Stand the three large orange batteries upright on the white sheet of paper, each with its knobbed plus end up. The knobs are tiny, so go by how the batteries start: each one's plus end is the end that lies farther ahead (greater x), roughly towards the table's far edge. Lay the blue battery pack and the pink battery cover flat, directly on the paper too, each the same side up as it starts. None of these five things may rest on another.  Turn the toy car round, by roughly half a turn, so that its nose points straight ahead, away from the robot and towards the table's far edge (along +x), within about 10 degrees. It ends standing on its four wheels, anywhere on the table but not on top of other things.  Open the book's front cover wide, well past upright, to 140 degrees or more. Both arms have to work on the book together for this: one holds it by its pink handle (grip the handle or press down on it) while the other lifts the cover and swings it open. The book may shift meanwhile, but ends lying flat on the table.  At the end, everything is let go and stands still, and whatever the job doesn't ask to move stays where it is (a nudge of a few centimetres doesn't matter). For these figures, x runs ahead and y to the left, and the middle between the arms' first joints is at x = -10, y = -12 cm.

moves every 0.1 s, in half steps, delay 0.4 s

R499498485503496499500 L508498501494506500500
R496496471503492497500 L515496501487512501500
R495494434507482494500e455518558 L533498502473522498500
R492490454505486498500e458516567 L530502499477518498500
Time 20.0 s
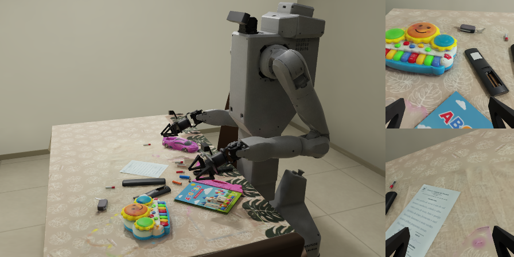C520 R459691736413537468479530593089e614678767 L502691620413538467465500594089e649679680

R491488439510478497500e443520566 L539502500474524496500
R504496410517470494475 L550498504462534499492
R513494375518460492475 L562498506449544498492
R533492367516458491460 L577510501446546495477e598418387
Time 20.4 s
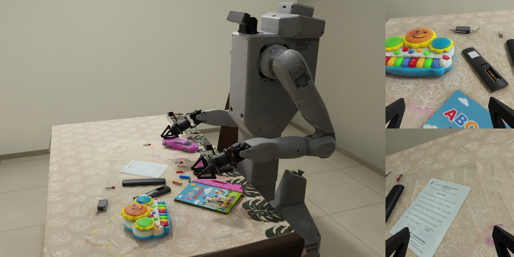C520 R460691727416541463473529592089e611679769 L505690620411535472473510596089e656676673

R544500382520460493460 L577512505445550494481e589410393
R558506391521460495460e428512537 L578518508442552495472e581408398
R565514394521460495470e425510534 L580522509443552493483e570408409
R570516404522462498486 L580528509445550492488e558412426
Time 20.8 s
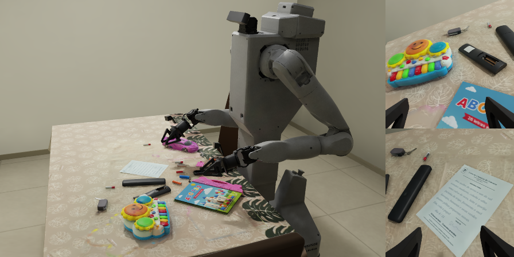C520 R465691706430551450454522586057e600683778 L514689620406529483493533594076e669667659

R571514407522466500500 L576526507451546494500
R586520413523464500500 L570526507455544496500
R598530415527460502500e285474573 L570526507455542496500e530450483
R621538417529458502500e289468549 L571530505453542495500e528466506
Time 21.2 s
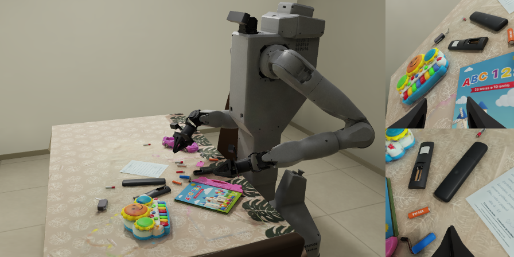C520 R480694681450562440432514572000e586685784 L527690621404528503521566572042e683652642

R644548417531456503500e304466523 L569532504455540496500
R639554432529462502500e338470505 L569536509457540495500
R625556446526466504500e367474491 L569538504456538497500e511520579
R587560466520476503500e391474495 L554536503467530498500e506518564
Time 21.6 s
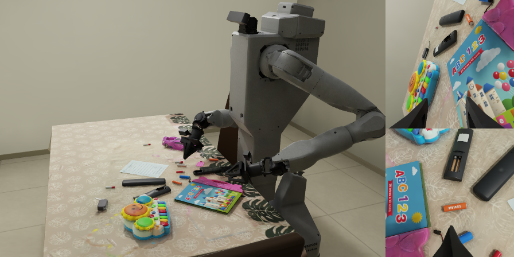C520 R493695667461568437420509559000e565685792 L541694621409534522540585534040e690640634

R544560486513486505500e412476501 L542538503475522499500
R498536499507496505500e437480504 L523538502485512499500
R474508505 L511542498493506497500
R474492501 L504526500
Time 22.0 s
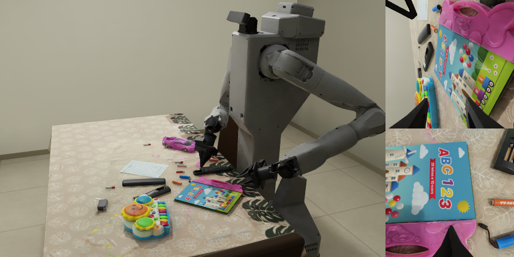C520 R514701655473574439410504544000e547683794 L554701622418546534546588492040e693639642

R492494499e485494501 L501510498
R494496500e487494501 L497500497
R494496500
R491496501
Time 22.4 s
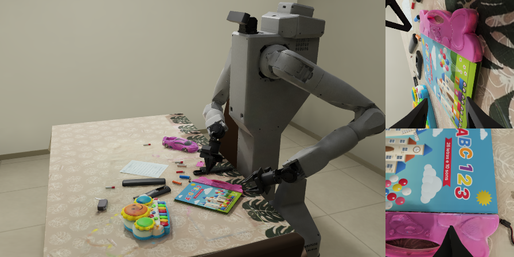C520 R518709655475577442408501540000e536680794 L559708623421550536546587480040e694640646

R496498500
hold
hold
hold
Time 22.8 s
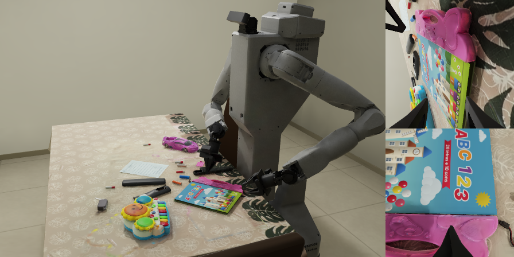C520 R518708654475577442408501540000e535679794 L559709622421550536546587479040e693641646

hold
hold
R500516500 L492514504
R497530501 L485528505502502501500
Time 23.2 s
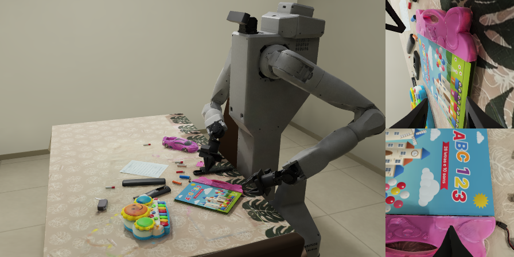C520 R518708654475577441409501541000e535679794 L559709622421550536546587479040e693641646

R497542501 L476538506
R495544502e471488504 L474540501501502503500
R497532501e467486503 L474524501e482510468
R490518503 L478512500e490500464
R485510501 L485502501
R496516500 L484500503
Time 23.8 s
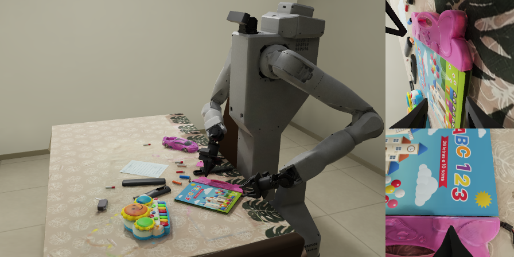C520 R518713654475577441409502541000e534679794 L556714624422549538545587480040e690644644

R497512501e481492499 L487494506
R502506501e477490500 L490484505
R502506501 L492480505e506488485
R497504501 L492476505e504486482
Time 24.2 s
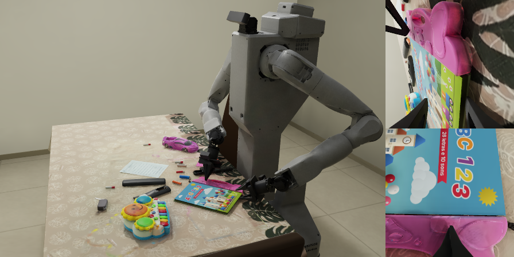C520 R517717654475577441409501541000e530677795 L553717624422549539544587479040e688646639

R502506501 L497484503
R504506501 L497492503
R504504501e483492500 L493494506
R502504501e479490499 L490490505
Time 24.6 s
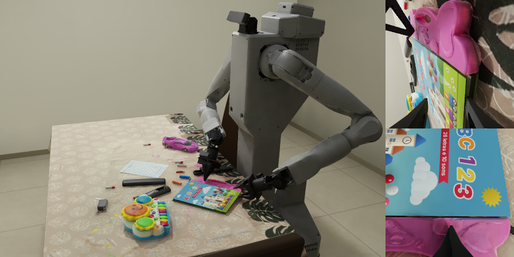C520 R516717654474576441409500541000e527676795 L550715625421548538544587480040e687646639

R504504501 L492492505
L495496502
L496498500
hold
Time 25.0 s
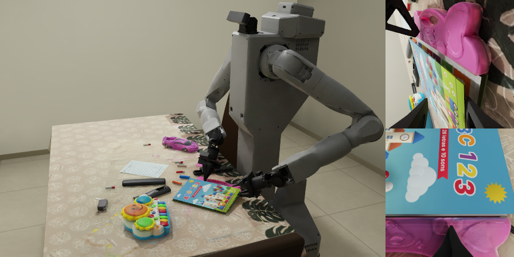C520 R516717654473576441409500542000e526675795 L549713626422549538544587479040e687645637

hold
hold
hold
hold
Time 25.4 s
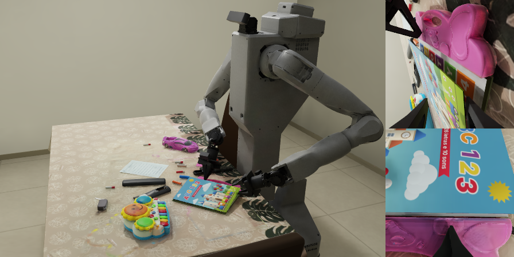C520 R516717654474576441409501541000e524675794 L549712627422549539544587479040e687645637

hold
R501506503 L494490500505494498500
R499510502 L489484500513490494500
R500508500 L479466494525480490492
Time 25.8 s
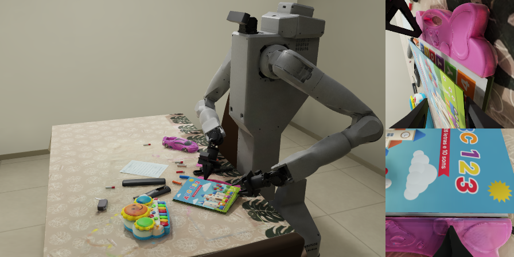C520 R516717654474576441409500541000e524675794 L548712626421549538544587480040e687646638

R500508500 L473454488535474485492
R499508502 L471444474542470484500
R501508503 L477444466546470481500
R499508502e487494500 L479448454548470480500e483516489
R499508502e485492499 L478452449549472478500e475524493
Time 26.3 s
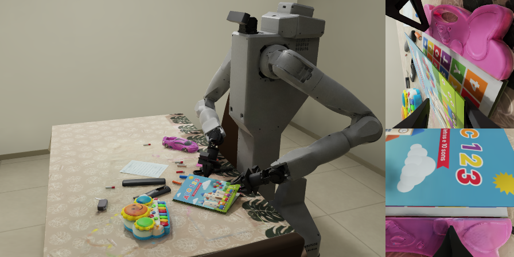C520 R516717654474576441409500541000e524675794 L546709626421550537552585497034e687647638

R501508503 L469454439548470480500
R499508502 L467462439546470481500
R501508503 L470474433546470479500e457536484
R501508503 L470482427544470478500e448544489
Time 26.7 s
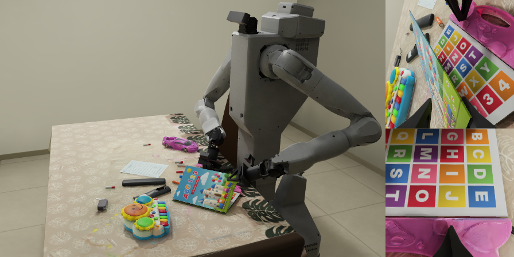C520 R516717654473576440409500541000e523674794 L542698619421550536561570536032e684648636

R499508502 L463486427546468481500
R501508503 L466496432548470480500
R501508503 L468506430548470480500
R501508503e488494498 L469512429546470479500
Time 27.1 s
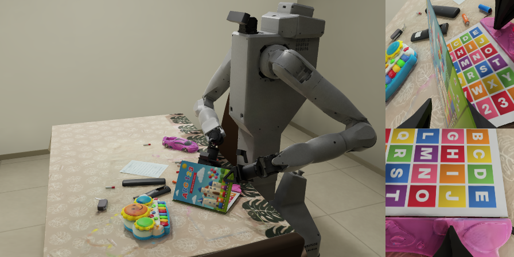C520 R516717654473576440409500541000e522674794 L536691607421550536558541570032e677654632

R499508502e488494498 L470520431546470479500
R499508502 L470526433546470479500
R501508503 L471538436546470479500
R501508503 L471548440546472481500
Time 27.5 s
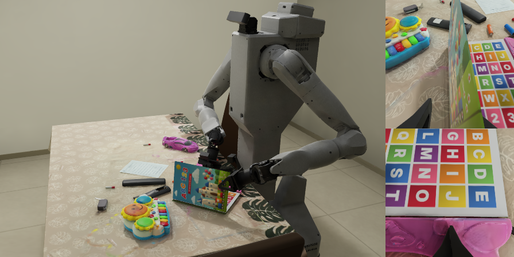C520 R516717654473576440409500541000e522674794 L530691594420549536543503590032e667661629

R501508503 L474558445544472480500
R499508502 L477568453544470480500
R501508503 L482564468540474483500
R501508503 L485558477535478485500
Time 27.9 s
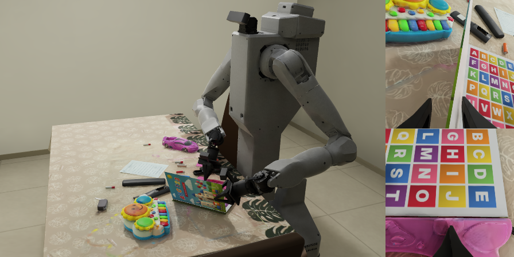C520 R516717654473576440409500541000e521673794 L524697581421549536521467592032e655667625

R501508503 L492550486530482488500e475510499
R501508503 L495542490525484490500e487502495
R501508503 L521524489515492493500
R501508503 L545508476503496497500
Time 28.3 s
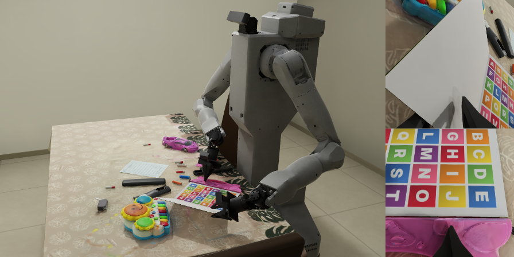C520 R516717654473576440409500541000e521673794 L521710572421550535497440580032e644673625

R501508503 L559494467
R501508503 L571492471e566454467
R499508502e488494498 L562464478e570446460
R501508503e488494498 L559440475
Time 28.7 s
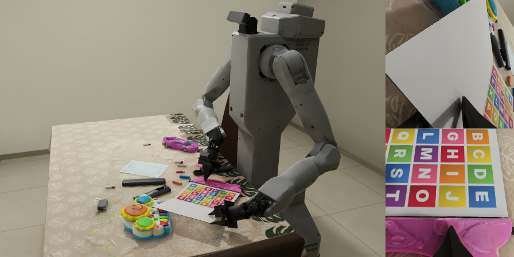C520 R516717654473576440409500541000e521673794 L521715571420548536488428568032e642673625

R501508503 L541442481
R501508503 L524456492e540460472
R501508503 L514484503e528468476
R501508503 L515504501
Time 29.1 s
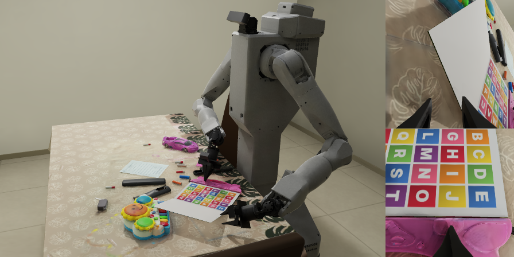C520 R516717654473576440409500541000e520673794 L532710565420548535487428568032e652667621

R501508503 L508508495
R501508503 L504506500
R501508503 L504506500
R501508503 L503504499
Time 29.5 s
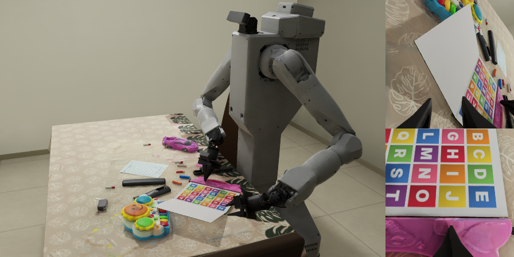C520 R516717654473576440409500541000e520672794 L536701564420548536488428568032e658661617

R501508503 L503502499
R501508503
R501508503
R501508503
R501508503
R501508503
R501508503
R500492504
R500474504
R503458516500490500500
R500444522497482503500
R495446541494466504500
R490452556493454506500
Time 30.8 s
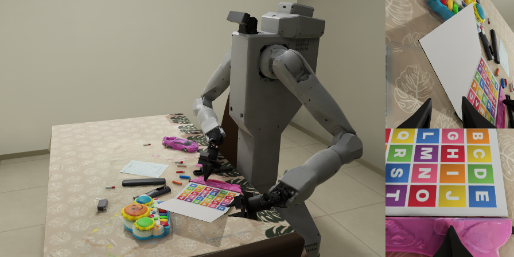C520 R517717654474577441409501541000e519672795 L536701563420549536487429569032e659660616

R486458576493446508514e400380584
R480458582493442508509e409370583
R489458586492434505524e424372583
R493458593490426505517e443376583
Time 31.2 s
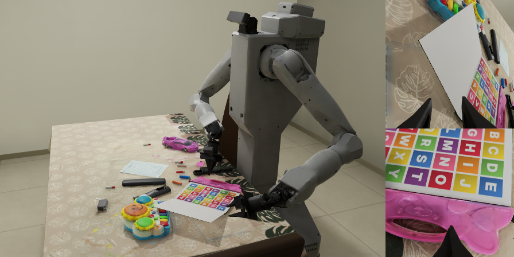C520 R522711660489577437403504522000e513665802 L536701563420549536487429569032e659660616

R493462600492424505527e462388580
R490468605492424505518e477404573
R497472604492424504510e490424560
R500476603493424502500e496442550
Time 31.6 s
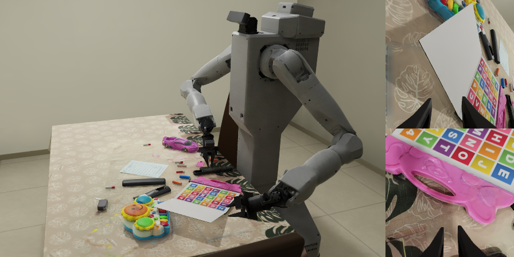C520 R524708673511575435401504487019e500648814 L536701563420549536487429569032e659660616

R498484597495428502500e501458537
R499488589495432502500
R499490577493438502500
R499490566491440501500e504496506
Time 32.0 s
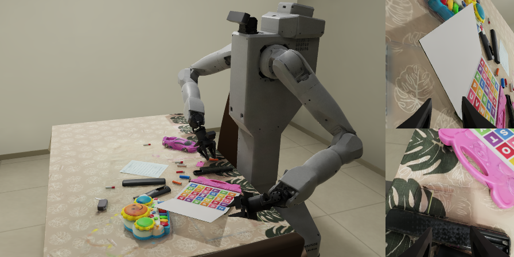C520 R526704691541572443417503445041e496634825 L536701563420549536487429569032e659660616

R501496565494444500500e509512504
R513506562495446496500
R519518552497458497500
R505516527494470500500
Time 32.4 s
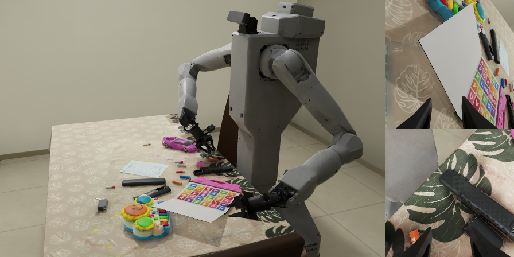C520 R527704711564570468452503412041e496628830 L536701563420549536487429569032e659660616

R500520504494484500500e512528492
R498528493496494500500e516536491
R508522490
R516510497
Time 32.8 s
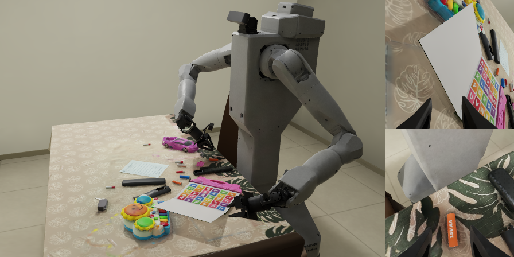C520 R529707724573568490483503401041e498630831 L536701563420549536487429569032e659660616

R505494491
R496488488495496502500
R496490488495496502500
R499490487495496502500
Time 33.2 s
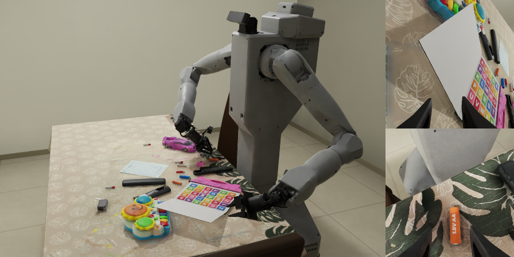C520 R528712726573568492487503401041e499634830 L536701563420549536487429569032e659660616

R500492489
R500494496
hold
hold
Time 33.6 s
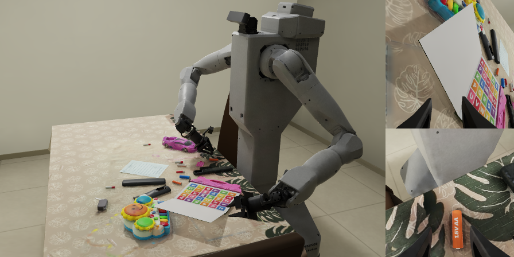C520 R529712725573568493488503401041e500634830 L536701563420549536487429569032e659660616

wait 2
R501514496
R501530492498500499500
R504536491
R505534498
R508528501e514522497
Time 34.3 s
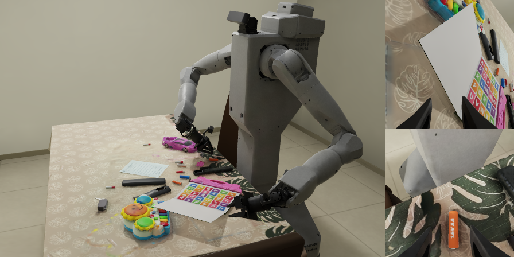C520 R529711725573568493489501401041e499634829 L536701563420549536487429569032e659660616

R507524503e515520499
R509522504
R507520503
R504518501
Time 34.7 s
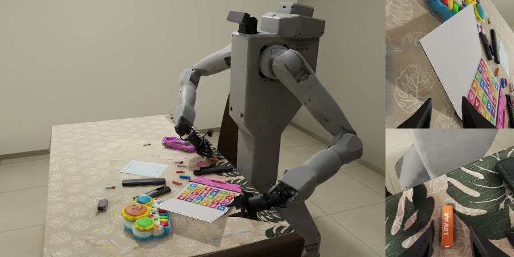C520 R528716723572569492489499401041e499636827 L536701563420549536487429569032e659660616

R504516501
R506512502
R507508503
R506506502500500500460
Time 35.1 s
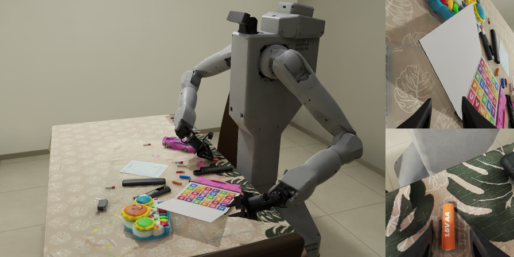C520 R528720723573568492489500401041e501639827 L536701563420549536487429569032e659660616

R506504500500500500460
R504502501501500498474
R502502501501500498487
R502502501500500500487
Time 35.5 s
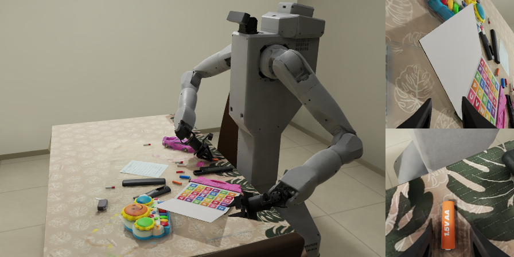C520 R528721723572568492489500401034e501639826 L536701563420549536487429569032e659660616

R502502501500500500487
R502484501
R502466501
R500454500
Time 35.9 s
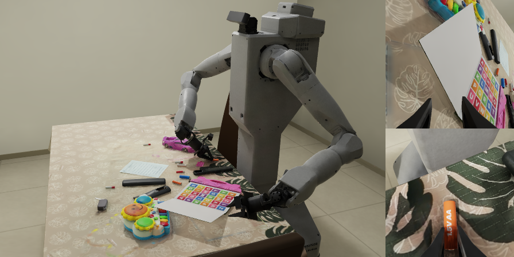C520 R528721723573568491489500401014e501640826 L536701563420549536487429569032e659660616

R493450502
R487468501
R489486500
R494496500
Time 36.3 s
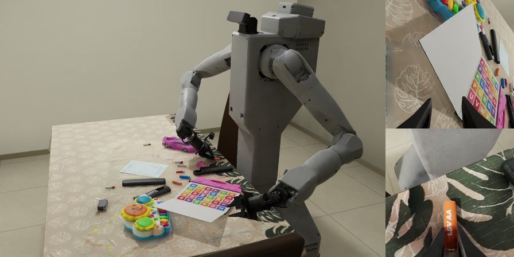C520 R530719723573568492490500401014e501640826 L536701563420549536487429569032e659660616

R494496498
R496496499
R496496500
R496498500
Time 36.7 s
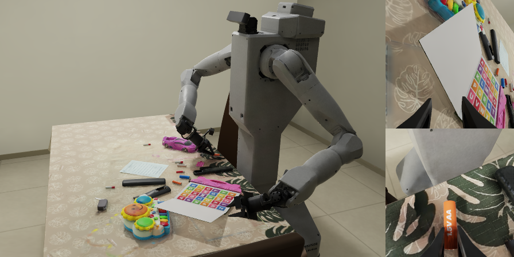C520 R530713723573568492490499401014e500637828 L536701563420549536487429569032e659660616

hold
R484494498502500507490
R469492497501498513490
R436484493500498528490
R412478489501498537490
R383472486501498549490
R364472486502496556490
R356472485501496560490
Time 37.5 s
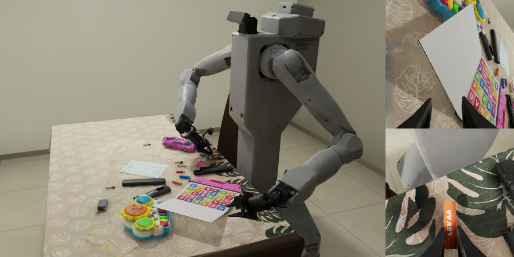C520 R527713723571570493490500400014e500636828 L536701563420549536487429569032e659660616

R354476484501496560490e485490488
R360480482501498560490e490500488
R365488484502498558490
R371498486502496558490
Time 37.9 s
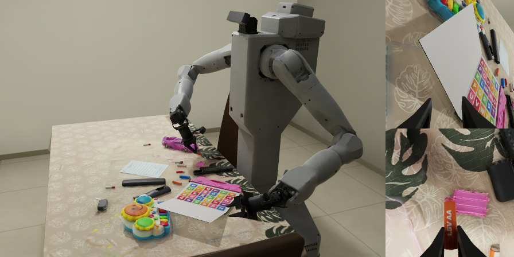C520 R502709721539592496493499400014e495631827 L536701563420549536487429569032e659660616

R364494481499496559490
R358492479499498559490
R360496482499498559490e495520474
R373506480499498555490e497528473
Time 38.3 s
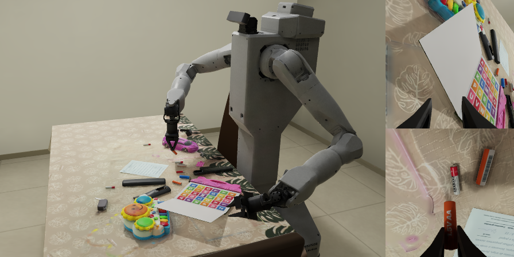C520 R471706719495600498496498400014e492629825 L536701563420549536487429569032e659660616

R391518483499498549490
R421534488500498534490
R444542490500498523490
R473542492500498513490
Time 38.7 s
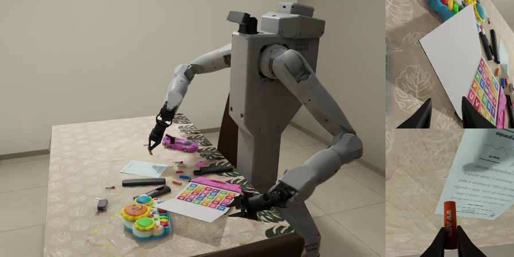C520 R441703716452587497499496400014e490630821 L536701563420549536487429569032e659660616

R493542495
R506534496
R507528494
R504516495
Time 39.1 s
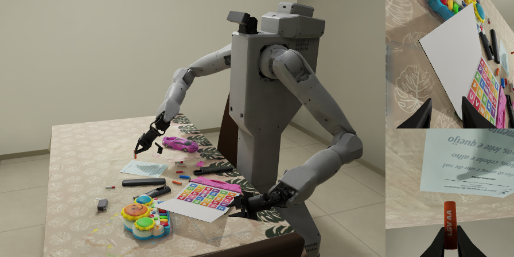C520 R424708714432573496501495400014e490634816 L536701563420549536487429569032e659660616

R502508494
R502502494500500500516
R501502496500500500516
R502502494500498500514
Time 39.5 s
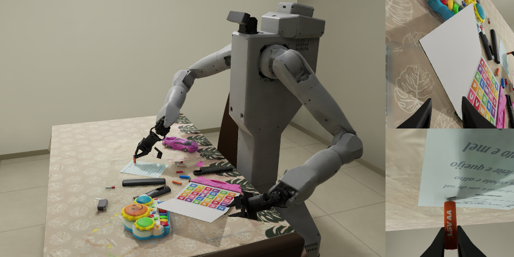C520 R424714714432573496501495400014e490636814 L536701563420549536487429569032e659660616

R501502496
hold
hold
hold
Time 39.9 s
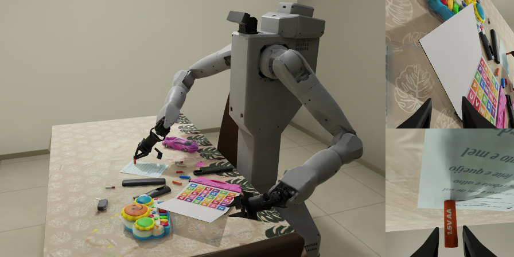C520 R424714714432573496501495400027e490636814 L536701563420549536487429569032e659660616

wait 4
R504484500
R508468501
R517446500500502496500
R520432503498502493500
R529440502500502478500
R543458499501504464500
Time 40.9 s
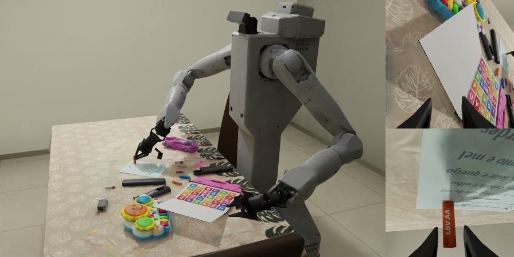C520 R425714713432573495502495400028e490636814 L536701563420549536487429569032e659660616

R560472493500504453500
R573478489499504446500
R575486488500504442500
R573490489500504442500e499510487
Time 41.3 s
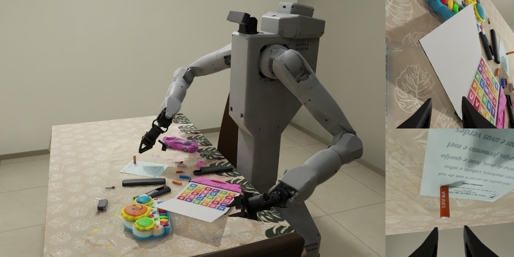C520 R432704712442581496500495400028e489633817 L536701563420549536487429569032e659660616

R572494491498504444500e501516485
R578500485496504441500
R585512491499504440500
R579510489496506441500
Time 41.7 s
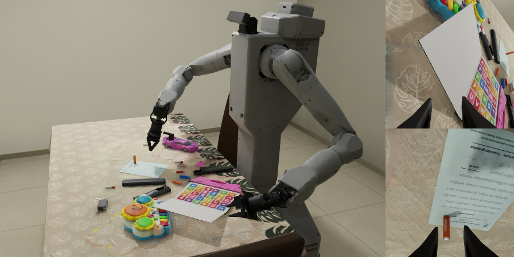C520 R447701711478598498495497400028e488631816 L536701563420549536487429569032e659660616

R577508488494506442500
R574510489496506443500
R574518491496506443500e502514484
R573524489495506445500e502514484
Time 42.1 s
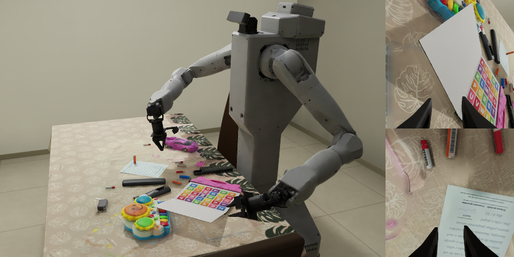C520 R464701709521598496490498401028e488634813 L536701563420549536487429569032e659660616

R551528494498504461500
R531526492497504473500
R519532494497502484500
R511540500498500493500e493500489
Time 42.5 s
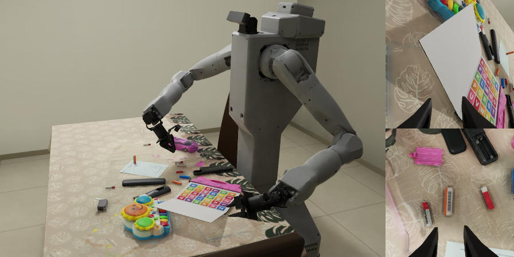C520 R480703707559580491485500401028e489638810 L536701563420549536487429569032e659660616

R504524500e489490494
R496502500
R486486493
R493490495
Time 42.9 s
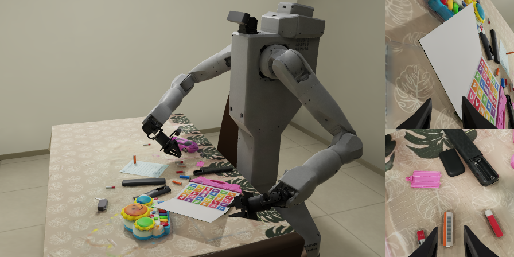C520 R486709705572568488483501402028e490641807 L536701563420549536487429569032e659660616

R499496497
hold
hold
R498516499
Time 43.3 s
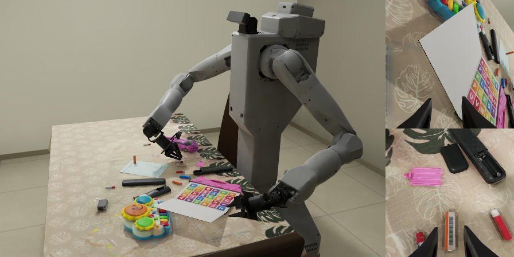C520 R486712706572568488483501401028e489640806 L536701563420549536487429569032e659660616

R498532495
R500536496500502500500
R503530497
R504524501e493494495
R502522501e491490496
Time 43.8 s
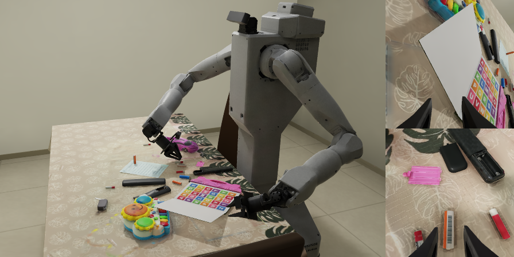C520 R486713705572568488483500401028e489640806 L536701563420549536487429569032e659660616

R497516501
R489508494
R494512498
R498514499
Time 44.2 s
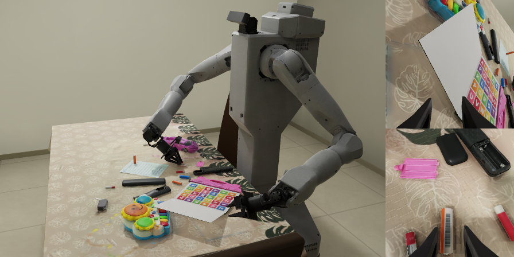C520 R487719705573568488483501401028e489642804 L536701563420549536487429569032e659660616

R500510500
R500506500e496494500
R502504501499500502473e496492500
R501504503499500502473
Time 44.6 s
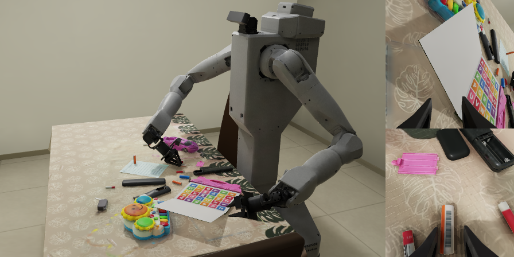C520 R486721705572568488483501402028e488642803 L536701563420549536487429569032e659660616

R498502499498502499486
R501502503500500500487
R499502502500500500487
R499500502500500500487
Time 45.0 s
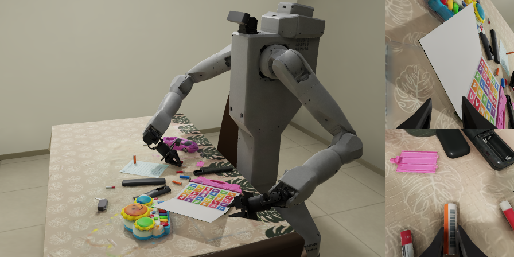C520 R486722705572568487482500402014e488641802 L536701563420549536487429569032e659660616

R500484500
R500466500
R500454500
R495452502
R493470502
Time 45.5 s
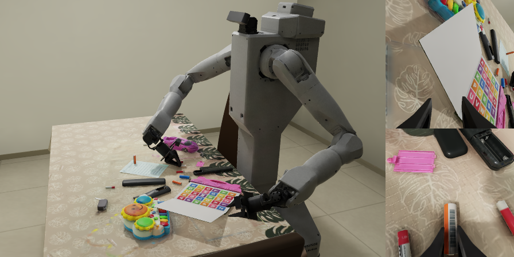C520 R486722704572568487482499402014e488641803 L536701563420549536487429569032e659660616

R494486500
R497496501
hold
hold
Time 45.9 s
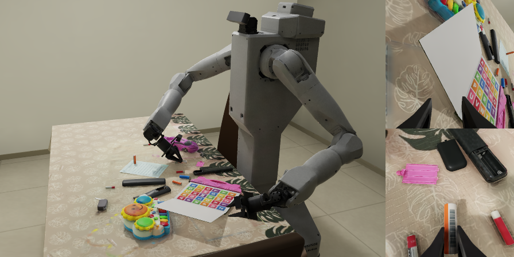C520 R487715704572568487483499401014e487639805 L536701563420549536487429569032e659660616

R489494500502500507490
R479492499503500514490
R456484497504496529490
R440476495504496540490
R426470493506494551490
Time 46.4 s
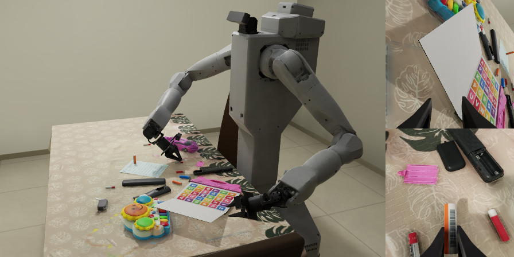C520 R486714704572569487483500401014e486637805 L536701563420549536487429569032e659660616

R419470495506494558490
R417474494506492558490
R420480496506492558490
R420486496506494558490
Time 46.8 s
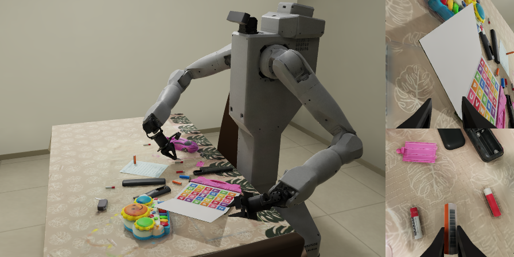C520 R477711704555583492486500401014e484634806 L536701563420549536487429569032e659660616

R423486495504494557490
R421490494504492557490
R421492494504492557490
R422496492502492556490e504514495
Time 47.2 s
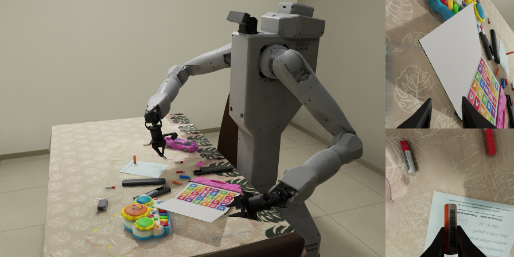C520 R460707703515599498490500400014e481627806 L536701563420549536487429569032e659660616

R424498491502492556490e510524495
R435512491499492553490
R443524492501492549490
R456536497501496537490
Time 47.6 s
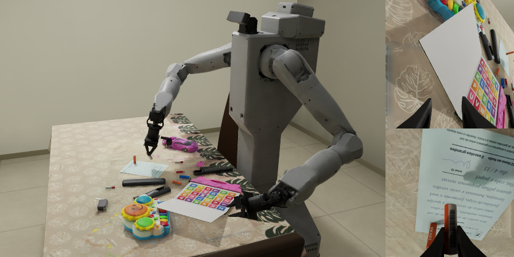C520 R442705704472596502495501400014e480625806 L536701563420549536487429569032e659660616

R468544494502498524490e521548484
R486542491500496511490e524550488
R504546495
R511542500
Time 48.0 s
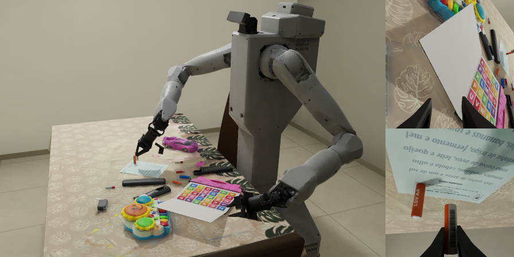C520 R427706703438578500500500400014e481629804 L536701563420549536487429569032e659660616

R505526498
R502512494
R502504494e508514496
R500502496499500502516e507512498
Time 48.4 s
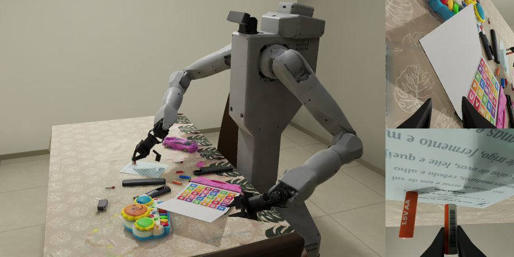C520 R424713703432573499501500400014e484636803 L536701563420549536487429569032e659660616

R503506497500500500516
R505508498501498498514
R505506498
hold
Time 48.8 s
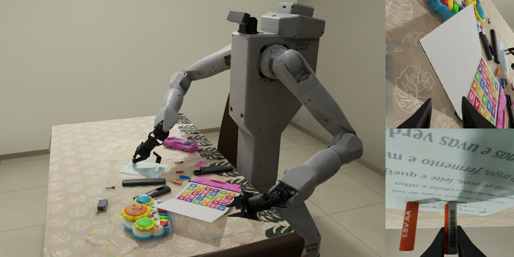C520 R424715703432573499501500400014e485637802 L536701563420549536487429569032e659660616

hold
hold
hold
hold
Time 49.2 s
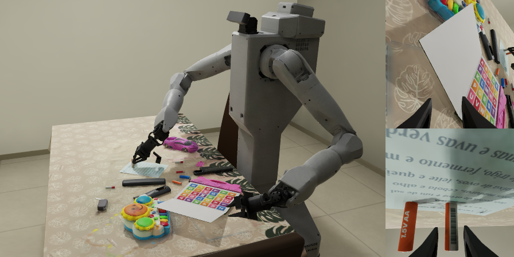C520 R424715702432573499501500400028e485638802 L536701563420549536487429569032e659660616

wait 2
R503484499
R506466500
R516444497501502498500
R517428494500504496500
R524438481498508482500
R538458467497512469500
R559474452497516456500
R573480436494516449500e495522445
R577484424490516447510e497528439
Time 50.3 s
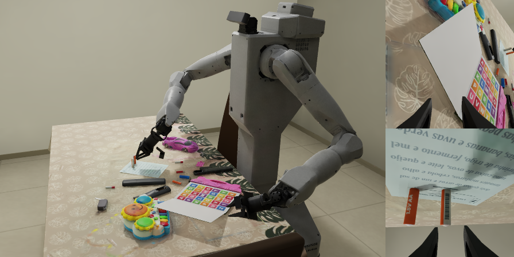C520 R429707700436577500500500400028e484636802 L536701563420549536487429569032e659660616

R579494431491518445510
R584508442491518443511
R583508439489520445506
R579506438486520446500
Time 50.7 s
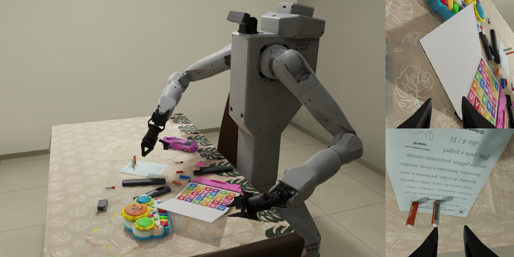C520 R440700691464593504487499401030e482637795 L536701563420549536487429569032e659660616

R579506438484520447500e509520465
R580512440482520446500e512522473
R574512440481520448500
R568518444481520452500
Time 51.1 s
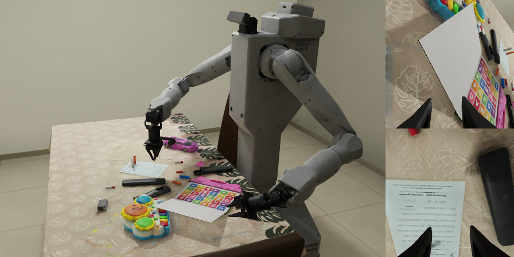C520 R457700679504600498473499404041e483643785 L536701563420549536487429569032e659660616

R573526446481518454500
R562536461486514463500
R546540474491510473500e525528490
R520538486494504487500e511512493
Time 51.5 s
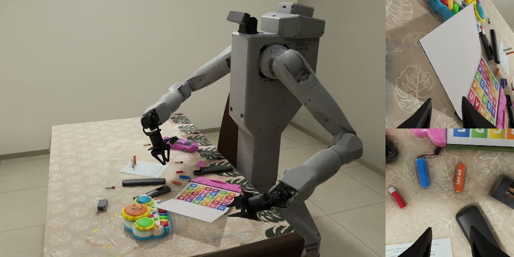C520 R471701667539590481459499409041e487648779 L536701563420549536487429569032e659660616

R502532494
R494518498
R500506500
hold
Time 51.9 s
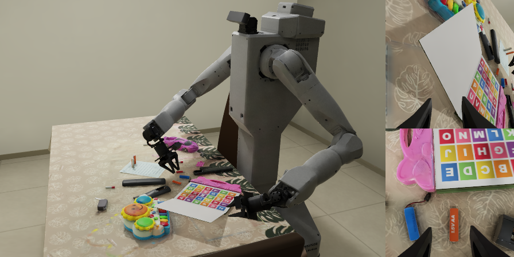C520 R483708659557576469451501413041e493656776 L536701563420549536487429569032e659660616

hold
hold
R499516497
R497534497
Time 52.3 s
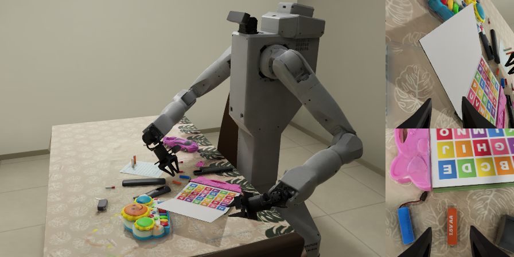C520 R482711659557575468451501413041e494657775 L536701563420549536487429569032e659660616

R501538496
R505532498500498500500
R503522499
R500516500
R500514500
R502518501
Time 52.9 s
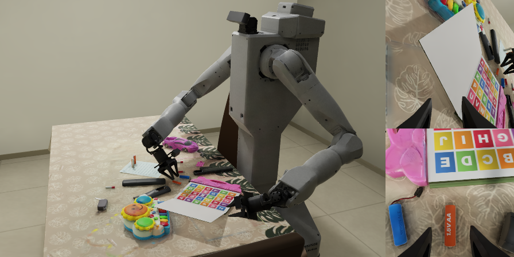C520 R482716658557576468451500413041e495658774 L536701563420549536487429569032e659660616

R503518499
R503516499
R503510499
hold
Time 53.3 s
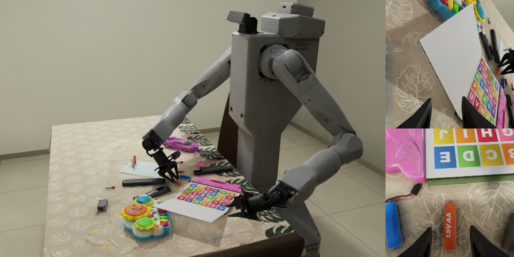C520 R482719658557576468451500413041e496659773 L536701563420549536487429569032e659660616

R502500501500500500460
R500500500500500500460
R500502500500500500474
R500500500500500500487
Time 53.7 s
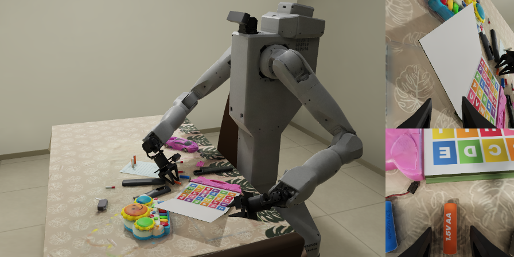C520 R482722658557575468451500413041e496659772 L536701563420549536487429569032e659660616

R500500500500500500487
R500500500500500500487
R500484500
R500466500
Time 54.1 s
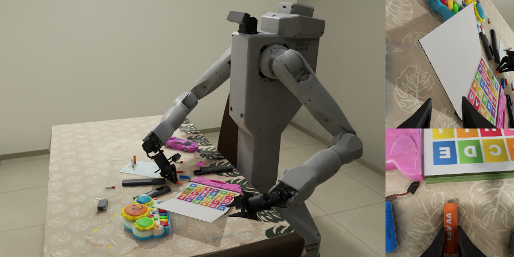C520 R482722658557575468451500413014e496659772 L536701563420549536487429569032e659660616

R499452502
R497450503
R488466504
R488484504
R495494502
R497496501
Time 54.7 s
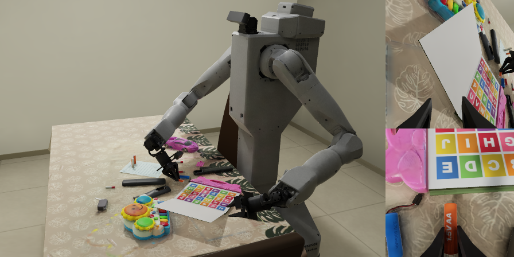C520 R485717657558575469452500412014e496659773 L536701563420549536487429569032e659660616

R497496503
R497496503
R497498501
hold
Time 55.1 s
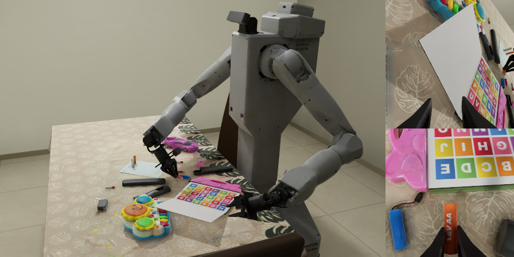C520 R483714657557576468452499412014e495658774 L536701563420549536487429569032e659660616

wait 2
R489496507504498506490
R481492512506496513490
R457482522511492528490
R439476531516488538490
R424470538520484548490
R414468541521482553490
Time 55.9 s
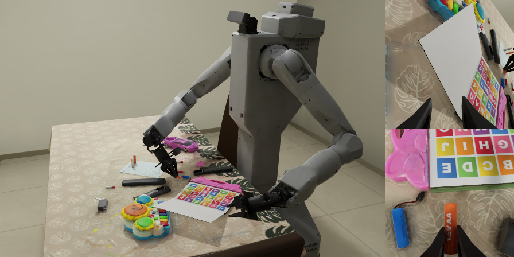C520 R483714658556577469452500412014e494657774 L536701563420549536487429569032e659660616

R414470542520480555490
R412476542519480556490
R415482545517482558490
R417484546515482557490e469448525
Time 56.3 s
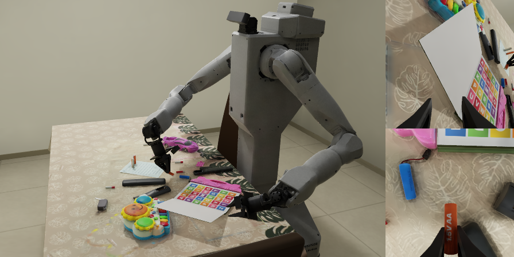C520 R473711664538591482459499409014e488650776 L536701563420549536487429569032e659660616

R417486546513482556490e476452530
R410484545512482558490
R412486542508482559490
R417494544508482559490
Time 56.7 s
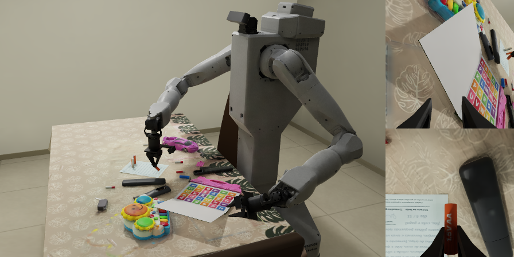C520 R454707674495600500475499403014e480639779 L536701563420549536487429569032e659660616

R421504545506482553490
R426512545504482551490e519518541
R442524536504488540490e527536529
R470548529503492527490
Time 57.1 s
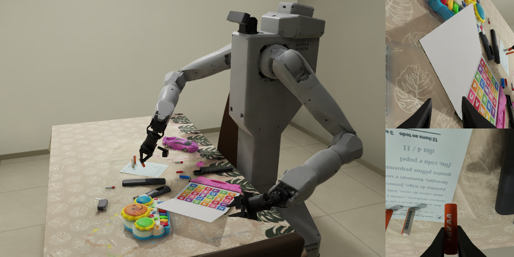C520 R436705682454589504489499401014e477633785 L536701563420549536487429569032e659660616

R493556519503496510490
R502544505e523536500
R500526496e523536496
R504524491
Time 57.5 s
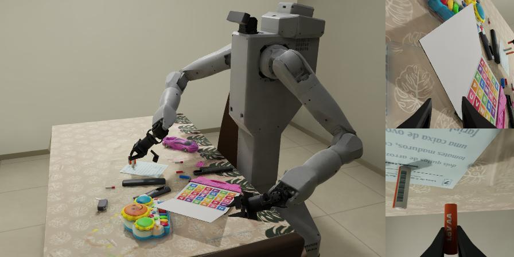C520 R421706690426568500500499400014e480635791 L536701563420549536487429569032e659660616

R510522497
R506512496
R504504495500498500516
R502502494500498500516
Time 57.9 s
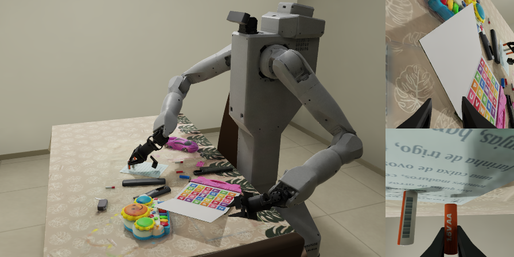C520 R420713692424565499500499400014e484641792 L536701563420549536487429569032e659660616

R504502495500498500514
R504502495
R503502497
R503502499
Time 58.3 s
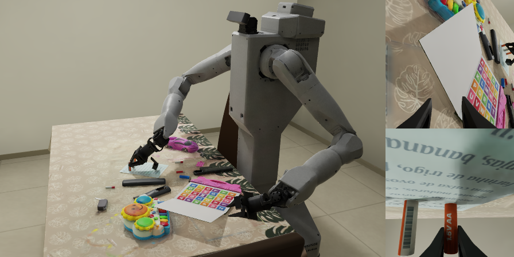C520 R420715692425566500500500400020e484641792 L536701563420549536487429569032e659660616

R501502498
hold
hold
hold
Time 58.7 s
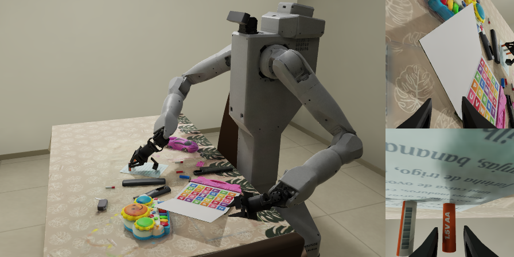C520 R420715692425566499501500400028e484641791 L536701563420549536487429569032e659660616

hold
hold
R504482501
R508464501
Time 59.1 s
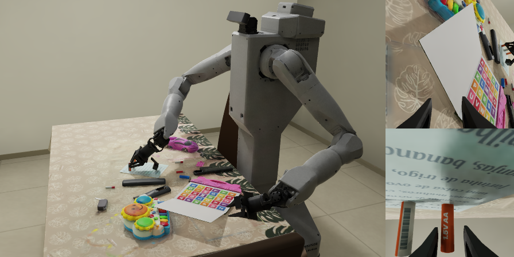C520 R421715691425566499501500400028e484641791 L536701563420549536487429569032e659660616

R520442499499500497500
R523428500500502496500
R546436492499506485500e500494511
R570454479498508476500e503506497
R608478468496508464509
R638496462498506454509
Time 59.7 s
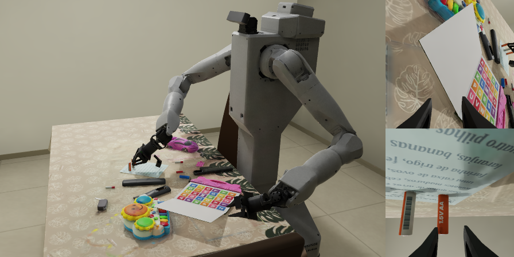C520 R426710690426567499502500400028e484640792 L536701563420549536487429569032e659660616

R643496453497508452511
R635494452495510456507
R637500453493510455500
R642510457492510452500
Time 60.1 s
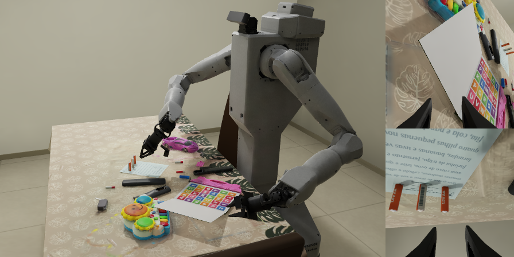C520 R440701688441581504494500400033e483640792 L536701563420549536487429569032e659660616

R632520462493510457500e511522470
R620524464493510461500e508516473
R583522473495506473500
R555522478494506481500
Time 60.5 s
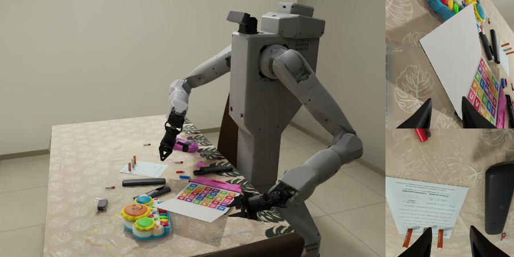C520 R468701679472596504487500401041e486646786 L536701563420549536487429569032e659660616

R529534490497504490500
R515544499e495496496
R504526501e488486498
R493502502
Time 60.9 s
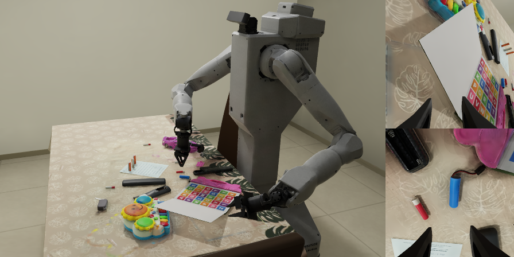C520 R489706673496600501482500402041e488650782 L536701563420549536487429569032e659660616

R483486494
R491492496
R496496500
R497496501
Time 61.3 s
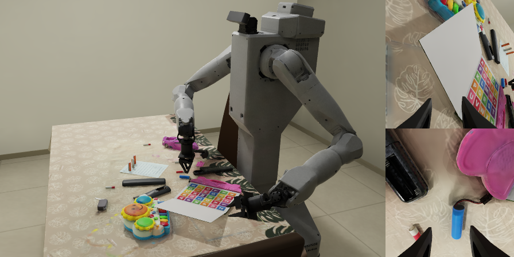C520 R494714673501600501482501402041e489651781 L536701563420549536487429569032e659660616

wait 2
R499514497
R498530495500504500500
R499540497
R505540498
R509534499e499498497
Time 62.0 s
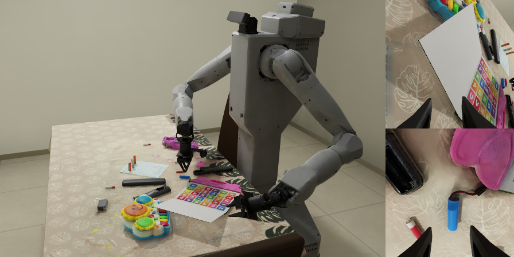C520 R493713673500600501481501402041e489651781 L536701563420549536487429569032e659660616

R506530500e494494498
R502518501
R495510496
R499506497
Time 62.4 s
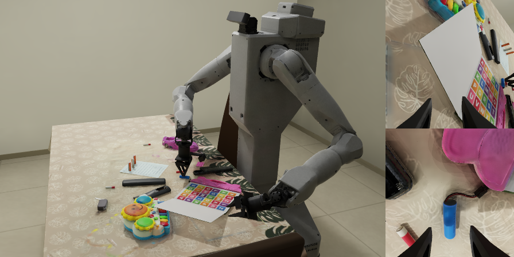C520 R492719672499600500479500402041e490652780 L536701563420549536487429569032e659660616

R501504498
R503502499498500499460
R503502499498500499460
R502502501500500500474
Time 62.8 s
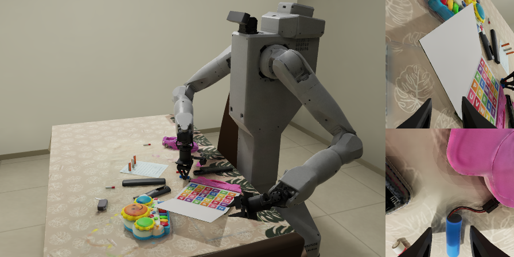C520 R492723673500600501479501402041e490652779 L536701563420549536487429569032e659660616

R500500500500500500487
R502502501500500500487
R502502501500500500487
R500484500
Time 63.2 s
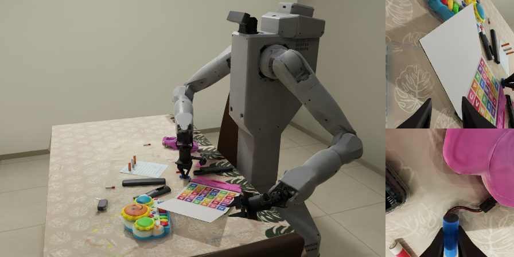C520 R492723672500600500479500402014e490652779 L536701563420549536487429569032e659660616

R500466500
R501454498
R496448494
R494468498e480476501
R495488502e487482501
R495496502
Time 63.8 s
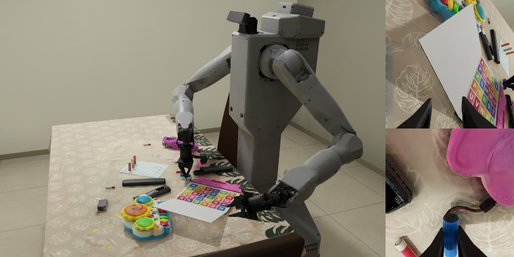C520 R494720672500600501480501402014e489651779 L536701563420549536487429569032e659660616

hold
hold
hold
R485494511
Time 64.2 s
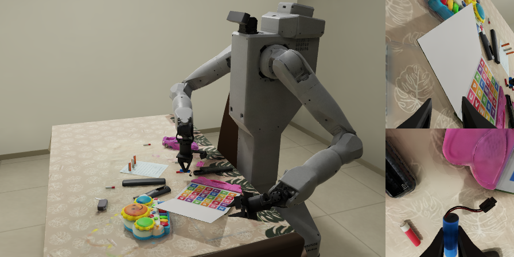C520 R493714671499600500480500402014e486648779 L536701563420549536487429569032e659660616

R472486524
R441476548500502500490
R412466563500504500490
R386474581499508502490
R378486591499508502490e488450579
R383504597502506501490e494458573
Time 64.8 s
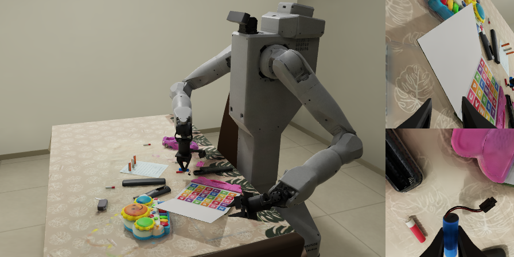C520 R491713673500600500479500402014e486647781 L536701563420549536487429569032e659660616

R383510595504506501490
R412530570502506501490
R439546550
R473546522
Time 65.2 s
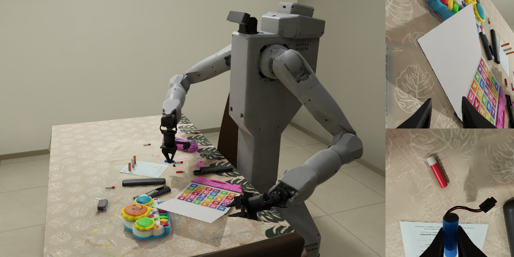C520 R470709689501600499476499403014e484639796 L536701563420549536487429569032e659660616

R500542506
R509534499
R507526494
R502514494
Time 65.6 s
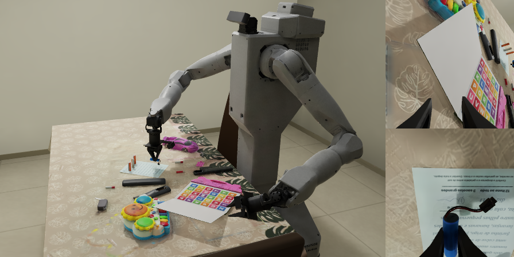C520 R452714703499600500472500404014e484635804 L536701563420549536487429569032e659660616

R502506494
R504502495498500499518
R504502495498500499518
R503502499500500500515
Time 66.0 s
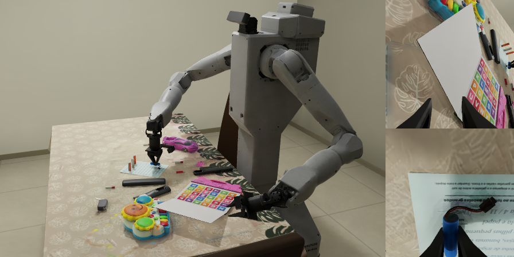C520 R452720704500600500472500404014e485637803 L536701563420549536487429569032e659660616

hold
hold
hold
hold
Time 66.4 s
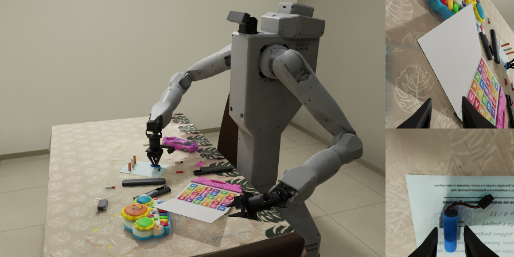C520 R453721703500600500472500404029e485638803 L536701563420549536487429569032e659660616

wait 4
R500482500
R500466500
R508452501500492500500
R510440502499486502500
R531448509499470504500
R551462513499456504500
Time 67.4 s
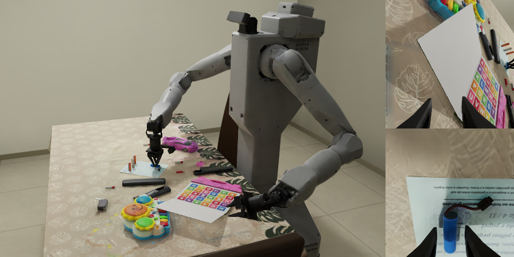C520 R454720703500600500473500404030e485637803 L536701563420549536487429569032e659660616

R566474516501444503510
R574480519501442503510
R575482517499440504521e513492535
R573482517499440504517e513494533
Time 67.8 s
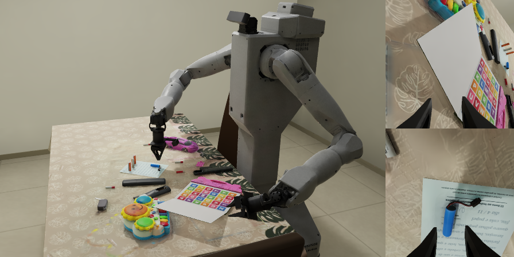C520 R459710702499600499489499401030e484634806 L536701563420549536487429569032e659660616

R575488517499442502518
R579494517499442502510
R577494518499440502506
R575492517497440501500
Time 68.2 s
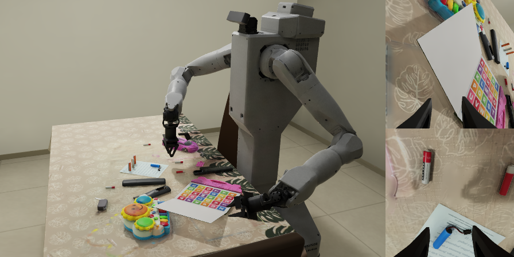C520 R474706705497600499532500405049e486631812 L536701563420549536487429569032e659660616

R575496517497442501500
R575500517499442504500
R574508515497444501500
R575514515498446499500
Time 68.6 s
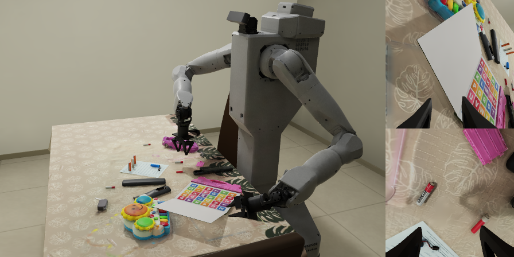C520 R490705708496600496569499428062e488630817 L536701563420549536487429569032e659660616

R556522517500460500500
R533520510499472502500
R498518495498486506500
R494528493
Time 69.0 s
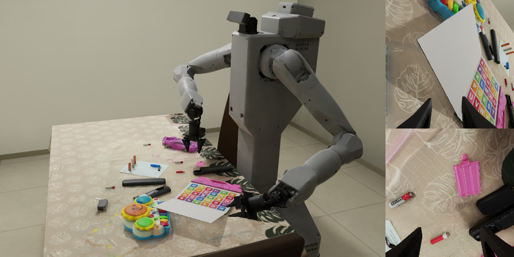C520 R505706710497600492593500462062e489629820 L536701563420549536487429569032e659660616

R499522497
R506512502
hold
hold
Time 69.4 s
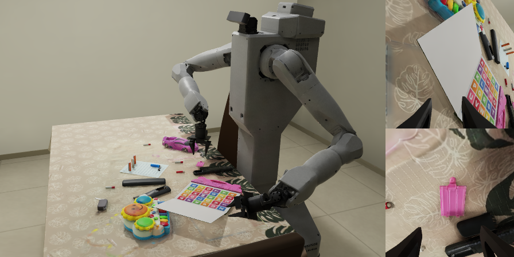C520 R511710713497600491598501479062e487626819 L536701563420549536487429569032e659660616

hold
R502516501
R504532500498498499500
R506530502
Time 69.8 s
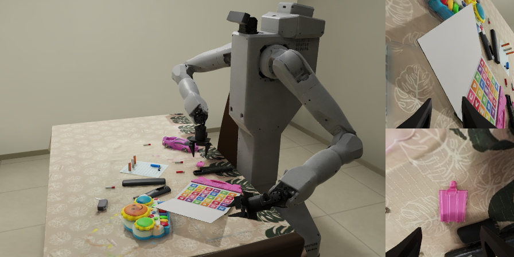C520 R511713713498600492598501479062e487628818 L536701563420549536487429569032e659660616

R507524505e516524504
R502522501e518526504
R507520505
R506520507
R501514503
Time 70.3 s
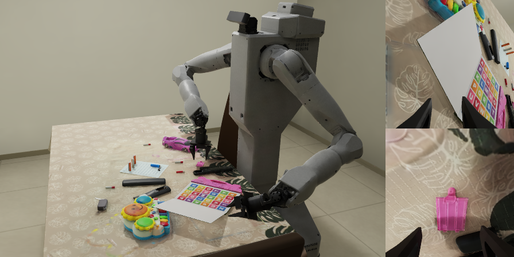C520 R511717713498600491598500480062e488629818 L536701563420549536487429569032e659660616

R499510502
R501512503
R504516501
R502512501
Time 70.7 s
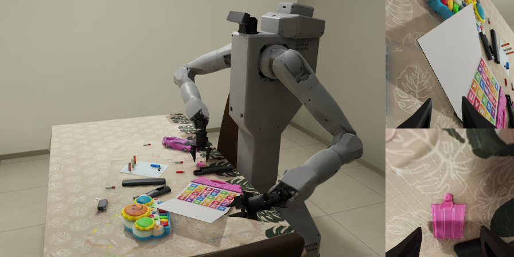C520 R512720713498600491598500480062e490632819 L536701563420549536487429569032e659660616

R503510499e508514501
R500512500e510516502
R503512503
R503506503
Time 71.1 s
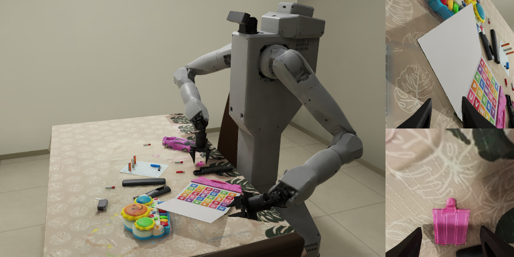C520 R512722713498600491598500480062e491633819 L536701563420549536487429569032e659660616

R500506504
R500506504
R500506504
R500506504
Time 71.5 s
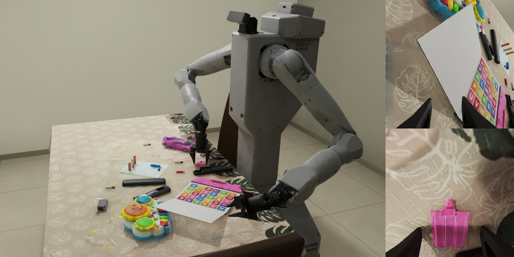C520 R512723712498599490598500480062e492634819 L536701563420549536487429569032e659660616

R501506503
R501506503
R501506503
R501506503
R500506504
R501504503
R501506503
R501506503502500501460
R501506503502500501460
R506506502501500498460
R506504502501500498465
R505504504501500498465
R505504504501500498465
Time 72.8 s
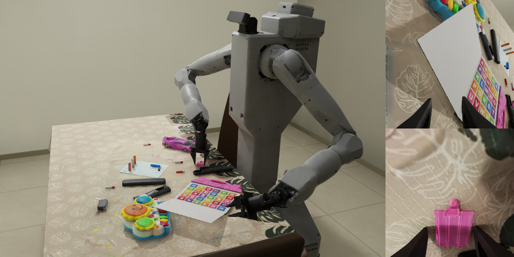C520 R511723712496599491598502480043e492635819 L536701563420549536487429569032e659660616

R505486504
R505470504
R504456501
R491446495
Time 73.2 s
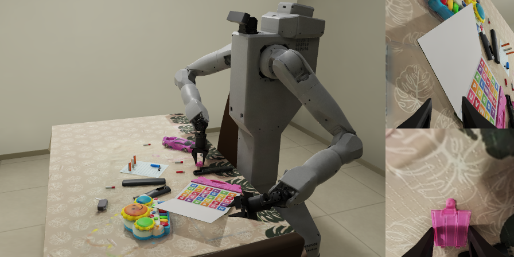C520 R511723712496599490598502480036e491634818 L536701563420549536487429569032e659660616

R485462494
R488480498
R496494500
R497496501
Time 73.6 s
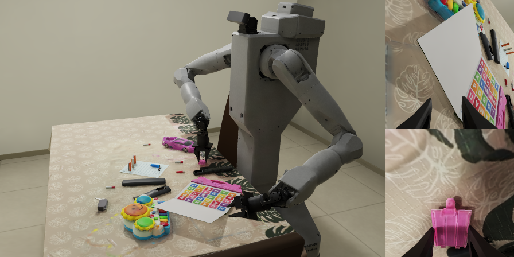C520 R514719713500600491598498480036e490632818 L536701563420549536487429569032e659660616

R497496501
R499496502
R497496503
hold
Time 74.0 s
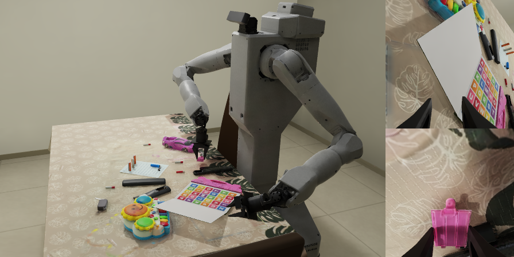C520 R512716712498600490598500480036e488630818 L536701563420549536487429569032e659660616

hold
hold
hold
R489496496500506500490
R477492493500514500490
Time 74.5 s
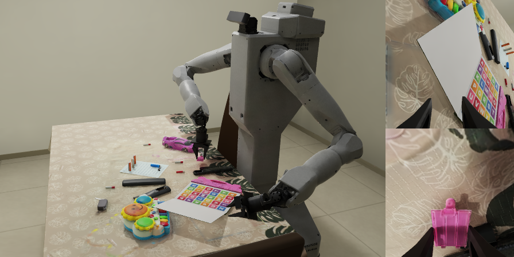C520 R512716712498600491598500480036e488630818 L536701563420549536487429569032e659660616

R452486484500530500490
R427482479499542502490e505510498
R407482474499554502490e503512493
R407486474498560499490
R409494475501560498490
R402492470499562502490
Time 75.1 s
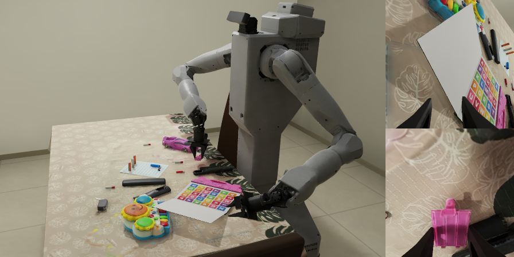C520 R507713711498600492594499467036e488630818 L536701563420549536487429569032e659660616

R401490463497562501490
R400492465497560501490
R397496466499562502490e495526457
R398498464499562502490e495530451
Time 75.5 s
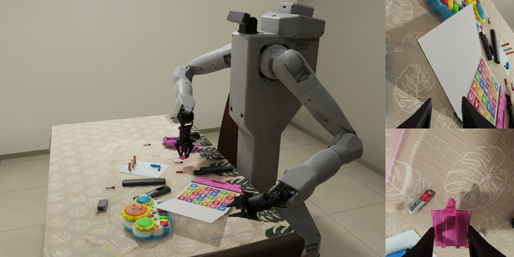C520 R487711707494600495572500430036e488631816 L536701563420549536487429569032e659660616

R407506463498562499490
R414516468499560497490
R411516469498558499490
R410516466498556499490
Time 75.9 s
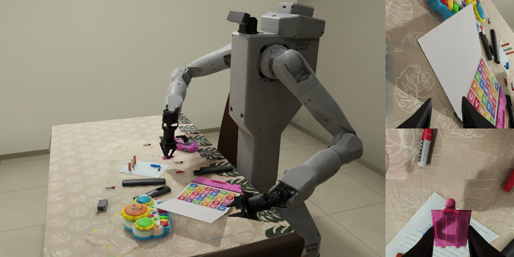C520 R465708701490599497534501406036e485633808 L536701563420549536487429569032e659660616

R433528473500544500490
R455540477500530500490
R484542485498514499490
R498542493
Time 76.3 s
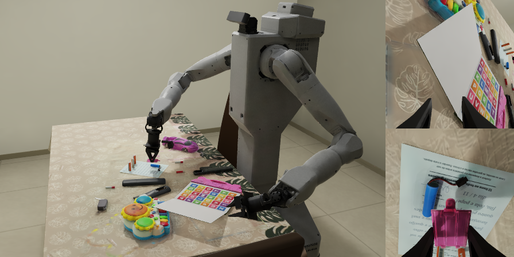C520 R447711696491600501491500400036e484637798 L536701563420549536487429569032e659660616

R501530496
R499524497
R499512497e507514492
R500504494e507512494
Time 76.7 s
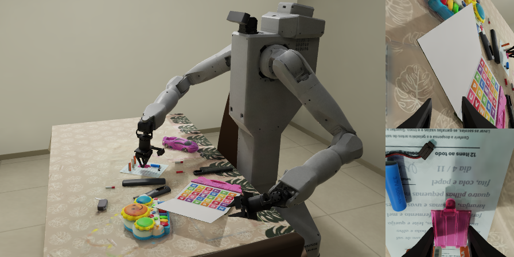C520 R439717692491600502473499404036e483641790 L536701563420549536487429569032e659660616

R504504495500500500515
R501502496500500500515
R500498496500500500514
R500498496
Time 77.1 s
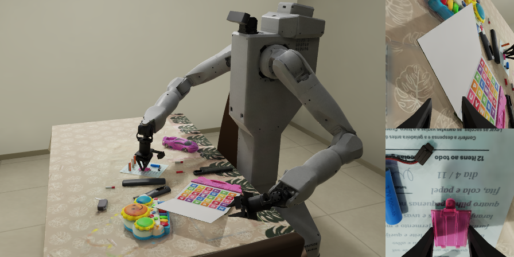C520 R438721693491600502473500404036e485643790 L536701563420549536487429569032e659660616

R500498496
hold
hold
hold
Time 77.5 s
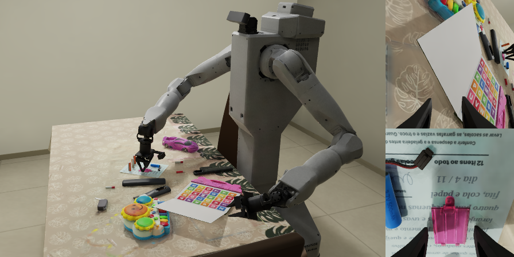C520 R439722693491600502473500404049e485643789 L536701563420549536487429569032e659660616

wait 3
R500482500
R500464500
R506448517498500499500
R508438535498502499500
R517446585500508496500
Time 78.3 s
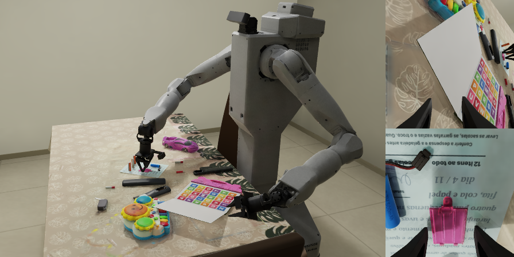C520 R439721692491600502473500404049e485644789 L536701563420549536487429569032e659660616

R529460618498510493500
R541468641499510491491
R551478656500512489491e550458645
R559480663500512489485e562450649
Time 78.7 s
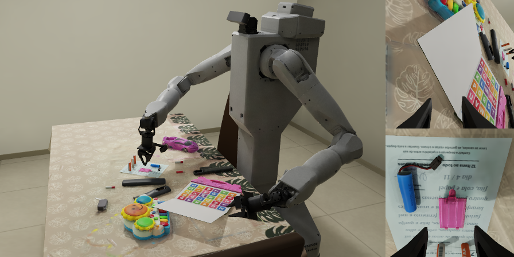C520 R442711695493600501473499404049e485640795 L536701563420549536487429569032e659660616

R562478671498512489491e571440653
R558478669497512490495e577432648
R548484640499510491500e565440618
R551488639499510491500e569434613
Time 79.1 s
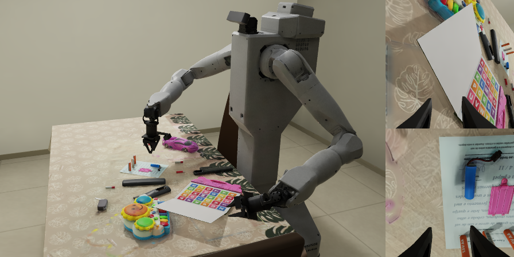C520 R448705716498600500468499405038e490634815 L536701563420549536487429569032e659660616

R540490609498508493500e555446587
R538494608498508493500e557442581
R529498581500504496500
R532502587502506494500
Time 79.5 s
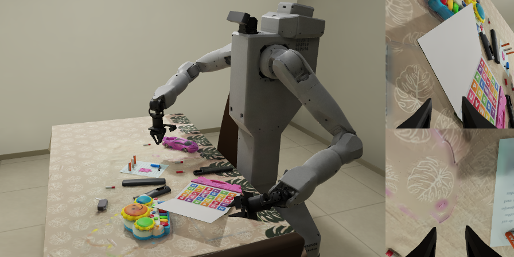C520 R456702737503600498462500407031e499626834 L536701563420549536487429569032e659660616

R525500565500504496500
R534504579498504493500
R539506602498508493500
R534506598500508494500
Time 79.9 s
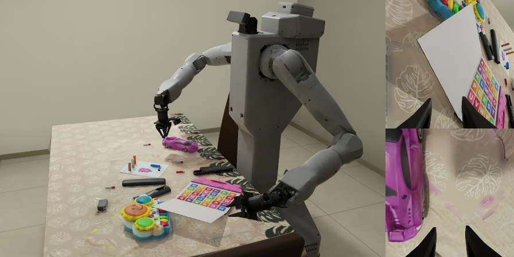C520 R462701755507600497458500409031e509616849 L536701563420549536487429569032e659660616

R527508576502504494500
R513504533
R509502505
R506502500
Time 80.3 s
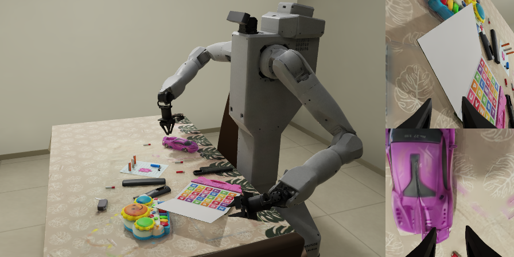C520 R467701770511599494454499411031e516607857 L536701563420549536487429569032e659660616

R506502500
R507502498
R506502500
R504502500
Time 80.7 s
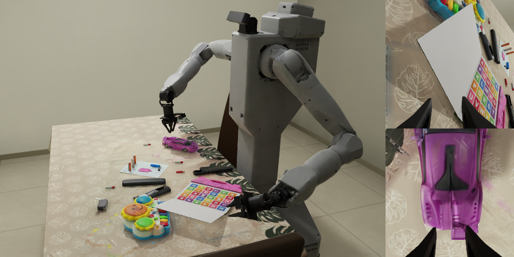C520 R469702777512599495453501412031e520602860 L536701563420549536487429569032e659660616

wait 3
R503516499
R503532497500496500500
R505540498
R503538497
R499528497
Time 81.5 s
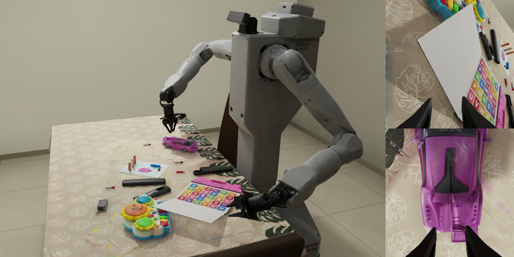C520 R470702776512599494453501412031e520602860 L536701563420549536487429569032e659660616

R497524501
R497520501
R498518499
R498510499
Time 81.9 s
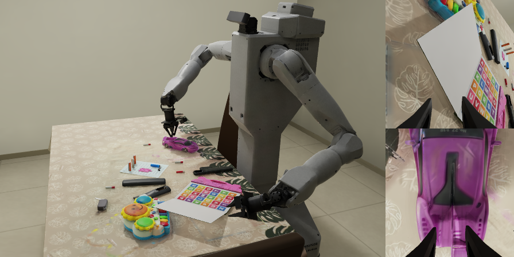C520 R471709776513599494455501411031e519605859 L536701563420549536487429569032e659660616

R496504499
R498504499497500501469
R496504499497500501469
R495504492497500503483
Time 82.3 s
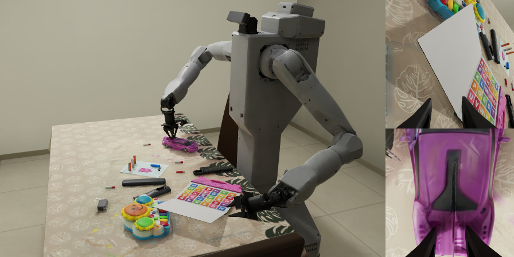C520 R471712776513599494455501411031e519607858 L536701563420549536487429569032e659660616

R504506501
R504504501
R504504501
R504488501
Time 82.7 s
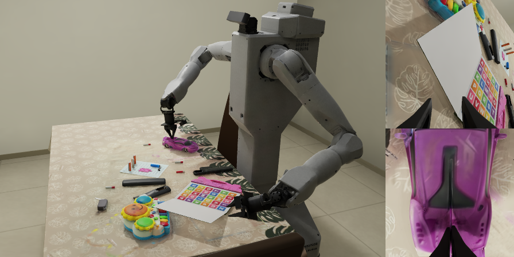C520 R470712776512599493455499411002e519607859 L536701563420549536487429569032e659660616

R503470503
R501454503
R497446503
R487460506
R490478505
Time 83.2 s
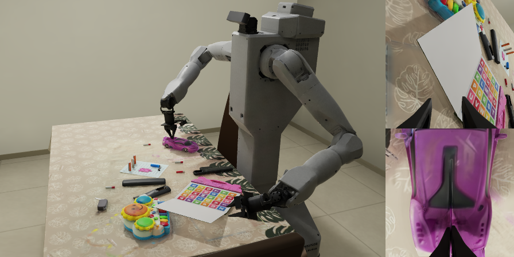C520 R471711776513599494455500411002e519607859 L536701563420549536487429569032e659660616

R497492503
R499494502
R499494502
R497494501
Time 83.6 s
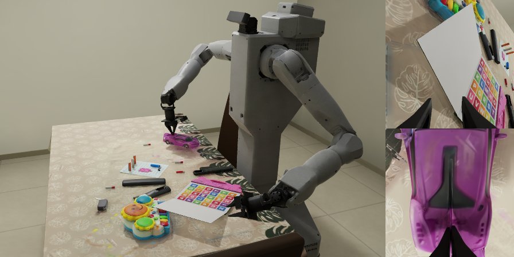C520 R471705776513599494456500410002e520604860 L536701563420549536487429569032e659660616

R499496502
R497496501
R498496499
R497496501
hold
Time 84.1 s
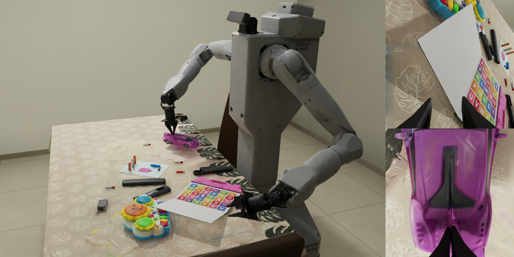C520 R472705776513599494456500410003e520604860 L536701563420549536487429569032e659660616

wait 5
R502496501500508500498
R506490500498518499498
R513482500500534500498
R518478503500546500498
R521478501500550500498
R522480504500552500498
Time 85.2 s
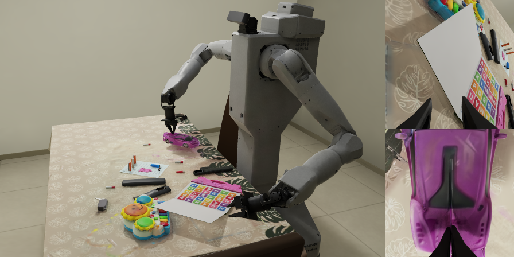C520 R471704776513599494454501411003e520603860 L536701563420549536487429569032e659660616

R524484505500554500498
R524486505501554498498
R524490505503552499498
R524494505502552501498
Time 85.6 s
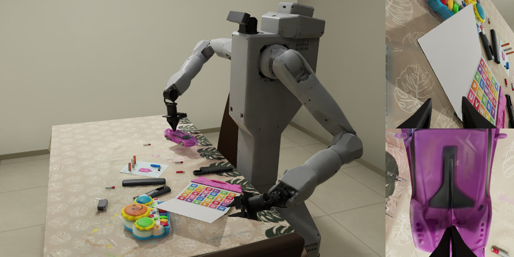C520 R474699775510599489426500433003e523598863 L536701563420549536487429569032e659660616

R526496504501552498498
R529500507501554496498
R526502505501554498498
R526502504500552500498
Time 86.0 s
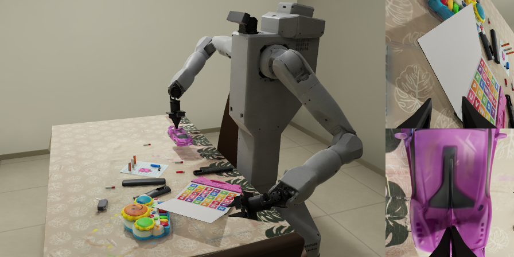C520 R477696775504599486405500467003e527593865 L536701563420549536487429569032e659660616

R528504504501552498498
R526504505501552498498
R523504502501552498498
R521502501500552500498
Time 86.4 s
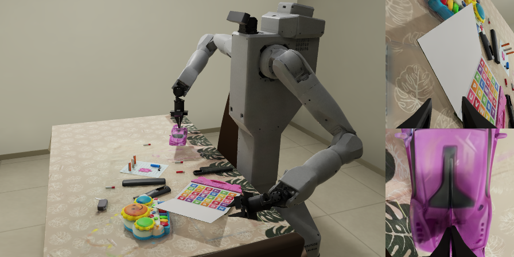C520 R482695775499599485400500508003e529589866 L536701563420549536487429569032e659660616

R523506500500552500498
R524508498500554500498
R524514498500554500498
R523518496498554499498
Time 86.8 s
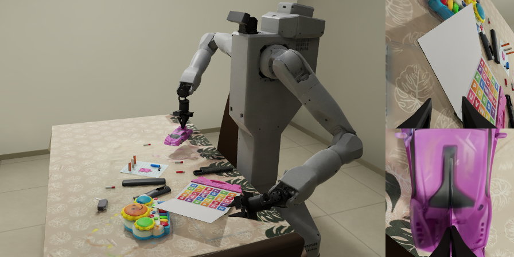C520 R487696776495599487411501545003e531587867 L536701563420549536487429569032e659660616

R522524498498552499498
R525530496498552499498
R526544495498540499498
R521554495499528497498
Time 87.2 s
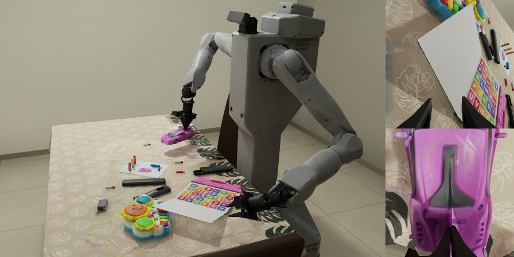C520 R490697777490599490432501573003e532587868 L536701563420549536487429569032e659660616

R512548496501514498498
R504540500
R503530499
R504526500
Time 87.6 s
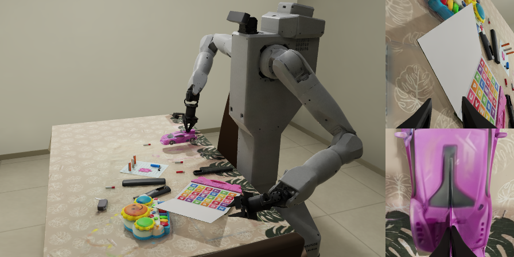C520 R494703777487599493464501593003e531590867 L536701563420549536487429569032e659660616

R502516501
R503508499
R502506501500500500517
R504506501500500500517
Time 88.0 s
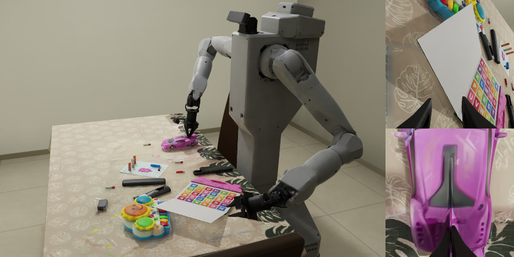C520 R495710777487599495468501595003e529595866 L536701563420549536487429569032e659660616

R504504500500500500514
R504504500
R504504501
R504504501
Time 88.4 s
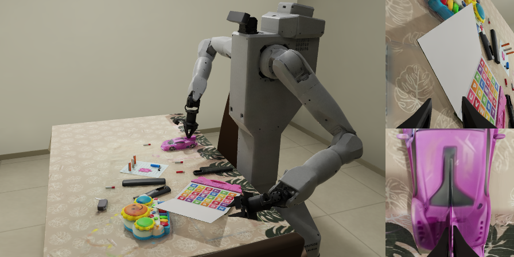C520 R494711777487599494469501595011e528596865 L536701563420549536487429569032e659660616

hold
hold
hold
hold
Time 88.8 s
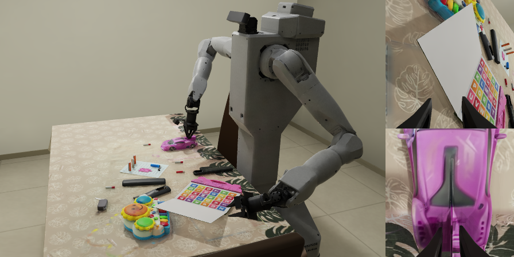C520 R495711777487599494469501595018e528596865 L536701563420549536487429569032e659660616

hold
R500486500
R500472500
R498444499
R494422504
R490408505
R493408506
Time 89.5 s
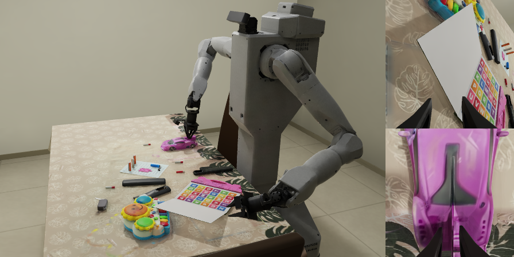C520 R496711776487599494468502595018e529595866 L536701563420549536487429569032e659660616

R494430504
R494450504
R496476505
R497490503
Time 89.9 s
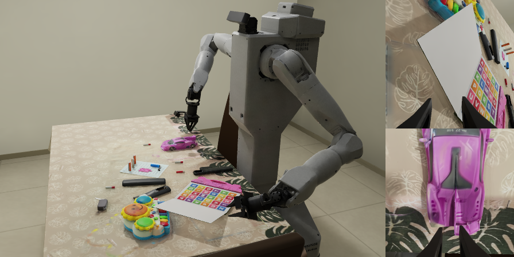C520 R496697776488599494468502595018e532588868 L536701563420549536487429569032e659660616

R497496501
R498496499
R496496499
R496496499
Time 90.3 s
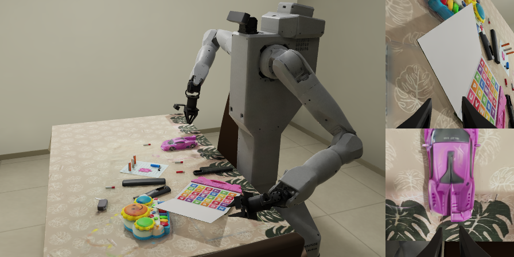C520 R495689777487599495469501595018e535582869 L536701563420549536487429569032e659660616

hold
hold
hold
hold
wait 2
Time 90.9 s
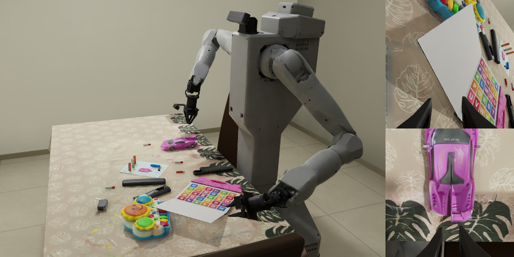C520 R495688777487599494469501595018e535582869 L536701563420549536487429569032e659660616

hold
hold
hold
hold
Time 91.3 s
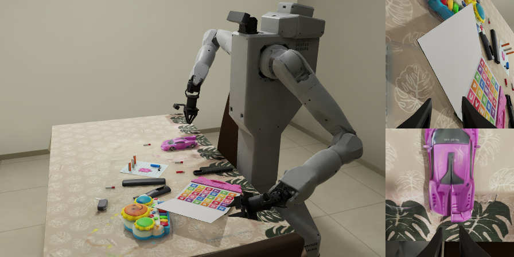C520 R495688777487599494469501595018e535582869 L536701563420549536487429569032e659660616

hold
hold
hold
hold
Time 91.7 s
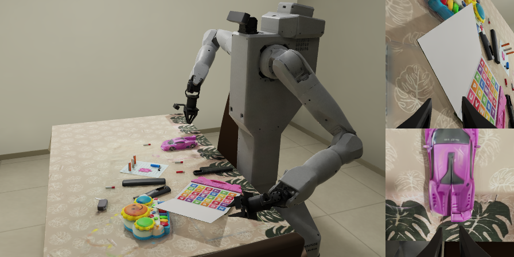C520 R495688777487599494469501595018e535582869 L536701563420549536487429569032e659660616

done
